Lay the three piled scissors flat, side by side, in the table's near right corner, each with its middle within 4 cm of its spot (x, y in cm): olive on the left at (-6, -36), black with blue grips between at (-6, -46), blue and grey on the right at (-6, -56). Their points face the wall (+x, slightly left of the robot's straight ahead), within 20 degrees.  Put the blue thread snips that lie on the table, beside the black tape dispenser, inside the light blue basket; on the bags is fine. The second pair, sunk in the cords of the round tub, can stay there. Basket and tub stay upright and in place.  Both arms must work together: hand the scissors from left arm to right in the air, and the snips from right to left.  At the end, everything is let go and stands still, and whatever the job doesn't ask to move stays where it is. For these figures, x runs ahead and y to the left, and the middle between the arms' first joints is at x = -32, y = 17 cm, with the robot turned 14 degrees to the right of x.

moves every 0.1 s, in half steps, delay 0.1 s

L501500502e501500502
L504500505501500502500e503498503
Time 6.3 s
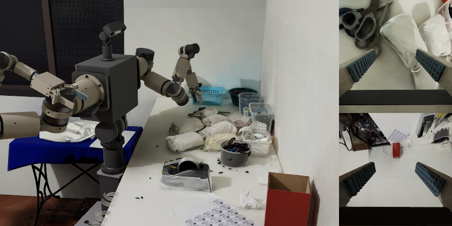C521 R425611571586538467535500594076e323628571 L542685787531594488532479408077e507653753

L507502508502500506500e508498506
L508502512503498508500e512496510
L512502517503498509500e517494513
L516502522504498511500e521492516
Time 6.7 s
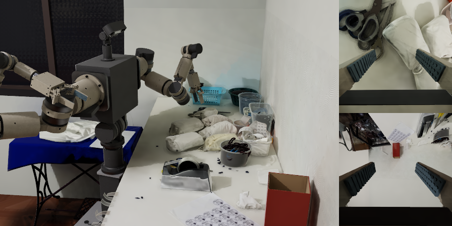C521 R425611571586538467535500594076e323628571 L544685790525596491533482407077e510652755

L518502526505498513500e524492519
L520504527505498515500e528490524
L522504531505498515500e528488526
L523504534504500518500e532486531
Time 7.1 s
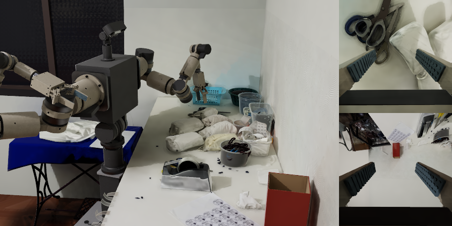C521 R425611571586538467535500594076e323628571 L548686795516599494536489407077e515650760

L523506534502500518500e534484535
L524506536504498518500e532484537
L524506538503500520500e533482539
L522506539501502521500e533478544
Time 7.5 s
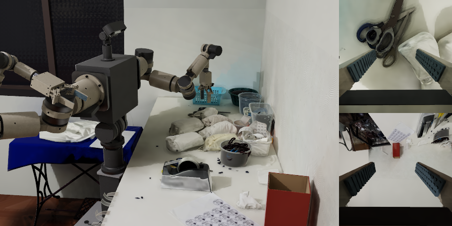C521 R425611571586538467535500594076e323628571 L553687803501600497537497407077e522647768

L522506539503502520500e531480546
L522508539501502521500e530478549
L520510538499504520500e529476551
L519508536498506518500e526476554
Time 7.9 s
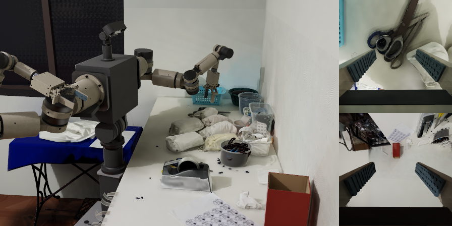C521 R425611571586538467535500594076e323628571 L558689812485599499535504406077e529642779

L516508533497506516500e522476556
L515510531497506516500e521476558
L516508528495508515500e518474562
L513506525494510513500e514474563
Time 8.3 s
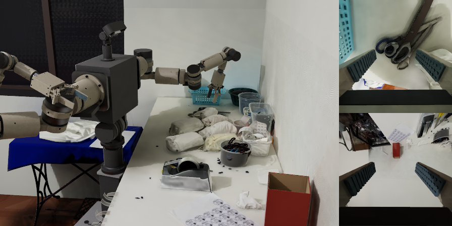C521 R425611571586538467535500594076e323628571 L562691819472596498529506405077e534637791

L512506521493510511500e511476562
L511506517493512509500e508476563
L509504514492514507500e503478563
L508502510491514505500e501478563
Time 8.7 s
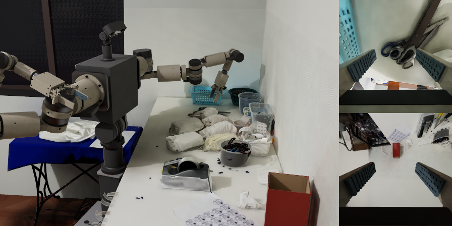C521 R425611571586538467535500594076e323628571 L565693823463593495518502402077e536631807

L505500509492512503500e498480560
L505498507492512501500e494482560
L504496501491514499500e491482563
L503494497490516497500e489482559
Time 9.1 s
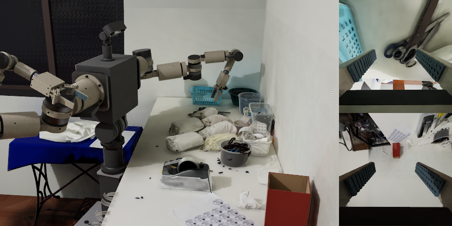C521 R425611571586538467535500594076e323628571 L566692825462592494510498401077e535627819

L502492495490514495500e489478553
L499490503494512496500e487486547
L499490496494514494500e488490543
L499490496493512492500e484492544
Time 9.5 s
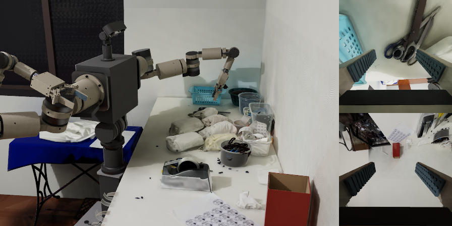C521 R425611571586538467535500594076e323628571 L566691824464593492498491400077e533624830

L499488496493510492500e484492540
L498488494495510493500e486494533
L496488495495510493500e487496530
L496488495495508493500e485498531
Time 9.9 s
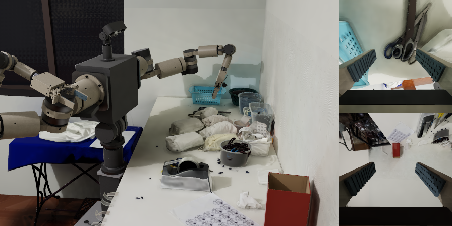C521 R425611571586538467535500594076e323628571 L565688823469595491488486402077e529623840

L498490494495506493500e488498526
L499492496495506493500e488498521
L497494497498504494500e491500516
L497494497e495500510
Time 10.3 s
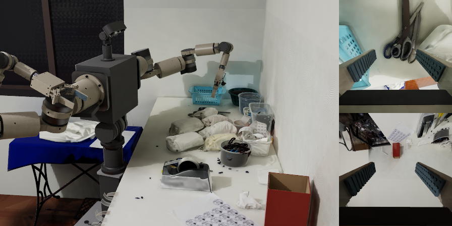C521 R425611571586538467535500594076e323628571 L565686822473596489483484403077e527622844

L499496498499502498500e497498503
Le499500503
hold
hold
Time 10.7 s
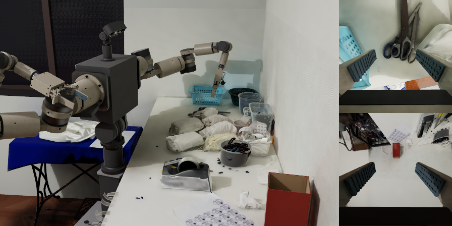C521 R425611571586538467535500594076e323628571 L565686822474596489482484403077e526623846

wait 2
L498504501e500502500
L496514501502502499500e496510508
L492524503506502498500e493520515
L486532503507500495500e485528524
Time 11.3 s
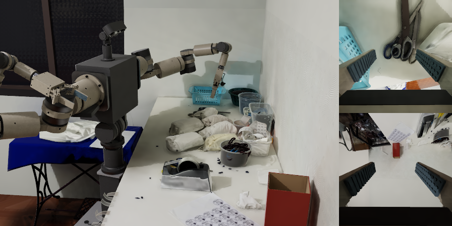C521 R425611571586538467535500594076e323628571 L564688822474596491481486403077e525624847

L484538502506500492500e480532533
L482538502507502489500e475534537
L482534502507502485500e471536538
L483530500506500481500e465536540
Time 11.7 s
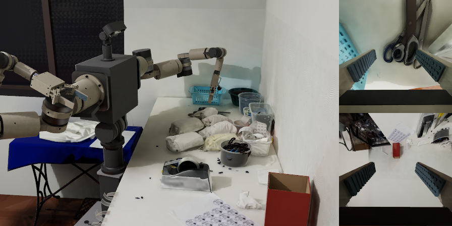C521 R425611571586538467535500594076e323628571 L560696822484599497479494402077e519632855

L482524496503498480500e463532539
L482516496503498478500e460528538
L482508496502498476500e460524536
L483500493498498477500e461520533
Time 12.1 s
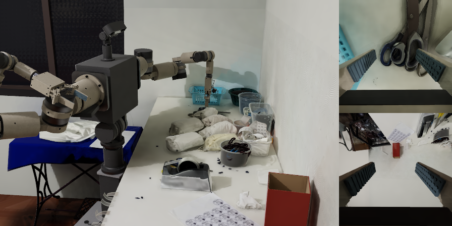C521 R425611571586538467535500594076e323628571 L557700821500600499480499402077e512638862

L485496493499498479500e465514527
L487494494500498481500e469510522
L490492495497500486500e476506517
L493496498498500494500e486502509
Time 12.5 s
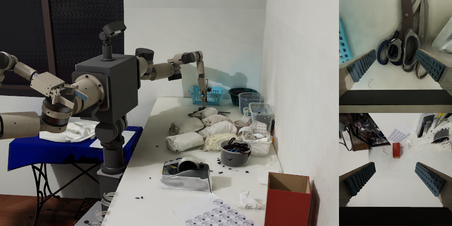C521 R425611571586538467535500594076e323628571 L554699820515599498481501402077e505641868

Le496500501
hold
hold
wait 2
R500500500532514489475 L500508500502500499486
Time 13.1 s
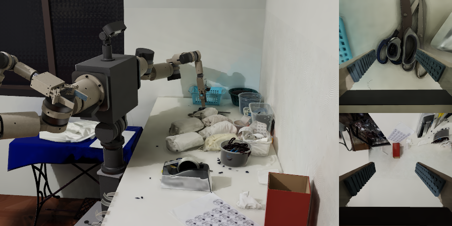C521 R425611571586538467535500594076e322628572 L553699820517599498481501402077e504641869

R500500500565528475475 L499518498502500499486
R499500498569532473482 L499522498503500501490
R499500498570532475500e501496497 L500520500
R500500500572532474500e506498487 L500518500
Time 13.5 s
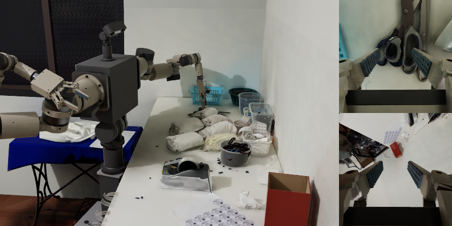C521 R425611571586538467549452572051e321629575 L553702819517599499481502402063e504642869

R501500502569530473500 L498516501
R500500500535516485500 L498508501500500500474
L500502500500500500474
L500500500500500500483
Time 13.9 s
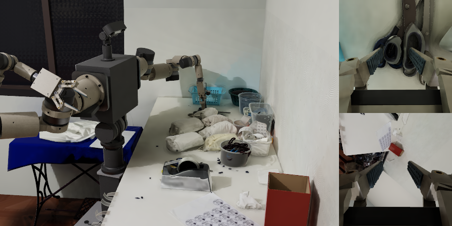C521 R425611571587538467549423541051e321629576 L553705819517599499481502402052e503642869

L500500500500500500486
L500500500500500500486
L500500500500500500486
R500500500534514488500 L500490500
R500500500566528476500 L500480500
R499500498570532475500e499500503 L502476499e511508490
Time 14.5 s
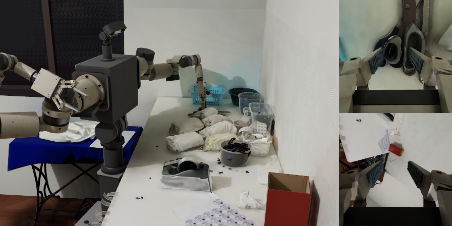C521 R425611571587538468544411513051e320629577 L553702819517599499481502402052e504642868

R499502498569532473500e502502493 L500474500501500504490e518510485
R501500502567530474500 L499478498502500506490
R499500498566530476500 L505476496501498504490
R499500498538518487500e502502495 L503486497
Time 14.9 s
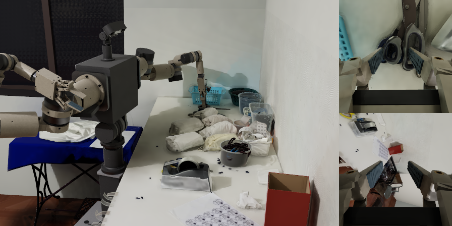C521 R425611571586539467522413455051e319629580 L553697819513599501482503402052e507643866

R498500501535516485500e507504483 L503488497501500502490
R501500502550520480500 L504482499
R499500498541518485500 L504484499501500502490
R499500498540518486500 L504486499501500504490
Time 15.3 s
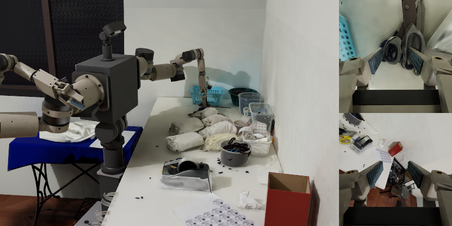C521 R425611571586539468505430429051e319629581 L554694819512599501483503402052e510642863

R500500500539518484500e502502493 L503486497
R500500500535516485500e507502483 L503488497503500501490
R501500502530512489500 L504490499
R500490500515506495500 L505484496501500504490
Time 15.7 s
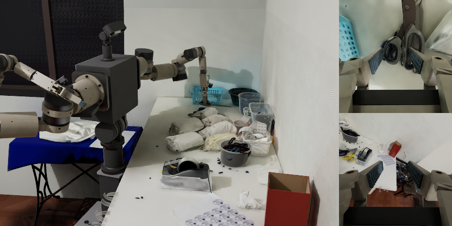C521 R425611571587538467489450414051e318629581 L554692819510599503483505402052e513641861

R499478498 L505478496502498506490
R500476500e506474481 L505476496
R500478500e510472475 L505476496501500504490
R501488502 L503488497e514498485
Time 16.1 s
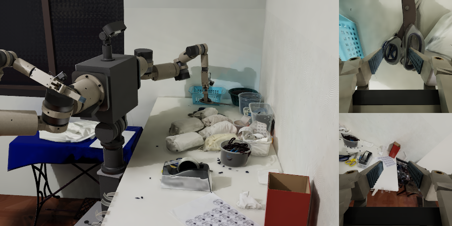C521 R425606571587538467487454412051e318626581 L555687818507600504484505402052e516639858

hold
hold
hold
hold
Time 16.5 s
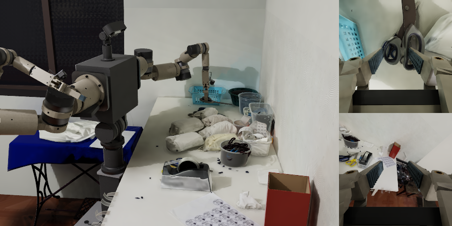C521 R425605571587538468487454412051e319624580 L556686818506600504483505402052e518638856

L503496490e504498494
L509490461496508499490e517492481
L513482423489518498490e528486466
L513470389486526497490e539476450
L509456359486532497490e548460432
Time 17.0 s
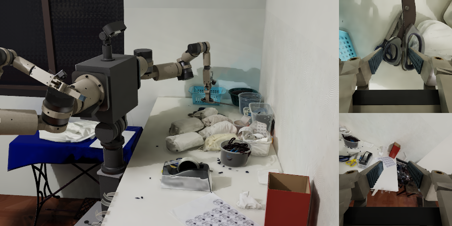C521 R425605571587538468487454412051e319624580 L558683805507600498474500403052e522636851

L499442337483538495490e549448417
L485432323483542495490e543436406
L464424315485544495490e534422394
L443420317488544491490e521414386
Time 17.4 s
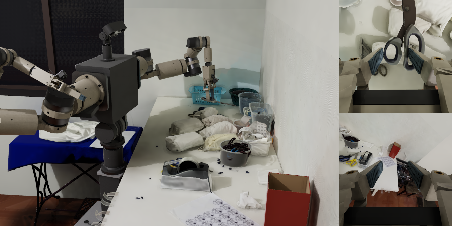C521 R425605571587538468487454412051e319624580 L555670767507598483446489417052e531623832

L422422324493544492490e504404382
L403430335497544491490e487400379
L391440350499542490490e466400382
L384454367502538489490e449406387
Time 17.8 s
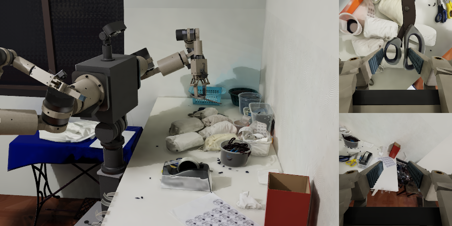C521 R425605571587538468487454412051e319624580 L533652724505597475418490444052e529600803

L385470386504532488490e436414391
L389488404506526487490e425426404
L400502421508522487490e422440413
L411510436507520489490e422454426
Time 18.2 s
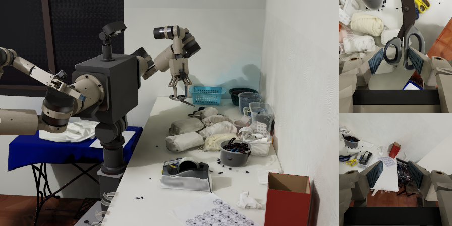C521 R425605571587538468487454412051e319624580 L511649704508597477408498460052e517585783

L427516450505514490490e430468440
L447518464505510490490e440478451
L462516476504508494490e456486465
L478510487503504497490e476494479
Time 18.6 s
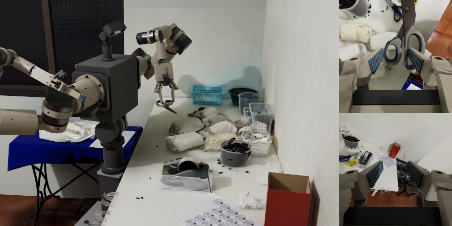C521 R425605571587538468487454412051e319624580 L496652694513597480405506470052e503578771

L494504496e491498493
hold
hold
hold
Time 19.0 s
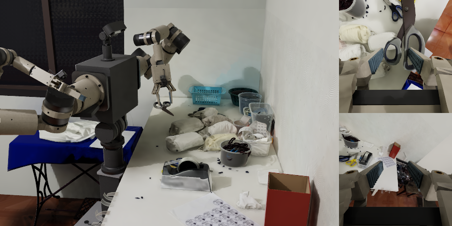C521 R425605571587538468487454412051e319624580 L494653693514597481405508471052e500577769

hold
R500500500503502501500e499494504
R499496498507504502500e497486510
R497492497511508500500e497476514
R495490498515512501500e495464521
R497486497520514503500e495450527
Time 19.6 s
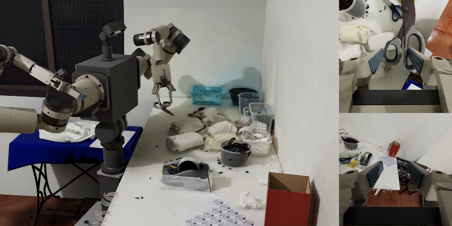C521 R425604571585541466483460410051e318620582 L494653693514597481405508471052e500577769

R499482498525518504500e499434532
R502478499527522503500e505424537
R507472502527524505500e512414540
R515468507527526505500e521402541
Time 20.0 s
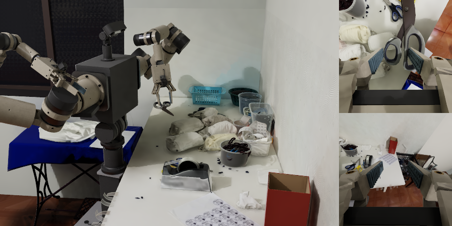C521 R425599570579549463470478407051e319606590 L494653693514597481405508471052e500577769

R527468511527528505500e534398543
R538468516527528505500e547392543
R550468522527528505500e562392542
R564474530526528508500e579392542
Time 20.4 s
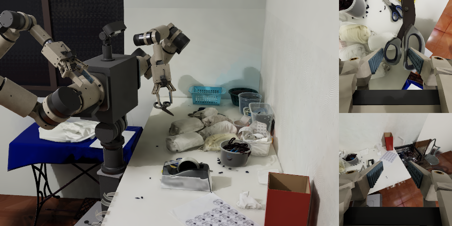C521 R433591574567562459449499414051e330581600 L494653693514597481405508471052e500577769

R580482539526528508500e595396540
R592492550524526506500e608404536
R602506559522524509500e620416533
R610520569525520510500e633428533
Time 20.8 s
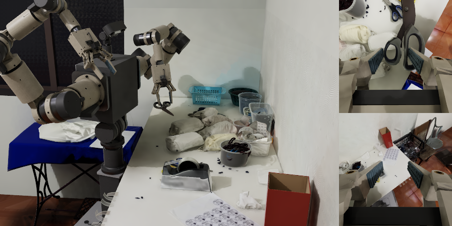C521 R453589585555573460432512428051e353561608 L494653693514597481405508471052e500577769

R615536578525518510500e638442529
R615554589524518513500e646458528
R608572599524516515500e648474528
R598584607527516516500e643490525
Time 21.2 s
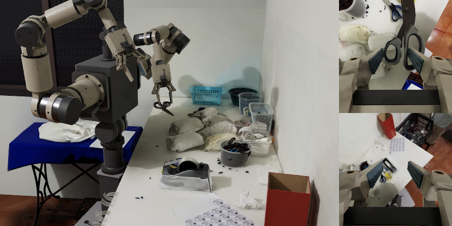C521 R478600605543584468421519442051e383551615 L494653693514597481405508471052e500577769

R585594614528514518500e640504524
R572600619526512518500e631516523
R556602620526512520500e621528525
R539600620526512520500e610536522
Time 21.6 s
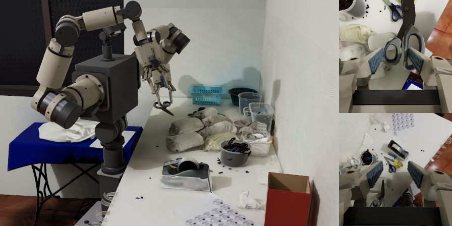C521 R492618628531593482413519454051e408552619 L494653693514597481405508471052e500577769

R525596618524512521500e597540523
R513588612524512521500e585544523
R502576601522512520500e571542519
R494564591519510519500e559540517
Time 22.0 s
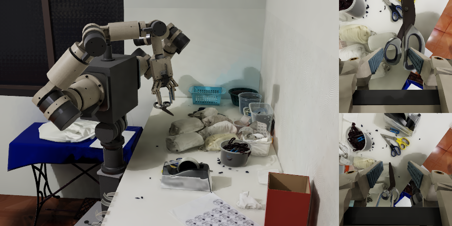C521 R497637653515599498407513466051e428560624 L494653693514597481405508471052e500577769

R490552580516508515500e548536515
R491540563511506513500e536530512
R491528546508504510500e525522510
R492516526506502506500e513512506
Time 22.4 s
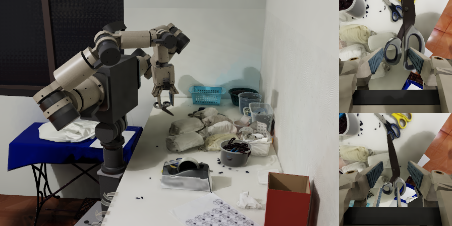C521 R496647668504600508404506473051e438567627 L494653693514597481405508471052e500577769

R497506510e505504502
hold
hold
hold
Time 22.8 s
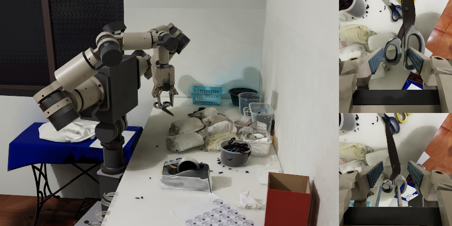C521 R495648671503599510404505474051e439568628 L494653693514597481405508471052e500577769

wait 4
R499508509
R499514515
R499516515
R500516517
R498518513
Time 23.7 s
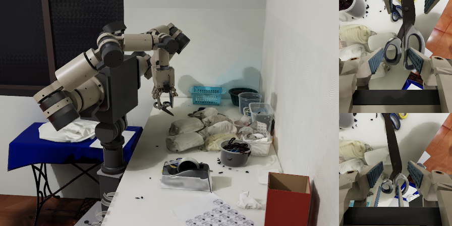C521 R495651674503599510404505473051e440570629 L494653693514597481405508471052e500577769

R499520509
R499512504
R498502501500498500469
R500500500500498500469
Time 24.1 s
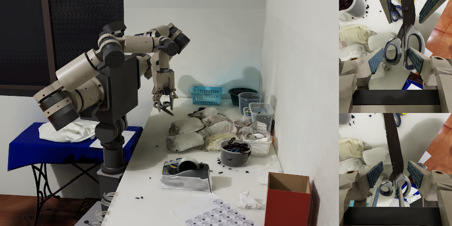C521 R495654676502599510404505473046e441570630 L494653693514597481405508471052e500577769

R500500500500500500479
R500500500500500500487
R500500500500500500487
R500500500500500500487
L500500500500500500514
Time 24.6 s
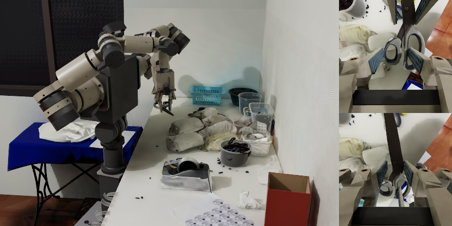C521 R495654676502599510404505473033e441570630 L494653693514597481404508471052e500577769

L500500500500500500514
L500500500500500500511
hold
hold
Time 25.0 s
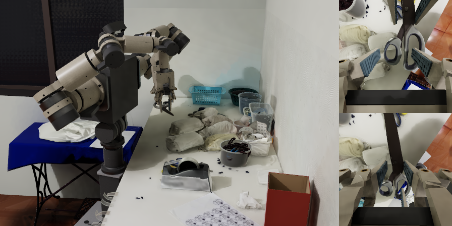C521 R495654676502599510404505473033e441570630 L494653693514597481404508471064e500577769

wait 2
L500490500
L500484500
Re507504491 L497486499
R501492496e509502488 L497482499
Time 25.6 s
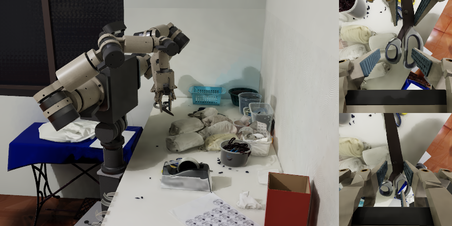C521 R495654675502599510404505473033e441570630 L494651693514597481405508471064e500577769

R502484493 L500478500
R505484490 L500478500500500500493
R505484490 L497476499500500500493
R505484490 L497476499500500500488
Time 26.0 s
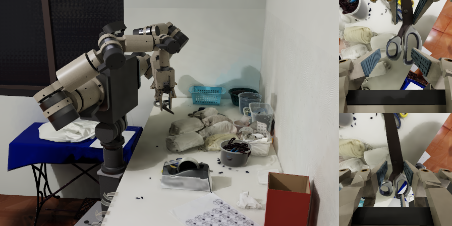C521 R495651674502599510404505473033e441570628 L494646693514597481405508471061e498575769

R503484490 L497476499500500500491
R502492493 L499486498500500500495
R501498497
Le495492504
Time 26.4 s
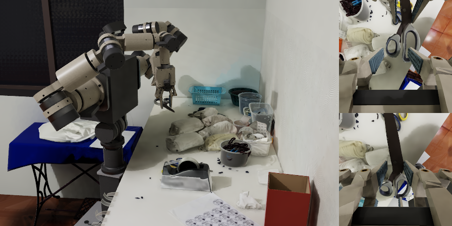C521 R496649672502599510404505473033e441570628 L494642692513597481405508471051e496575768

Le495492504
hold
hold
hold
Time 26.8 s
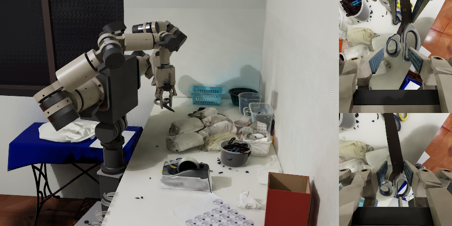C521 R496649672502599510404505473033e441570628 L494642692514597481405508471051e496574768

hold
hold
hold
R502500495e502502495
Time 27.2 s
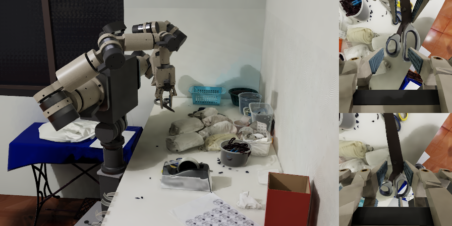C521 R496649672502599510404505473033e441570627 L494642692513597481405508471051e496574768

R510500480500496500490e507502485
R518502462502492499490e511502471
R527504444501488497490e512502455
R533506425501486497490e516504443
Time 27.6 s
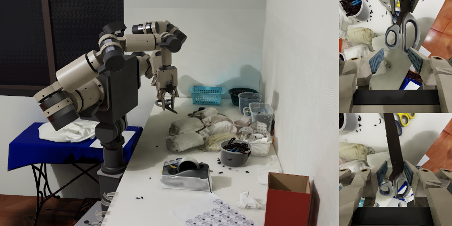C521 R499649666503599511405506468033e443570622 L494642692513597481405508471051e496574768

R535510409503482497490e516508431
R536518394501480496490e515512418
R533526380499478496490e515518412
R529532367499476496490e509522406
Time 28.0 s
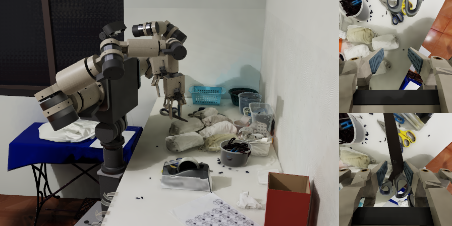C521 R507652643504599511412509454033e446572606 L494642692513597481405508471051e496574768

R522540354499476496490e502528399
R513550347497474497490e495534398
R500558341495474498490e489538398
R488564336496472499490e481542399
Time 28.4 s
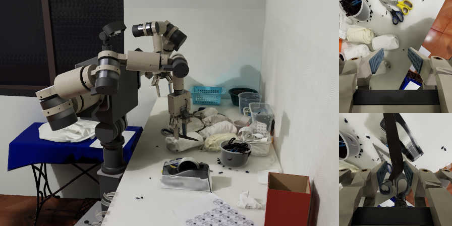C521 R511662610505599509424510436033e446579584 L494642692513597481405508471051e496574768

R476568337494472500490e475544405
R464570339492474501490e466544410
R450570344491472503490e460544419
R440566349491474505490e454542425
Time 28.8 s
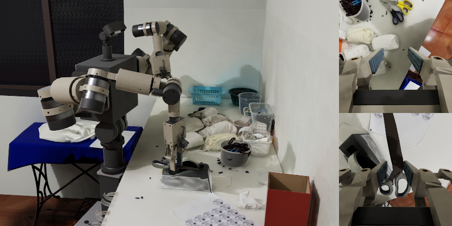C521 R503679568502600503443503418033e438589561 L494642692513597481405508471051e496574768

R432562359491476505490e450538433
R428558371489476506490e449534442
R427550386490478508490e451530452
R429542402492482507490e454524461
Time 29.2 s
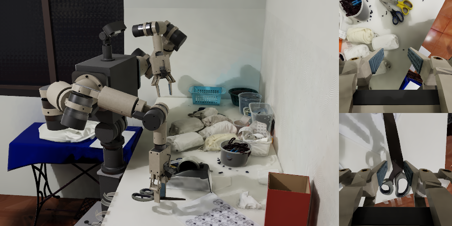C521 R489691542498600496458495409033e429596549 L494642692513597481405508471051e496574768

R436534417492484507490e459520468
R447526434494486506490e467516478
R460518455497490503490e476510485
R476510475e487504492
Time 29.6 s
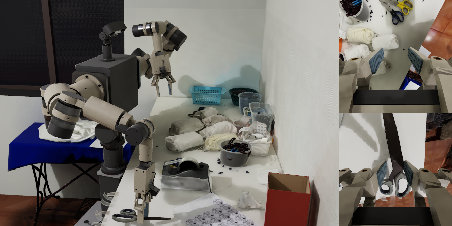C521 R477698525495599490469489406033e421601543 L494642692513597481405508471051e496574768

R491504493e497502497
hold
hold
hold
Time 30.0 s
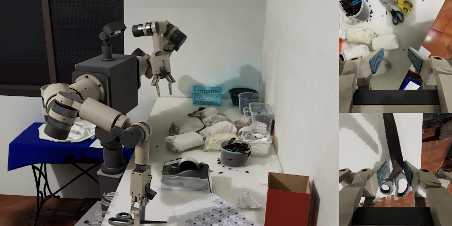C521 R475699523494599489470488405033e419601542 L494642692513597481405508471051e496574769

hold
L503498503498502501500e508502506
L515494512497504503500e529508517
L533488522496504508500e553518530
L554484532494504513500e575532543
L574488546490504514500e592550561
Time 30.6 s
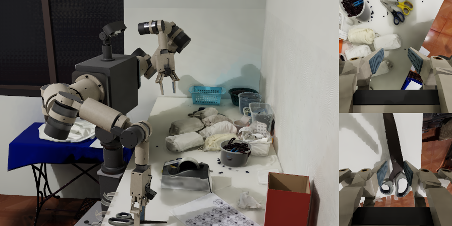C521 R475699523494599489470488405033e419601542 L500640696509597478404503474051e505578774

L596498559488502515500e602570576
L616512575486496515500e600592590
L632532595486490514500e592612603
L641554620488484513500e575628614
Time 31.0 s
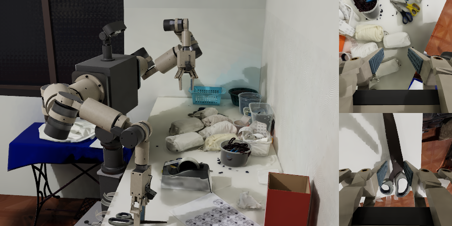C521 R475699523494599489470488405033e419601542 L524641711500595469404491473051e525595792

L640578643491476512500e552636622
L632600667496470508500e524638627
L612612689504466505500e497632628
L584616704510464505500e474618624
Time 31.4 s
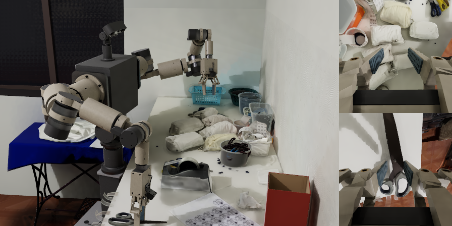C521 R475699523494599489470488405033e419601542 L554659746501594465412484455051e534624819

L556612711515464505500e455602618
L531598706517466505500e444580605
L507578686518470502500e441560591
L493558658518474502500e447540572
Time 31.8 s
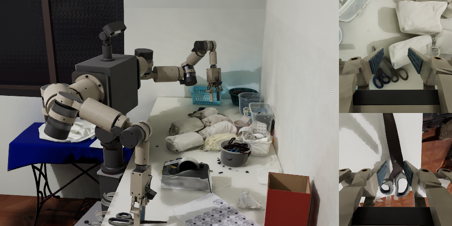C521 R475699523494599489470488405033e419601542 L565684797507598479429490430051e525645845

L489538617516482503500e459524551
L490520567509490501500e476512528
L495506523e489506510
hold
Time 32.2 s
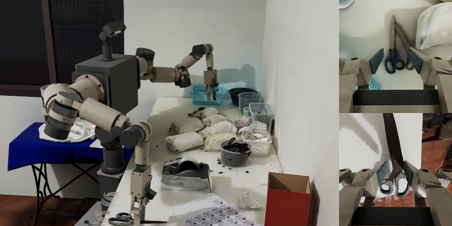C521 R475699523494599489470488405033e419601542 L563689813508599487436495423051e518649854

hold
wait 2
L503510501499500498500e490506508
L504532505495498491500e467518531
L500550511490496484500e439526554
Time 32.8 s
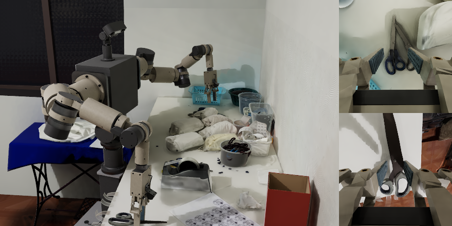C521 R475699523494599489470488405033e419601542 L564692813512598485436496423051e514651857

L494550513491498482500e424520561
L490538512496500482500e430508555
L489522510498500488500e453502534
L494508506e481500513
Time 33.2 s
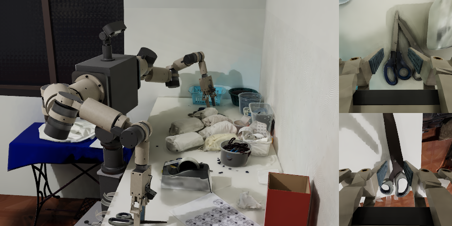C521 R475699523494599489470488405033e419601542 L563700815524595480436500423051e502654866

L498502501
hold
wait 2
R501504496503494503490 L500506500
R499506492508488504490 L500512500
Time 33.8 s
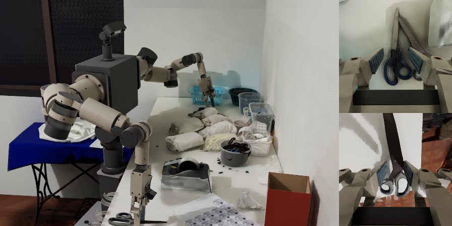C521 R475699523494599490471488405033e419601542 L563700815525595480437500423051e500654868

R499510490512482504490 L498514501
R497512486517478505490e524512508 L498512501
R499512490516482503490e527508511 L500512500
R496510489510484505490 L500514500
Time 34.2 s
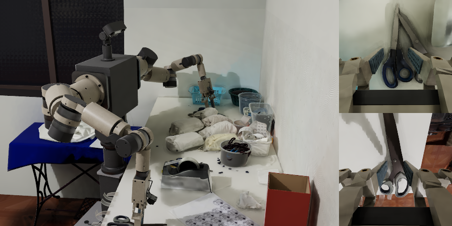C521 R474701521492600500486498401033e423604542 L563703815525595480437500423051e499654868

R497514492506490504490 L500514500
R501516497 L500512500
R499516498 L498510501
R500516500 L498508501
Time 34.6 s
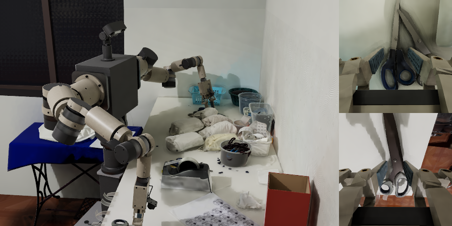C521 R474704519490599503491502400033e427607543 L563706815525595480437500423051e498655869

R500508500502498499514e509496507 L500504500501500502473
R500502500502498499511e507492508 L500502500501500502474
R499500496498500501508 L500500500500500500483
L500500500500500500486
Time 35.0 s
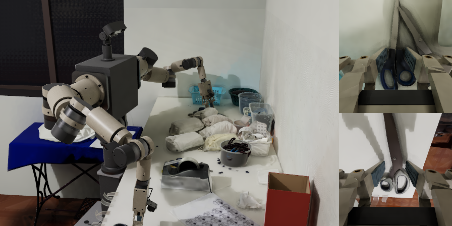C521 R474705519490599503492502400043e427606544 L563706815524595480437500423039e498655868

L500500500500500500486
L500500500500500500486
R500494500 L501490502
R500488500 L503482503
R500486500500502500500 L506480504
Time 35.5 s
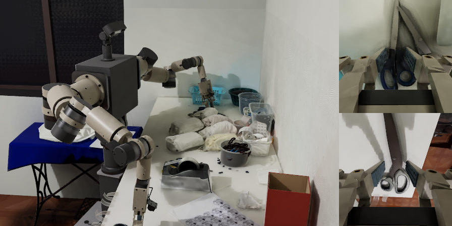C521 R474705519490599503492502400043e427606544 L563705816524595480437500422039e499655868

R500488500498506501500 L506478506501502502490
R500488500495514498500 L506478506
R500486500494518496500 L508480506501500502490
R499486498494520496500 L507480502503500503490
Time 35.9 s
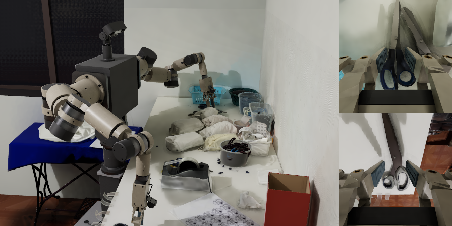C521 R474701519492600501483500402043e425603544 L564700818522596481436499423038e502653866

R500486500492520496500 L508478497503500503490
R500486500493520498500 L507478495
R502486499495520498500 L504478494501500502490
R502486499494518496500 L504478494501500504490
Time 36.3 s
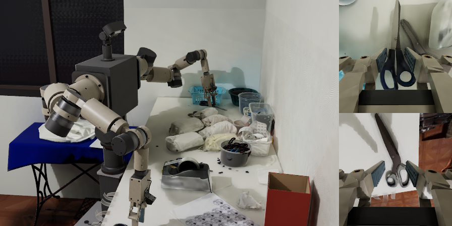C521 R474699519493600498469496405043e423600544 L565696817520596483436499423038e506652864

R499488498492520496500 L506478494501500504490
R500488500492520496500 L504478494501502504490
R500486500494520496500 L504478494
R500486500495520498500 L506478494501500502490
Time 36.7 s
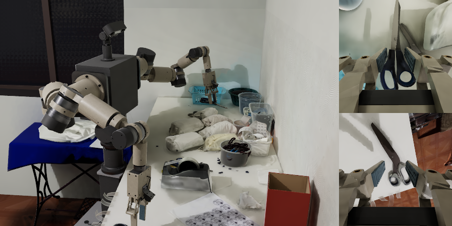C521 R474696519496600493454492412043e420597544 L566692816517597484436498423037e511650860

R500486500493520498500 L504480494501500504490
R500492500495510498500 L502488495
L501496497
hold
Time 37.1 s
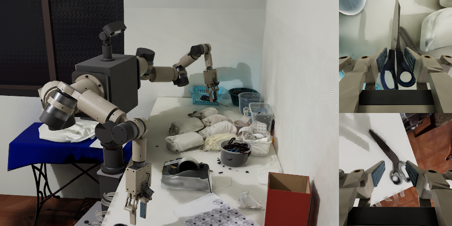C521 R474694519497599490445490417043e419594545 L567688815515598484435498424037e515649858

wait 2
L503498486498502501490e506498494
L510488445493508498490e520494478
L515472393486516497490e538486459
L516454348482522496490e554474436
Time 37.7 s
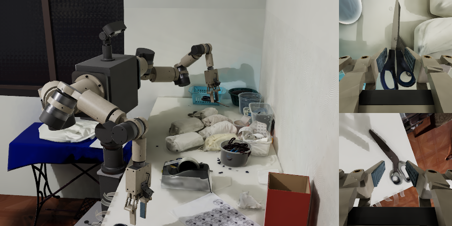C521 R474694519497599490445490417043e419594545 L568686806515597479432495427037e518647853

L507436313481528494490e563458416
L487416286483534493490e565438398
L460402274485536493490e558418384
L432394274487536492490e542400374
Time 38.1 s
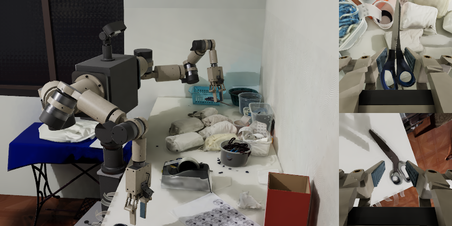C521 R474694519497599490445490417043e419594545 L566671762511592462417488446037e530635833

L406394285492536490490e522384367
L382404302500534487490e498372363
L368424326503530486490e471370366
L365446353507524485490e447376375
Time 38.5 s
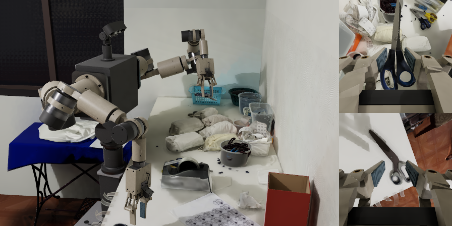C521 R474694519497599490445490417043e419594545 L543649715507589456405493470037e533610804

L370468381511516483490e427386384
L383488404513510483490e412402398
L403504424512506481490e409422412
L424514442508504482490e413442429
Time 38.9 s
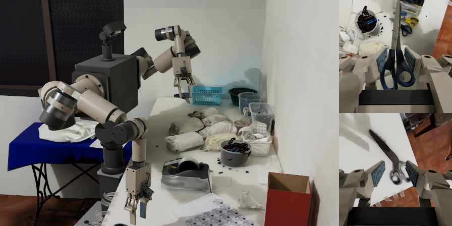C521 R474694519497599490445490417043e419594545 L516644690513592462402506481037e518587780

L445518460507502485490e425460446
L467514474506498487490e443476461
L482510485504498492490e467488478
L494504496e489496493
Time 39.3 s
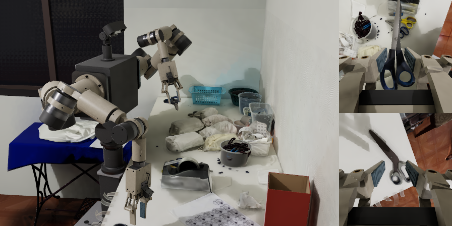C521 R474694519497599490445490417043e419594545 L505647681522592467403517482037e503579769

hold
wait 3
R506498504e503500501
R522490520503504497500e511496507
R542480540504508494500e520488514
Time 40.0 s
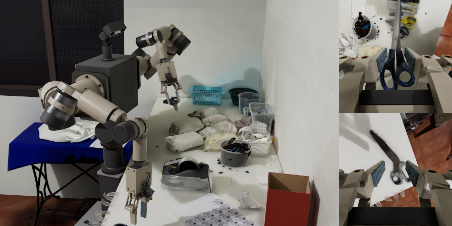C521 R476693521498600491443491418043e420593546 L505647681523592467403518482037e502579768

R557470558504512492500e528484524
R572460576507516489500e535478532
R581450594509516488500e540474541
R584442610509518490500e543470550
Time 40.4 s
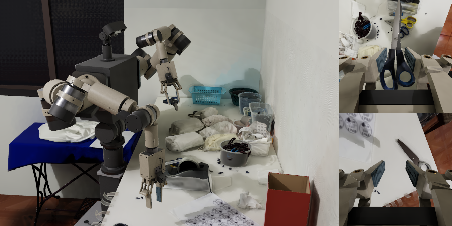C521 R492684538504600496433500425043e427589553 L505647681523592467403518482037e502579768

R584434627509520490500e545466560
R580430641509522490500e541462568
R572428653512522492500e538460578
R561426663513522493500e535458585
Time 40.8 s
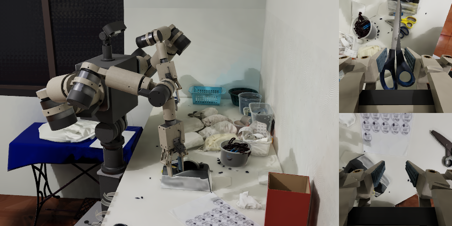C521 R507671566511599503423510437043e435582566 L505647681523592467403518482037e502579768

R548426670511524494500e528460590
R535430674511522496500e519462595
R518438674512520498500e515464601
R506446670508522499500e506468600
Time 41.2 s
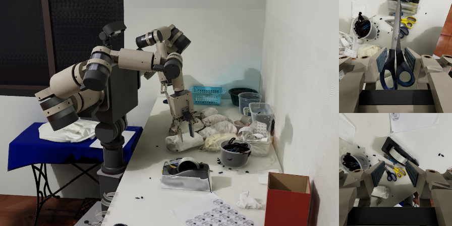C521 R517653609516598511412519457043e441573589 L505647681523592467403518482037e502579768

R492454662507522502500e503476599
R482462657508518504500e496480595
R475472643506516504500e492486590
R471482627505516502500e487488581
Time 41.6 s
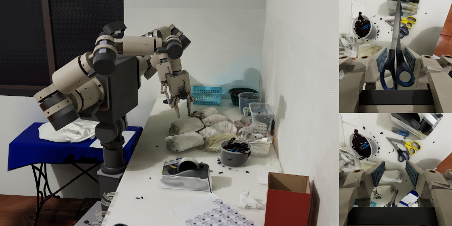C521 R514645640516598514406519472043e441568607 L505647681523592467403518482037e502579768

R469488609503516503500e483492572
R468494590502512506500e486498562
R472498571501508504500e488500549
R480500550501508502500e489498534
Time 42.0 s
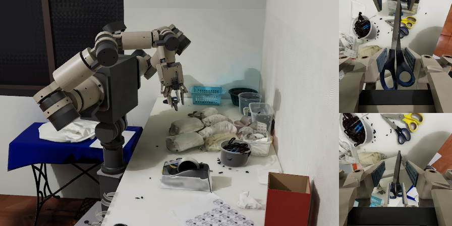C521 R508643663514598516403517483043e439567622 L505647681523592467403518482037e502579768

R487500528e492498520
R495500510e496498506
hold
hold
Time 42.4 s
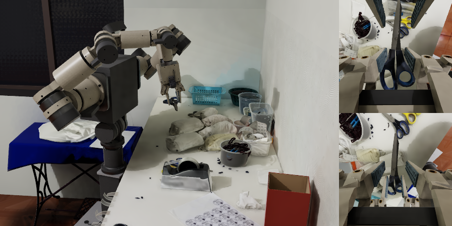C521 R505643669514598515402516485043e437567627 L505647681523592467403518482037e502579768

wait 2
R501506508
R502514516
R502516518
R502516516
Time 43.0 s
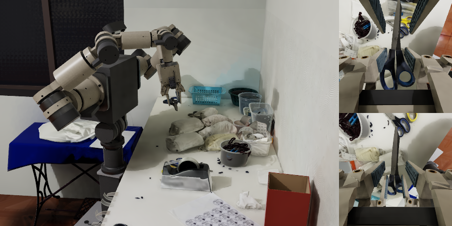C521 R506645671514598515402516485043e438568628 L505647681523592467403518482037e502579768

R502518512
R501520510
R500512506
R501502502502500499460
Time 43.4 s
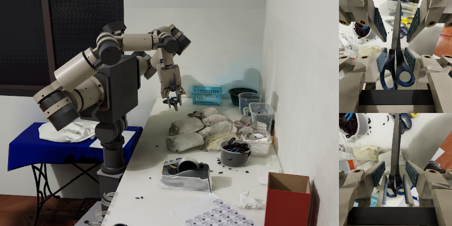C521 R506648674514598515402516485043e439569629 L505647681523592467403518482037e502579768

R502500499502500499460e503498490
R500500500500500500469
R500500500500500500480
R500500500500500500481
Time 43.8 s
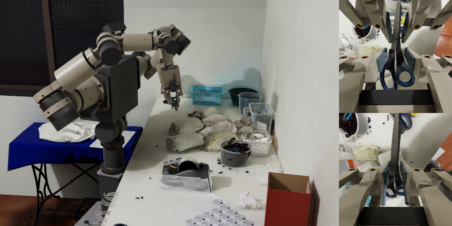C521 R506649674514598516402516486020e439569628 L505647681523592467403518482037e502579768

R500500500500500500481
L500500500500500500515
L500500500500500500515
L500500500500500500512
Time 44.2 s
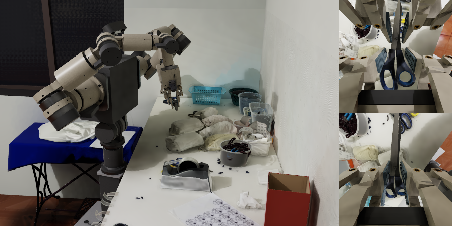C521 R506648674514598516402517485020e439569629 L505647681523592467403518482044e502579768

hold
hold
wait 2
L498492501
L497484499
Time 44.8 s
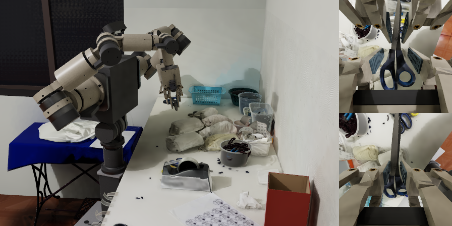C521 R506648674514598516402517485020e439569628 L505647681523592467403518482051e502578768

L497486499
R501494496 L496482501
R501486491 L496478501
R502482489 L496478499500500500509
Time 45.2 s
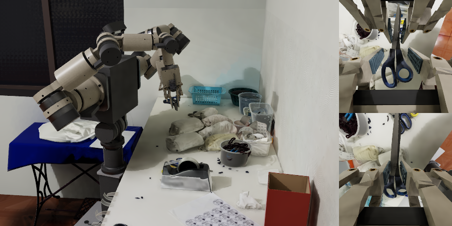C521 R506648673514598516402516486020e439569628 L504643681523592467403518482051e500577768

R502482489 L496476499500500500509
R503484490 L496476499498500501513
R503484490 L496478499498500501509
R501490496 L498488501500502500506
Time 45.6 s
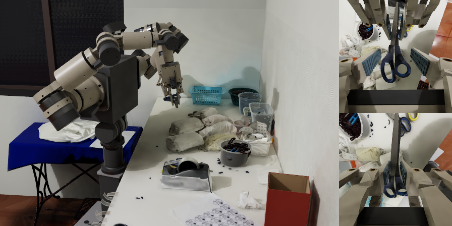C521 R507644671514598516402516486020e439568627 L503638681523591467403518482063e498576768

Le490492501
Le490494501
hold
hold
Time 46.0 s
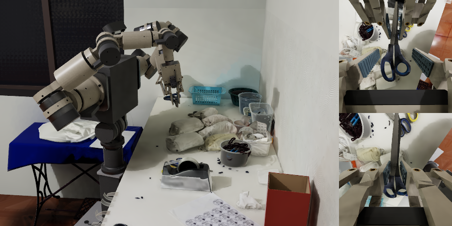C521 R507643670514598516402516486020e439568627 L503637681523591466403518483066e497575769

hold
hold
hold
R502500495e501500497
R505502483500496500490e504500488
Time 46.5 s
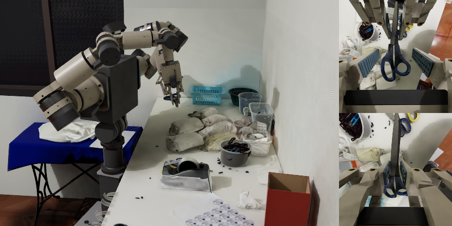C521 R507643670514598516402517485020e439568626 L503637681523591466403518483066e497575769

R509506467498490501490e510502475
R514508450498486501490e515504465
R517512434498484501490e515504454
R518516419496480499490e518508445
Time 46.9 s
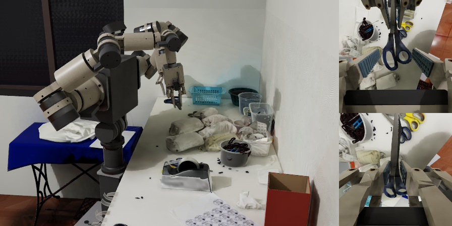C521 R509644661513598516404516476020e441569620 L503637681523591466403518483066e497575769

R518522409496476501490e519512436
R516530397497476503490e522520431
R512538385494474502490e519522423
R507544376495472504490e515526418
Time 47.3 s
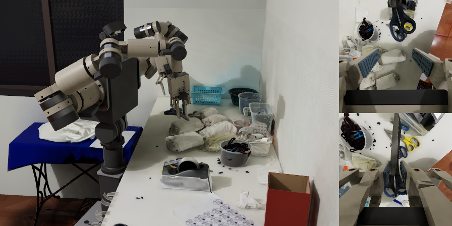C521 R513651635508599513412513455020e446573603 L503637681523591466403518483066e497575769

R500550370496470506490e513532417
R492558365494470506490e508536414
R483564364494470506490e501538415
R472566363496470508490e494540417
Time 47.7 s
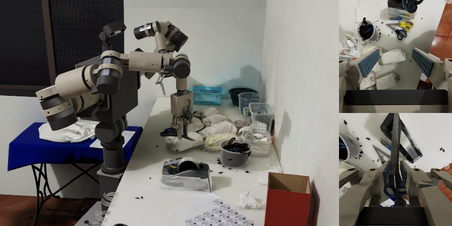C521 R512662609502600510424508436020e448580587 L503637681523591466403518483066e497575769

R463568362497472510490e491542420
R454570366495472510490e486544426
R445568371495472510490e481542430
R440564379496474512490e480540437
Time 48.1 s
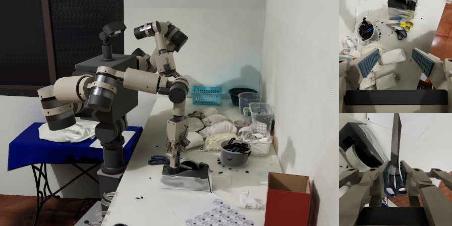C521 R503677578493600505441500419020e446589570 L503637681523591466403518483066e497575769

R437560389497476514490e478540444
R437552401498478511490e476534451
R438544416500480511490e474528458
R443538429500484511490e480524467
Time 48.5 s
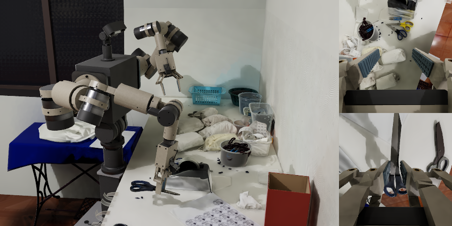C521 R489690554483599500458493409020e441597559 L503637681523591466403518483066e497575769

R454530444499488509490e482520474
R466520459498492507490e487514481
R479510478499496503490e492506488
R494504494e494500496
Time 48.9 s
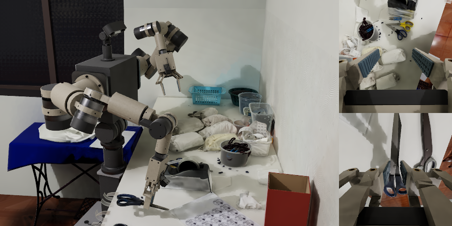C521 R480695543477597497466490406020e438601553 L503637681523591466403518483066e497575769

hold
hold
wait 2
L504500505501498502500e504502501
L516502520501494508500e524508513
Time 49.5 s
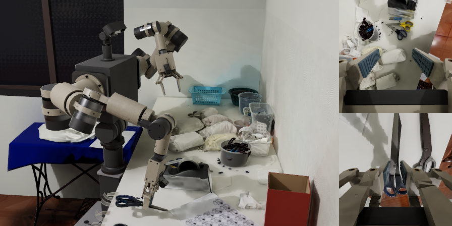C521 R480695542477597497467490406020e437601553 L503637681523592467403517482066e498575769

L530506542501490515500e549518529
L546510562502486518500e571528545
L559520581502480523500e585544559
L570532600503476527500e595562576
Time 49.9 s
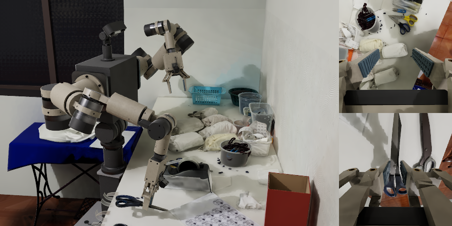C521 R480696542477597497467490406020e437601553 L511639693515594470404507473066e510581777

L580546618504472528500e594582590
L584564634504466528500e588600604
L584580651507462525500e573614614
L576594664509460524500e552622622
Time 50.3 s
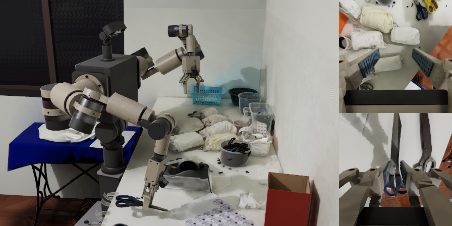C521 R480696542477597497467490406020e437601553 L530651721502597475414489451066e529600798

L563604677513456523500e528626626
L547608685516454520500e503622626
L525606689519454517500e481610624
L507598686522454513500e463594615
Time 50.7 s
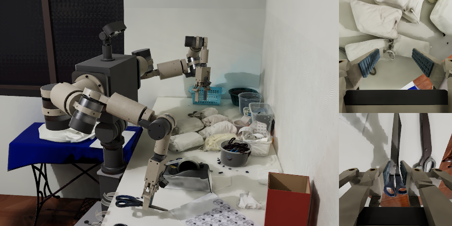C521 R480696542477597497467490406020e437601553 L542674762493599486438484423066e533626826

L492584673522458509500e452576604
L479566654522464507500e449558588
L476548628519470506500e453540570
L479532595516478503500e462526550
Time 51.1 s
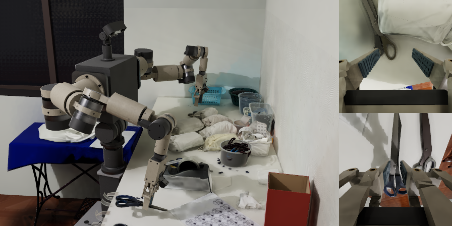C521 R480696542477597497467490406020e437601553 L540690799489599500465496406066e524641847

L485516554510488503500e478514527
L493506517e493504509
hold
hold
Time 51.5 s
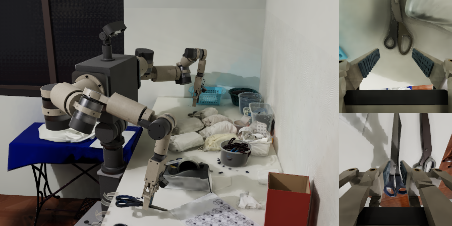C521 R480696542477597497467490406020e437601553 L538693809487599505472501404066e519644853

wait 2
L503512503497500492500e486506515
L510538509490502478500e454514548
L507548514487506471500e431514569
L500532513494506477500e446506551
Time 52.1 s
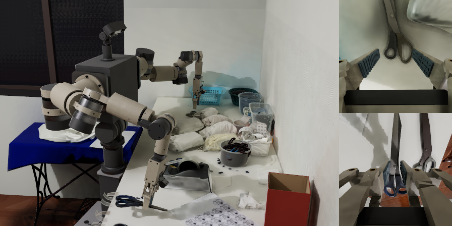C521 R480696542477597497467490406020e437601553 L539699809499600499471499404066e514646859

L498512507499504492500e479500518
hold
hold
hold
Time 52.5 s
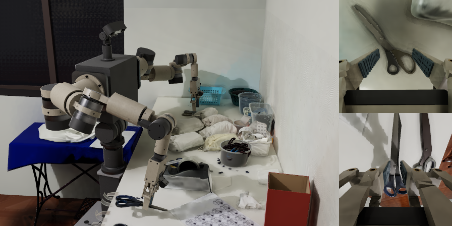C521 R480696542477597497467490406020e437601553 L539702810506600498469500405066e508646864

hold
L494500502501494502500e497496503
L480500509500480506500e494484508
L467498516500466513500e489474517
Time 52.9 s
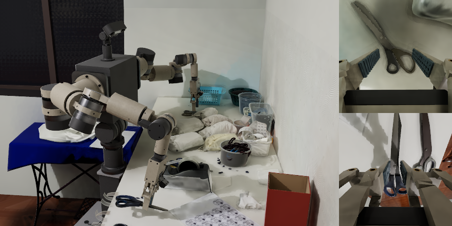C521 R480696542477597497467490406020e437601553 L538702811504600498473499404066e508645865

L458498519502456516500e485470518
L455498518502454516500e483472519
L460498512501460515500e483478517
L475498507500474511500e489488510
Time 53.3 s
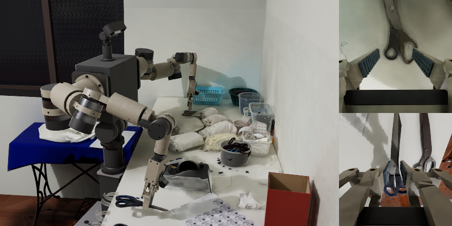C521 R480696542477597497467490406020e437601553 L528701815492600498506499400066e505640868

L492500503499490504500e495496504
hold
hold
hold
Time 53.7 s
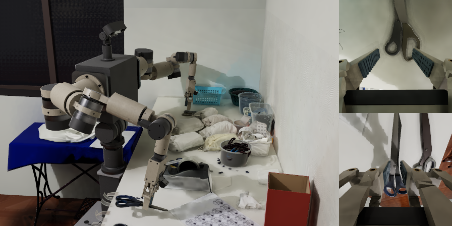C521 R480696542477597497467490406020e437601553 L526701815489599497514499401066e503638869

hold
R499506503504492499490 L500506500
R499514504506486498490 L500510500
R499520504508484499490 L498512501
R499522504510482499490 L498514501503502501500
R499522504509482497490e497500499 L498514501
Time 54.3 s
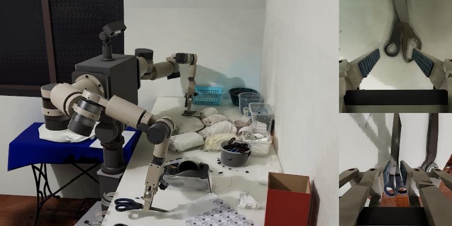C521 R480699543479598500478495403020e437602552 L526704815489599498514499401066e503639869

R499520504508482497490e498498501 L499512498
R498518501504490499490 L500512500e499518498
R499518503502496499490 L500512500e497520499
R498518501 L497512499
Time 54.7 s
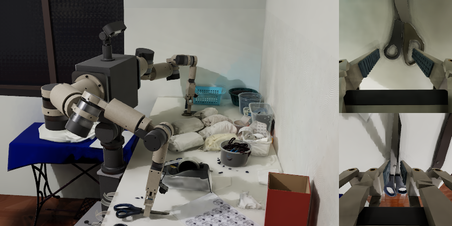C521 R480703544480598502488500401020e436604551 L526706815489599499514500401066e503641869

R500518500 L498510501
R500510500500500500524 L498506501500500500475
R500502500500500500524 L500500500500500500475
R500500500500500500520 L500500500500500500483
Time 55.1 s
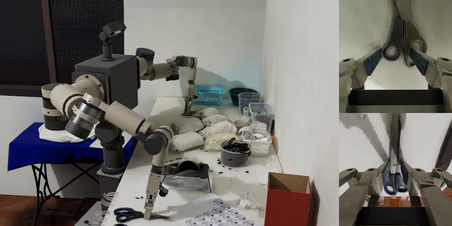C521 R480706544480598502488500401031e437605551 L526708815489599498514500401057e503642869

L500500500500500500486
L500500500500500500486
L500500500500500500486
hold
R500494500 L500490500
R500488500 L500480500
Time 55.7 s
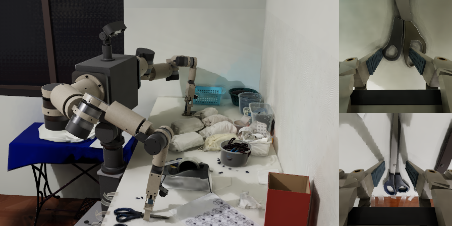C521 R480706544480598502488500401043e437605551 L526707815489599498514500401056e503642869

R500486500500502500500 L502476499
R500486500499506498500 L502476499503500501490e515510488
R500486500497512497500 L502476499e518512485
R500486500495518498500 L501478496501502502490
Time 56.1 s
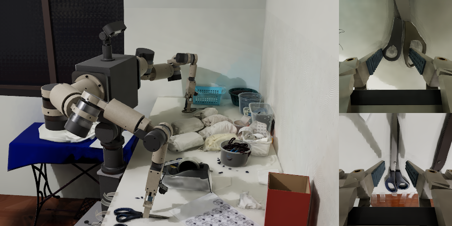C521 R480703544481598502483499401043e435603551 L526702815488599500514502401056e506642867

R500488500495520498500 L503478497501502504490
R500488500495520498500 L504476499
R500486500495520498500e496482508 L506476498503502501490
R502486499495520498500 L506478498
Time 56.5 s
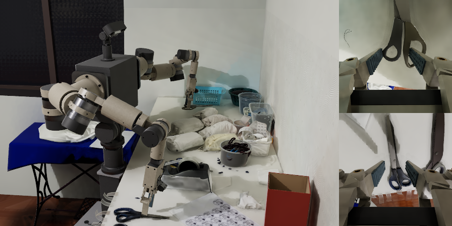C521 R480700544483599501469496405043e434600551 L526697815486599501512503401055e509642865

R499486498493520498500 L506478498503502503490
R500486500495518498500 L506476500e521500482
R500486500495518498500 L506476498501500502490
R500488500495520498500 L503478497501500504490
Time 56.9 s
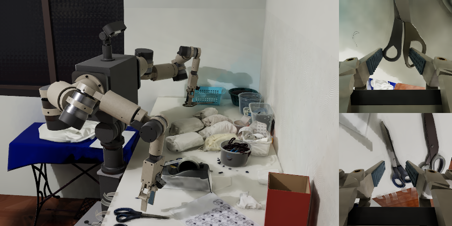C521 R480697544485599499455493411043e432596552 L527692815484599504511505401055e513641861

R500486500495520498500 L504476499503502503490
R500486500495520498500 L506476498
R502492499497510499500 L504488499
hold
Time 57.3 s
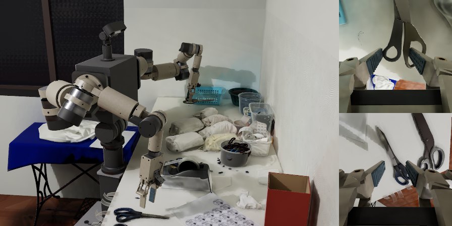C521 R480694544486599498443490419043e431594552 L528687815482598505510507401055e516639859

hold
hold
L503498490498504501490e506498494
L511494466494512500490e517492481
L521486433489520498490e532484465
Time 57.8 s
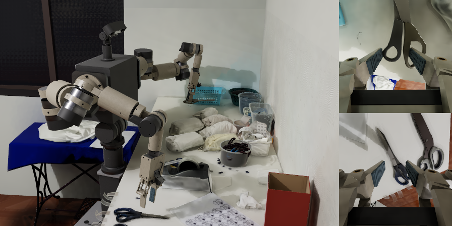C521 R480694544487599498443490419043e431594552 L529687811482598504506505400055e519637855

L529478403483530495490e544476446
L530468375481540494490e551466429
L527458355480546490490e552452413
L519450338479552488490e548438402
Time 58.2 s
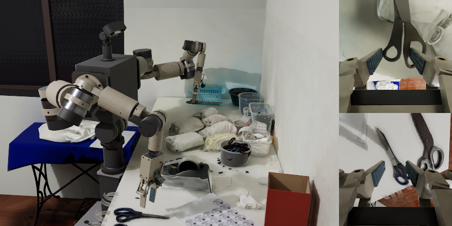C521 R480694544486599498443490419043e431594552 L535681788486599495481492402055e527631843

L506442328480556486490e539424388
L496436323482558481490e525414379
L483436321486558478490e509406369
L472440325489558474490e487402369
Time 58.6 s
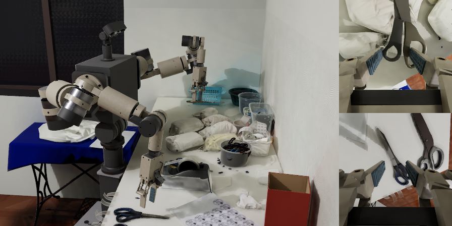C521 R480694544486599498443490419043e431594552 L535666744495598483435484426055e532612815

L463444331492556471490e466402370
L456452342495554468490e449408374
L454462355497550467490e433418384
L455472368499546467490e424430395
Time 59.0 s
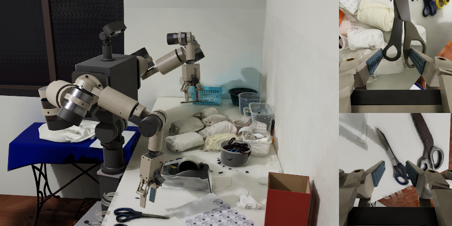C521 R480694544486599498443490419043e431594552 L527657711508597478410497457055e525594791

L458480383501542466490e420446407
L462488401501536468490e421460422
L468494416500532470490e428470436
L476496434500526477490e440480451
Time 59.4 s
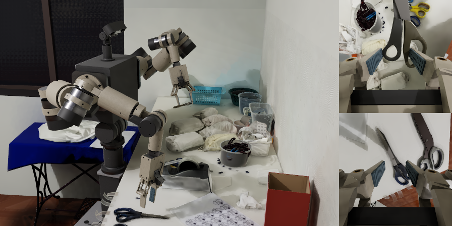C521 R480694544486599498443490419043e431594552 L518653686524593472403521486055e509583771

L484498455502518482490e456490465
L491498476502510489490e474496480
L497500492e492498494
hold
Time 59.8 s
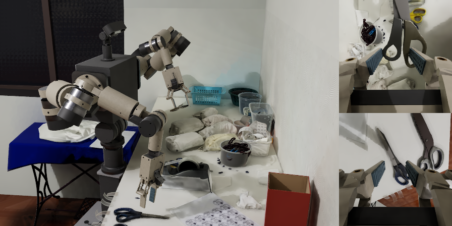C521 R480694544486599498443490419043e431594552 L515652678531590470405532498055e500581764

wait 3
R504498505e503498503
R520486520499506498500e508492512
R538470540500512494500e517482524
R553458560499514492500e524472538
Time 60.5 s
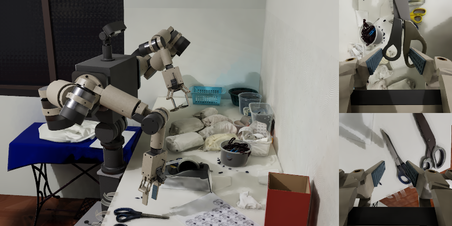C521 R483692548488599498440491421043e433592555 L515652678531590470405532498055e500581764

R564444577497518492500e532466552
R570432594499522490500e531460563
R571424609497524486500e527452575
R568416620497526486500e523448587
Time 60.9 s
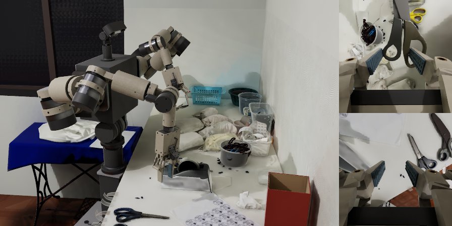C521 R500676570497600499425497434043e440583570 L515652678531590470405532498055e500581764

R562412631497528486500e521450599
R552412641496528484500e511450609
R542414646496528484500e502452614
R530420649496528484500e496460618
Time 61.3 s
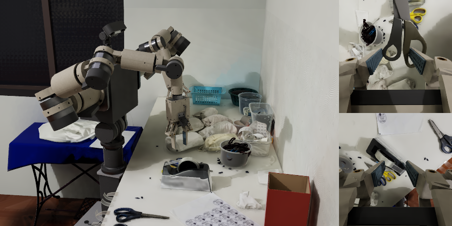C521 R511657602508600497412505453043e442573593 L515652678531590470405532498055e500581764

R517428649496528484500e486466620
R506438642496526484500e478474616
R497450633499524485500e473482609
R489462623499522485500e471490602
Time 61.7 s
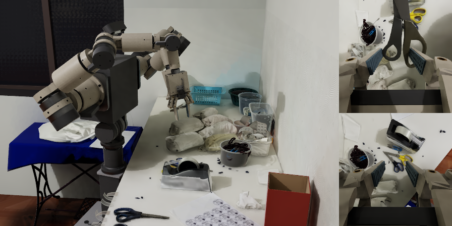C521 R513644631517598494406514470043e439567615 L515652678531590470405532498055e500581764

R485472607497520486500e470498589
R484480591499516490500e474504577
R486488573499512492500e478508563
R488494551500510494500e484506544
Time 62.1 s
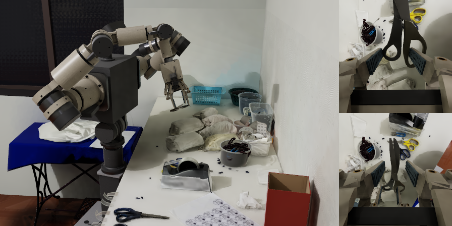C521 R510638654525596490404523484043e433566633 L515652678531590470405532498055e500581764

R493498528499506496500e491504522
R498500507e496502508
hold
hold
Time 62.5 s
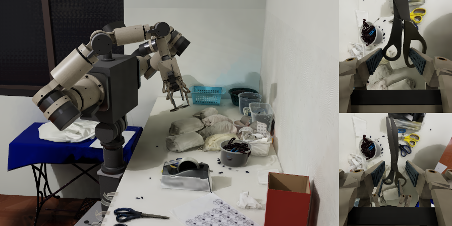C521 R509638659526596489404525488043e431567639 L515652678531590470405532498055e500581764

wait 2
R503506503
R505514507
R505518509502500499500
R505516507
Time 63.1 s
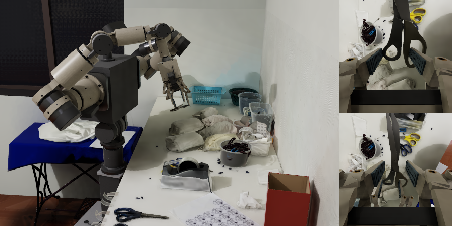C521 R510640660527596489404526488043e431567639 L515652678531590470405532498055e500581764

R504516505
R505518507502500499500
R503518503e506498487
R504516499e510498486
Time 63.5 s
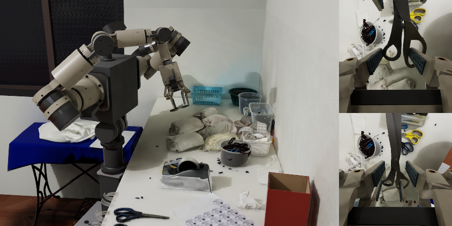C521 R511644661527596490404526488043e432568639 L515652678531590470405532498055e500581764

R501510504502500499460
R501502502500500500460
R500500500500500500470
R500500500500500500480
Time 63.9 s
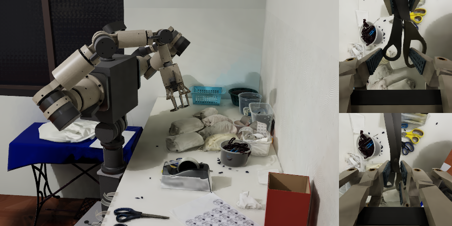C521 R511645661528596490404526488021e433568638 L515652678531590470405532498055e500581764

R500500500500500500480
R500500500500500500480
L500500500500500500514
L500500500500500500514
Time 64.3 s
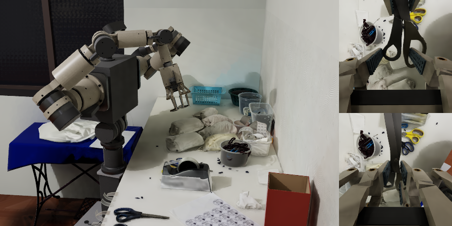C521 R511645661528596490404526488021e433568638 L515652678531590470405532498057e500581764

L500500500500500500511
hold
hold
hold
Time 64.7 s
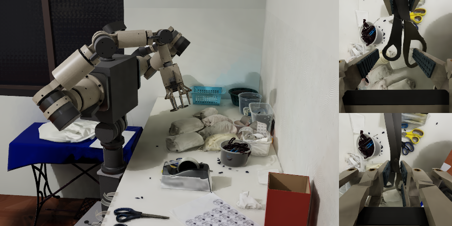C521 R511645661528596490404526488021e433568638 L515652678531590470405532498068e500581764

hold
L497492503
L496486506
L498486505
R501492496 L496484506
R501482491 L492480507
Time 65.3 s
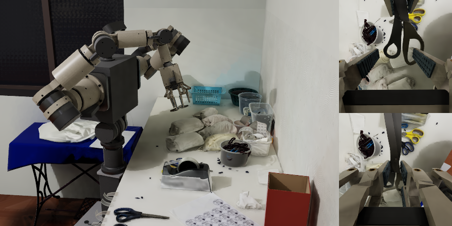C521 R511645661527596490404526488021e433568637 L514649679531590470405532498068e500579766

R501478491 L493478509498500501489
R499478492 L494478508498500501489
R499480492e504494482 L494480508500500500479
R501480491e506496481 L493480509500500500485
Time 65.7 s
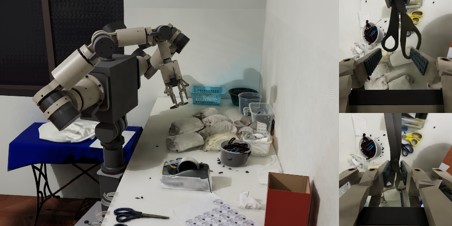C521 R511641659528596490404526488021e433567636 L512645681531590469405532498056e499577767

R499488498 L496488506500500500491
hold
hold
hold
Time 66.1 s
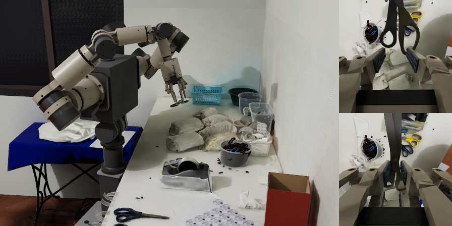C521 R511638658528596490404526488021e434567633 L512643682531590470405532498044e499576768

R500502494501498502490e504500492
R500510477500494506490e511500477
R497518456500488511490e519500459
R494528436500484517490e525502440
R490538419501480521490e531508425
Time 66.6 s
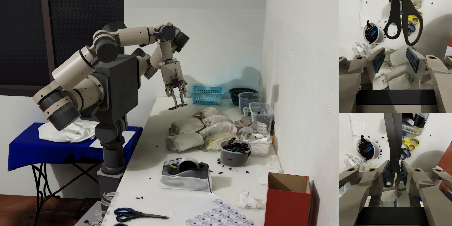C521 R511641650522597491404520481021e437567626 L512643682531590470405532498044e499576768

R486548407502474523490e531512408
R480556397502470525490e531520397
R472564391506466523490e528528388
R465570385508464523490e521538382
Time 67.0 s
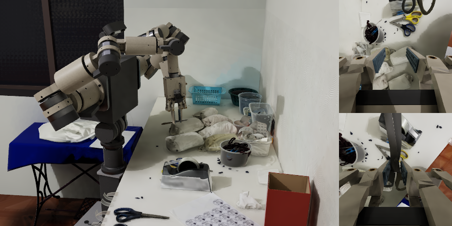C521 R507653628505600495409503459021e444571606 L512643682531590470405532498044e499576768

R460574383508464523490e518550385
R455578386508464523490e510556390
R449578389509464520490e500558394
R445574394510466516490e488558400
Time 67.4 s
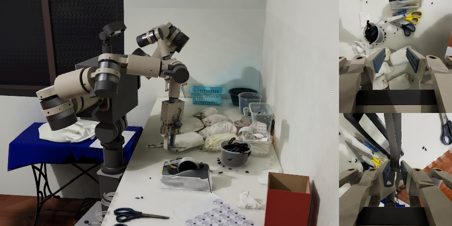C521 R497670602489599500426491434021e446581581 L512643682531590470405532498044e499576768

R443568401509468514490e481556411
R447562411508472512490e477552425
R451554422508478510490e476544439
R456544437505482507490e476536451
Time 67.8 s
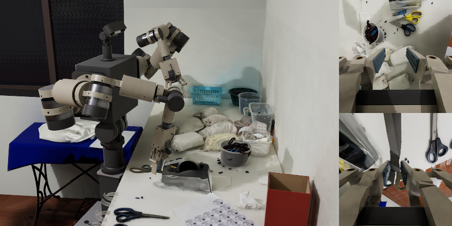C521 R485684580479598502445489417021e443592563 L512643682531590470405532498044e499576768

R467530456502486506490e482526466
R481516477501492504490e491514482
R493506492e495504493
hold
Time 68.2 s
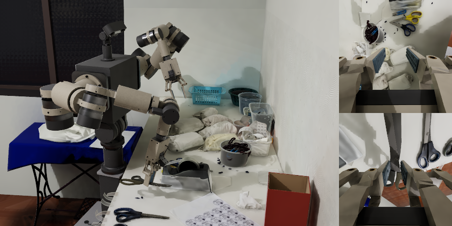C521 R479690572475597501453489413021e439598556 L512643682531590470405532498044e499576768

hold
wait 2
R500508500503494501490
R499514498507486502490
R499518498507480502490
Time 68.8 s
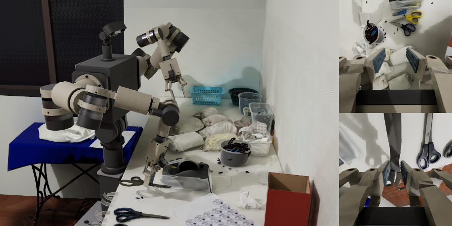C521 R479691572474597502458491410021e440598557 L512643682531590470405532498044e499576768

R499522498508478504490e514498514
R499524498508476504490e515496518
R497522492508476504490
R499522496510476503490
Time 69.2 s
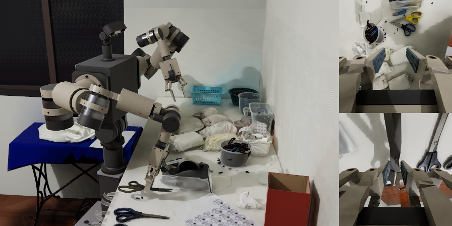C521 R479696571472596503474495404021e442600558 L512643682531590470405532498044e499576768

R499524498508476504490
R499522498508478504490e515506514
R500520500508480504490e514504514
R499520496503486503490
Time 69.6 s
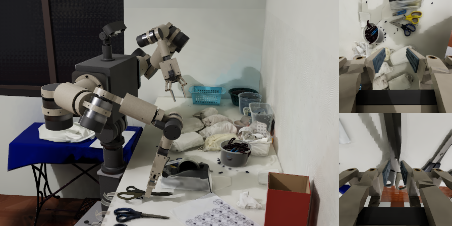C521 R479701571468595504492502400021e445603559 L512643682531590470405532498044e499576768

R500520500502494499490
R500518500
R497516499
R498508501501500502517
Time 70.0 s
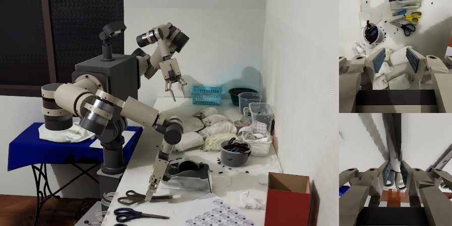C521 R479705570468595504497503400021e446605559 L512643682531590470405532498044e499576768

R500502500501500502517
R500502500500500500514
hold
hold
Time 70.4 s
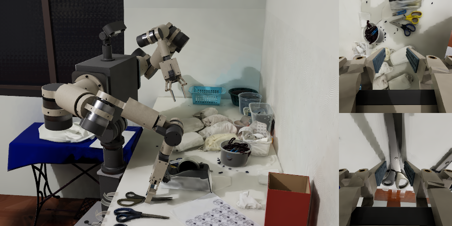C521 R479706571468594504497503400037e446605560 L512643682531590470405532498044e499576768

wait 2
R500490500
R500480500
R502478499499502498500
R502478499
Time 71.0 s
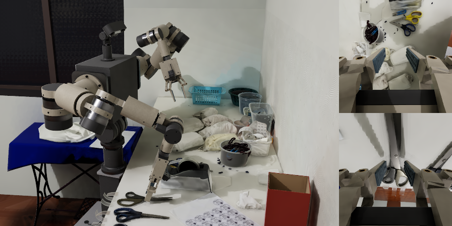C521 R479703570468595504496503400037e446604560 L512643682531590470405532498044e499576768

R500478500499500496491e490476501
R501480502501500496491e488474502
R500478500501502497494
R500478500
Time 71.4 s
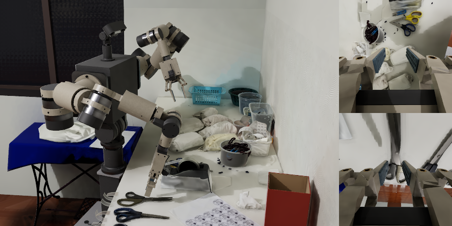C521 R479698571470595504496503400029e444600560 L512643682531590470405532498044e499576768

R500488500
hold
hold
hold
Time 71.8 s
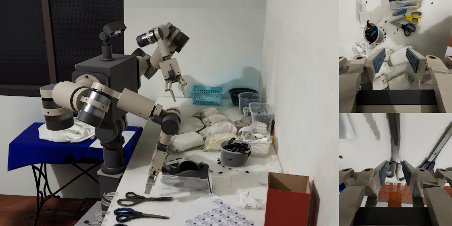C521 R479696570470595505495503400029e443598561 L512643682531590470405532498044e499576768

R510484539506498498500e503492509
R526442633518488498500e519476536
R522396722532478499500e534464564
R493374753535470502500e534458577
R462382720528468507500e528462577
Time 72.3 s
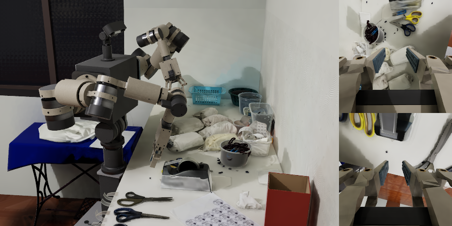C521 R482679606469593518507521403029e448593569 L512643682531590470405532498044e499576768

R461422635517478507500e514474552
R485472546507492502500e504490518
R498496507
hold
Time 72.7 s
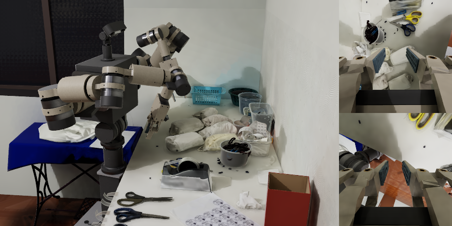C521 R476666631463590524518532407029e451588579 L512643682531590470405532498044e499576768

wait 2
R523526494490506495500e509504514
R586588478469518484500e534520547
R650638455448526468500e556540586
R687644440438526452500e556552609
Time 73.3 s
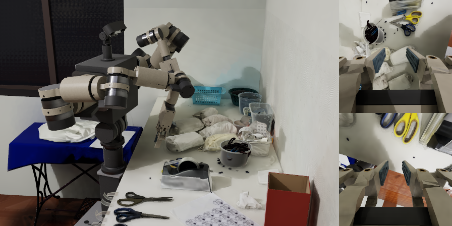C521 R491680626475596511511514401029e456591587 L512643682531590470405532498044e499576768

R695608445444518444500e546554615
R669556467458506447500e529546600
R604520488475500464500e514528563
R535504498492500488500e504512524
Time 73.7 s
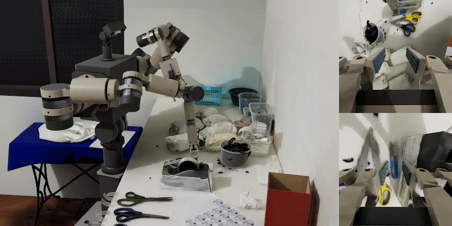C521 R530699616514596475496475403029e465601608 L512643682531590470405532498044e499576768

R504500501
hold
hold
hold
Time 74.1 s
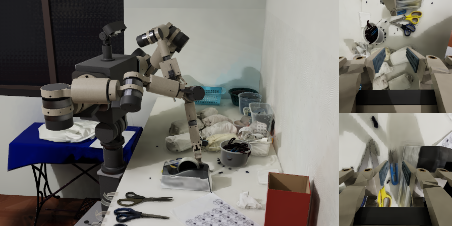C521 R532699616517595473495473404029e465602608 L512643682531590470405532498044e499576768

R498504501506498500489
R498508501514496497489
R497508499518496498476
R496510499521496499481
R497512497515498499492
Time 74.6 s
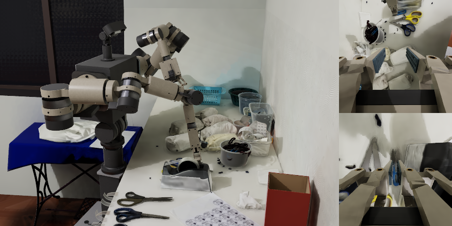C521 R532701617519597484498485401004e464601602 L512643682531590470405532498044e499576768

R498512494506500500500
R497516492
R499518490
R500512494
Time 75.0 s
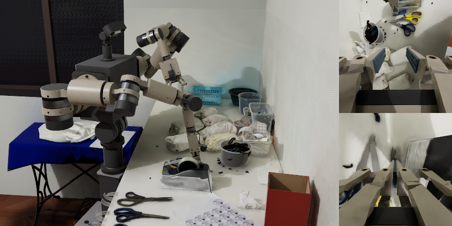C521 R531704615519598490499490401000e463602596 L512643682531590469405532498044e499576768

R499506498
hold
R500502500
R501502502
R501502504
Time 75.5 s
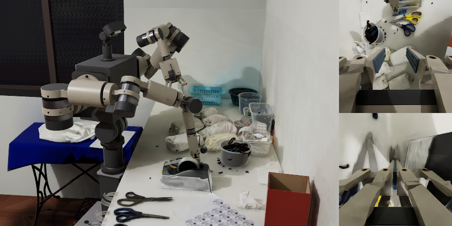C521 R531705615519598490499490401000e464603596 L512643682531590469405532498044e499576768

R499502504
R499502504
R500500506
R500500506
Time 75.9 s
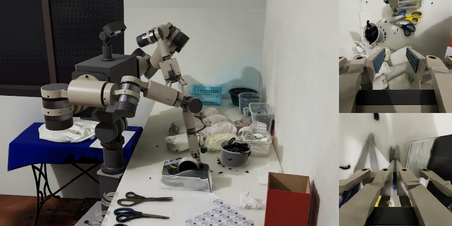C521 R532705616519598489499489401000e464603597 L512643682531590469405532498044e499576768

R499502504
R500502506
R500502506
R498502507
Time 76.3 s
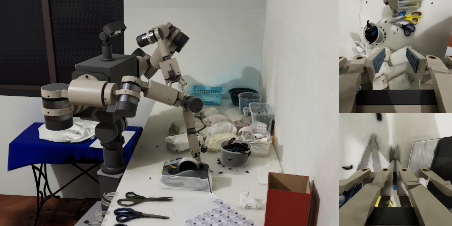C521 R532705617519598489499489401000e464603598 L512643682531590469405532498044e499576768

R498494505
R498490501
R506488500
R513486502499500498500
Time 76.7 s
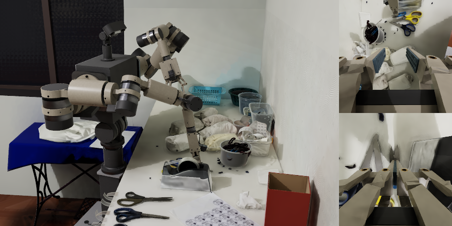C521 R532704618519598489499489401000e464602598 L512643682531590469405532498044e499576768

R516486503499500496529
R516486503499500496529
R517486505499500496523
R517488505499500496505
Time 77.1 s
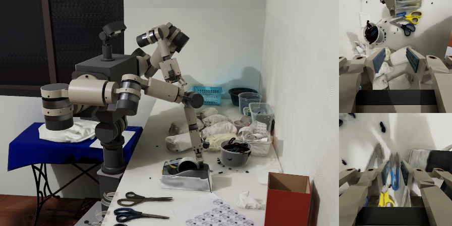C521 R535701618521597488498489401026e464602600 L512643682531590469405532498044e499576768

R509494501
hold
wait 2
R502504499505500502500
R504510499508498504500
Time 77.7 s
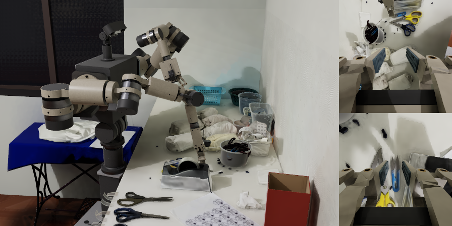C521 R537700619522597489498489401029e464602601 L512643682531590469405532498044e499576768

R503514497510498503500
R503514497510500503500
R503512497508500504500
R502512499508500504500
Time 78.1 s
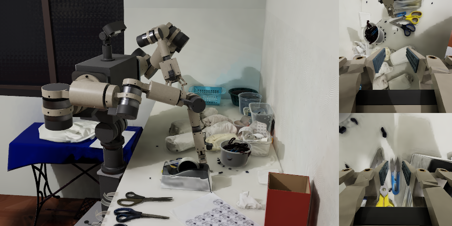C521 R537702618520598496500496400029e465606598 L512643682531590469405532498044e499576768

R500512500
R500514500
R500512500
R500508500
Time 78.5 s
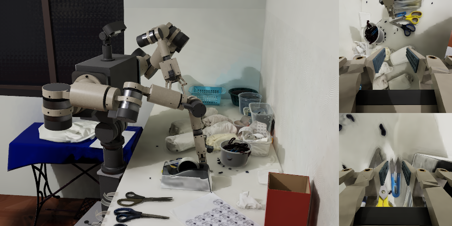C521 R538705618519598498500498400029e466608597 L512643682531590469405532498044e499576768

R500504500
R500504500
hold
R499502498
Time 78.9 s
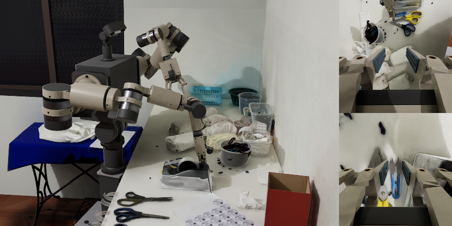C521 R538706618519598498500498400029e466609597 L512643682531590469405532498044e499576768

R499502498
R500502500
R500502500500500500471
R500500500500500500471
R502500499500500500478
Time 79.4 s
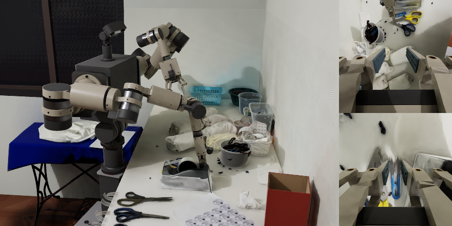C521 R538706618519598498500499400022e466609597 L512643682531590469405532498044e499576768

R502502499500500500478
R500502500500500500478
R500490500
R500478500
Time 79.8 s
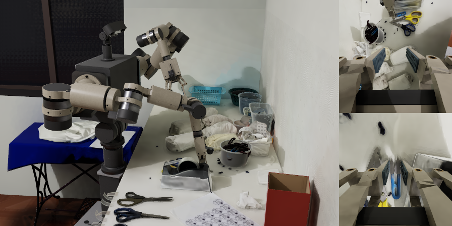C521 R538706618519598498500498400022e466608597 L512643682531590469405532498044e499576768

R500476500
R500476500
R500476500
R502476499
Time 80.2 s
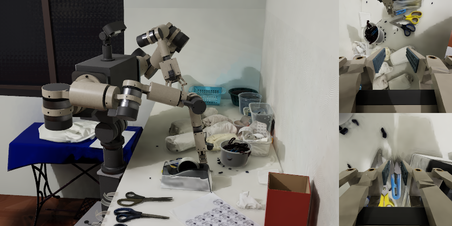C521 R537701618519598498500498400022e465606597 L512643682531590469405532498044e499576768

R502486499
hold
hold
hold
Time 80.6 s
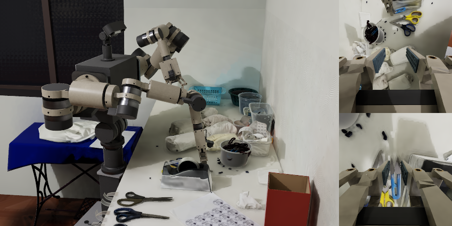C521 R538699618519598498499498400022e465604597 L512643682531590469405532498044e499576768

R499496504e497496499
R500486517504506499490e497488503
R499472532508514497490e493476509
R497460544509518497490e490466514
R492450556511522496490e487460517
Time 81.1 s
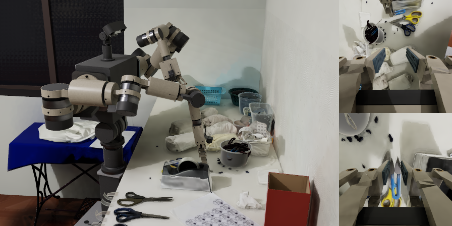C521 R537694623520598501492503400022e463601599 L512643682531590469405532498044e499576768

R486442562514528497490e483454523
R482438568516532498490e478450529
R477438568517536500490e475448532
R472438565516538503490e470446536
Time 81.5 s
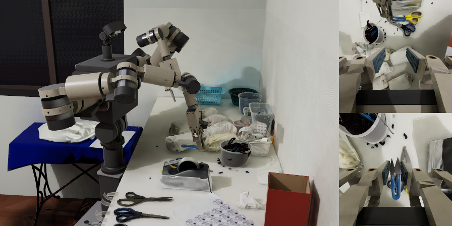C521 R533679640522597509465517408022e458589605 L512643682531590469405532498044e499576768

R469440562516542503490e467446537
R464444560517546505490e462446537
R464448553517546505490e460450538
R466452546517548505490e458454536
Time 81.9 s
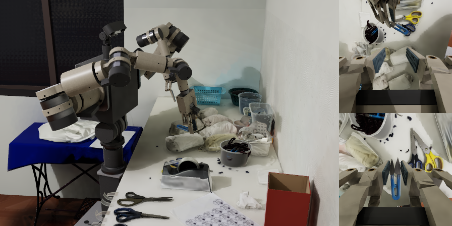C521 R526668653523596514438526426022e452579612 L512643682531590469405532498044e499576768

R467456539515548505490e458460538
R474460533515546505490e460466536
R478464527515546505490e461470533
R482470521512542504490e464476530
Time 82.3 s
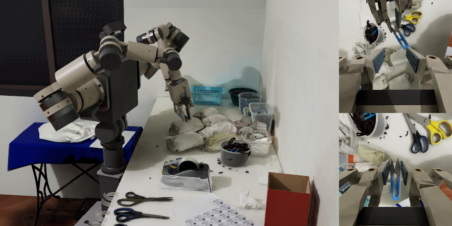C521 R519659662524595518414530458022e443570620 L512643682531590469405532498044e499576768

R485474516511536502490e469480526
R489478510509528501490e473484520
R494484506507520502490e482490515
R498492505503512501490e491496510
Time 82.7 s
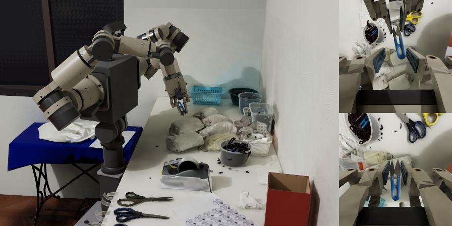C521 R516654665527594520406530484022e436566625 L512643682531590469405532498044e499576768

Re497500503
hold
hold
hold
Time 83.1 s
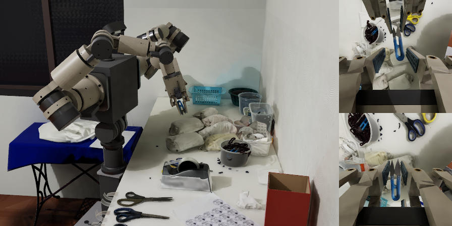C521 R515653666527594519405530487022e435566626 L512643682531590469405532498044e498576767

hold
L499506496502492499500
L496514495506484500500
L496516495507484502500
L498516494504486501500
L502518495502492499500
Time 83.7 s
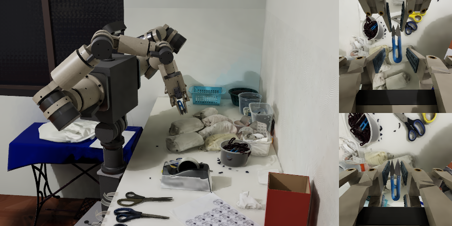C521 R515653666527594519405530488022e435566626 L511646681533591476406531489044e494578762

L504516494
L503514497
Re504500488 L502508499500500500460
Re504500488 L500502500500500500460
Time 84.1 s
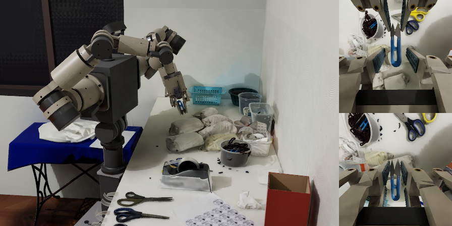C521 R515653666527594519405530487022e435566626 L512649680534591477406532488038e494579760

L500500500500500500469
L500500500500500500479
L500500500500500500479
L500500500500500500479
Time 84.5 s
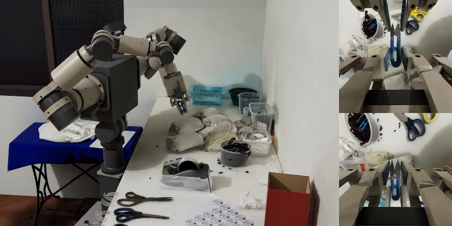C521 R515653666527594519405530488022e436566625 L512649680534591477406532488022e494579760

R500500500502500499516
R500500500502500499516
R499500498500500500514
hold
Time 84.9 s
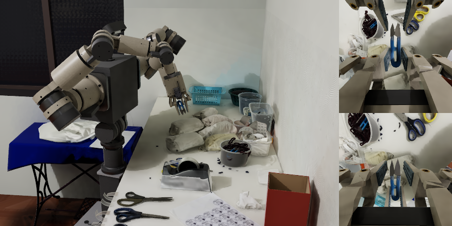C521 R515653666527594519405530488037e436565624 L512649680534591477406532488022e494579760

hold
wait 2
R502492493 L498490505
R502484489 L493482511
R503484486 L491480512
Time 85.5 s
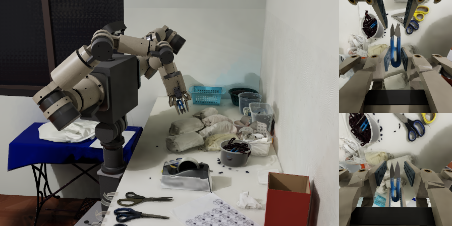C521 R515652665527594520405530488037e436565624 L511648681534591478406532487022e493579761

R505484485 L491480510
R503484486 L491480510
R503484484 L493480511
R503490490 L496490506
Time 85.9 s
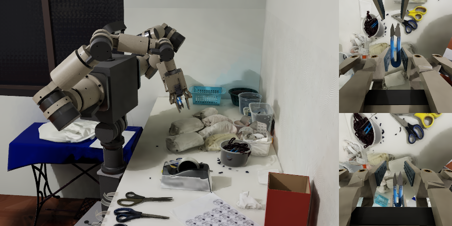C521 R516648662527594520405530488037e435565622 L509643683534591478406532487022e493576763

hold
hold
hold
L503496501e505502502
L507490508498502505490e521504512
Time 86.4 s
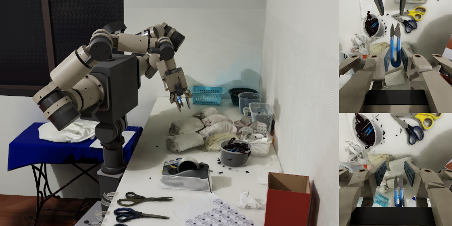C521 R516647661527594520405530488037e435564621 L509642684534591478406532487022e494576764

L516486515495502510490e544508527
L530478523492502513490e562516537
L543474536489502517490e578526551
L561474546488498519490e588540562
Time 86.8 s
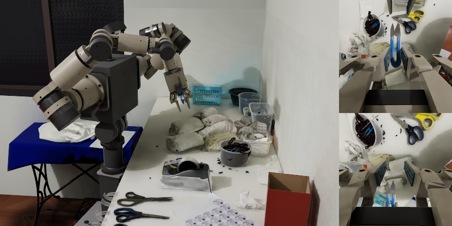C521 R516647661527594520405530488037e435564621 L516637690524593471403522487022e507581773

L581478560486494520490e594558573
L600488579481490519490e596574589
L620502599480484520490e590592604
L636520624481476518490e576608611
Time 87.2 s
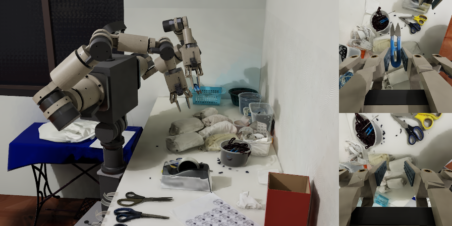C521 R516647661527594520405530488037e435564621 L535634704515591462402507479022e524593789

L643542651484470514490e558620620
L641564681486462515490e535628628
L628582709490454514490e510628635
L605598734496450512490e485622635
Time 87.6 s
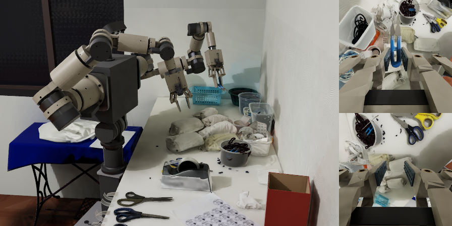C521 R516647661527594520405530488037e435564621 L566645741516588456412493454022e534619817

L575606756504446511490e460612631
L541602768510444509490e441596625
L505590770513444508490e425578618
L472576761516446509490e417558606
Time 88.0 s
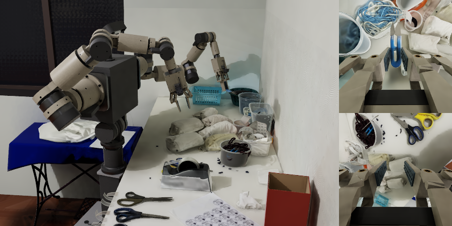C521 R516647661527594520405530488037e435564621 L580669807527592472444491418022e523643847

L448556742520452508490e416538592
L434536715522456507490e419522578
L431518680519462506490e427510562
L435506640516470503490e440504547
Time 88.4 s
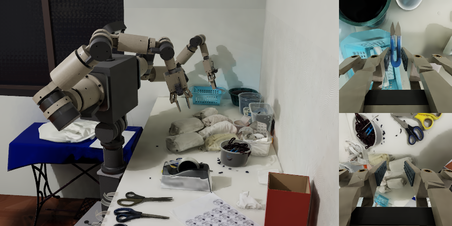C521 R516647661527594520405530488037e435564621 L569677851528596493473501404022e508650864

L448500597511478502490e456500533
L468498554507488502490e476498517
L490498519e493498505
hold
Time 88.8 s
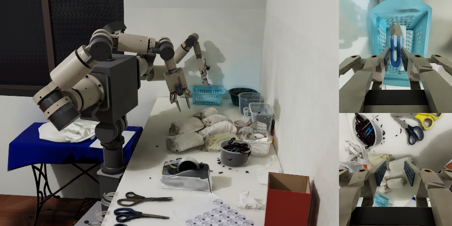C521 R516647661527594520405530488037e435564621 L560677869527596505487508401022e499651871

hold
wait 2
L499508504497502499490
L501518510495504498490
L500520513494502496490
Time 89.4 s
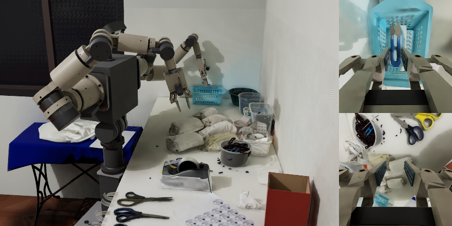C521 R516647661527594520405530488037e435564621 L560678870528596503485507401022e497651872

L498520513494502496490e461502520
L498520513494502496490e462502520
L498520513496500495490
L497522510496502495490
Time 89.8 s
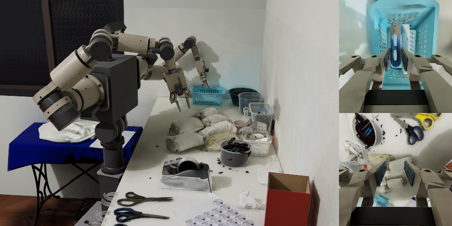C521 R516647661527594520405530488037e435564621 L560683872532595498484503401022e490652875

L497522510494502496490
L499522509
L500524506497502499490
L499524504
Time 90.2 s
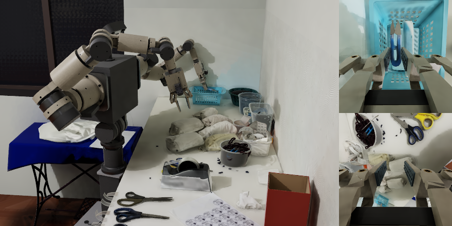C521 R516647661527594520405530488037e435564621 L560687874535593495483501401022e485655877

L497524503
L498522501
L500522500
L500524500
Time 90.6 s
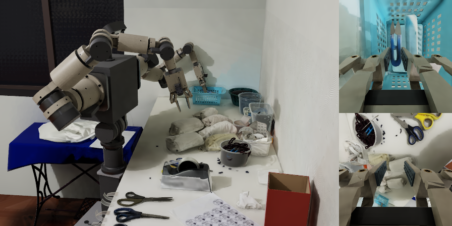C521 R516647661527594520405530488037e435564621 L560692875535593494483500402022e483658876

L500524500
L500520500
L499516498
L499508498500500500514
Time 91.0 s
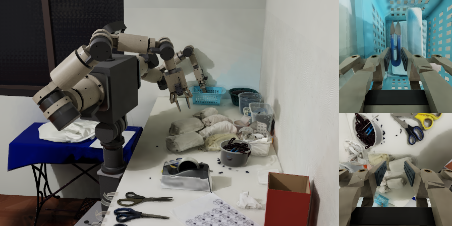C521 R516647661527594520405530488037e435564621 L560697875535593494482500402022e481661876

L498502501500500500509
L500500500500500500506
hold
hold
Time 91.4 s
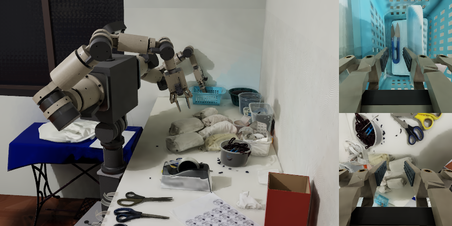C521 R516647661527594520405530488037e435564621 L560697875535593494482500402030e481661875

hold
L500490500
L500480500
L501476502
L501474502
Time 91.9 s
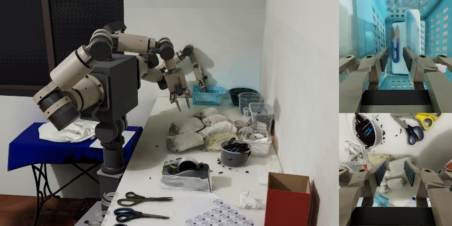C521 R516647661527594520405530488037e435564621 L560695875535593494482500402030e482660876

L498476501
L498476501
L496476501
L494476502
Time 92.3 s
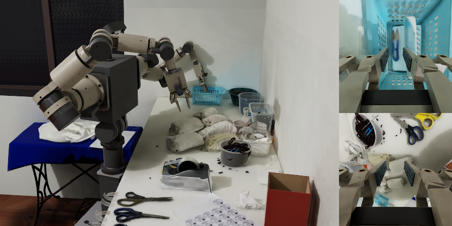C521 R516647661527594520405530488037e435564621 L559689875535593494482500402030e483656877

L494476500
L494476500
L492478503
L492478503
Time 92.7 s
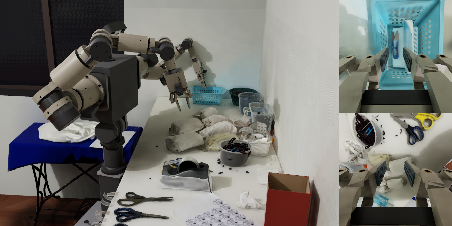C521 R516647661527594520405530488037e435564621 L557684875535593494482500402030e484653878

L496486501
hold
hold
hold
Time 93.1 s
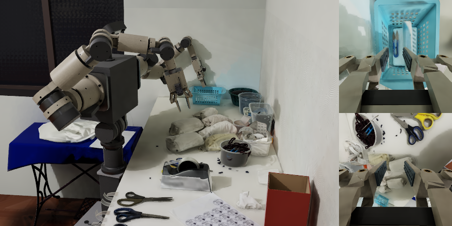C521 R516647661527594520405530488037e435564621 L557682875535593494482500402030e484652878

hold
hold
hold
hold
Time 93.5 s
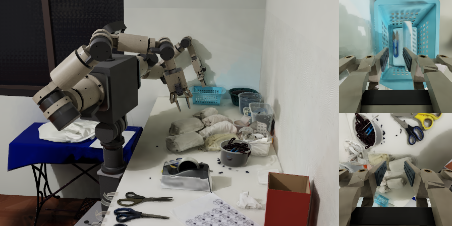C521 R516647661527594520405530488037e435564621 L557682875535593494482500402030e484652878

hold
hold
hold
hold
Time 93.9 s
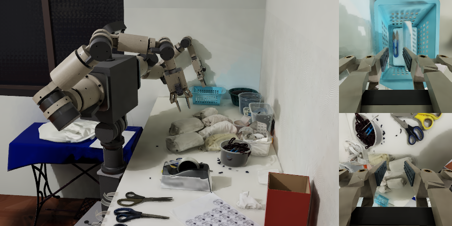C521 R516647661527594520405530488037e435564621 L557682875535593494482500402030e484652878

hold
hold
hold
hold
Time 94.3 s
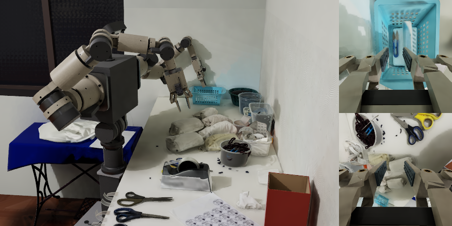C521 R516647661527594520405530488037e435564621 L557682875535593494482500402030e484652878

done
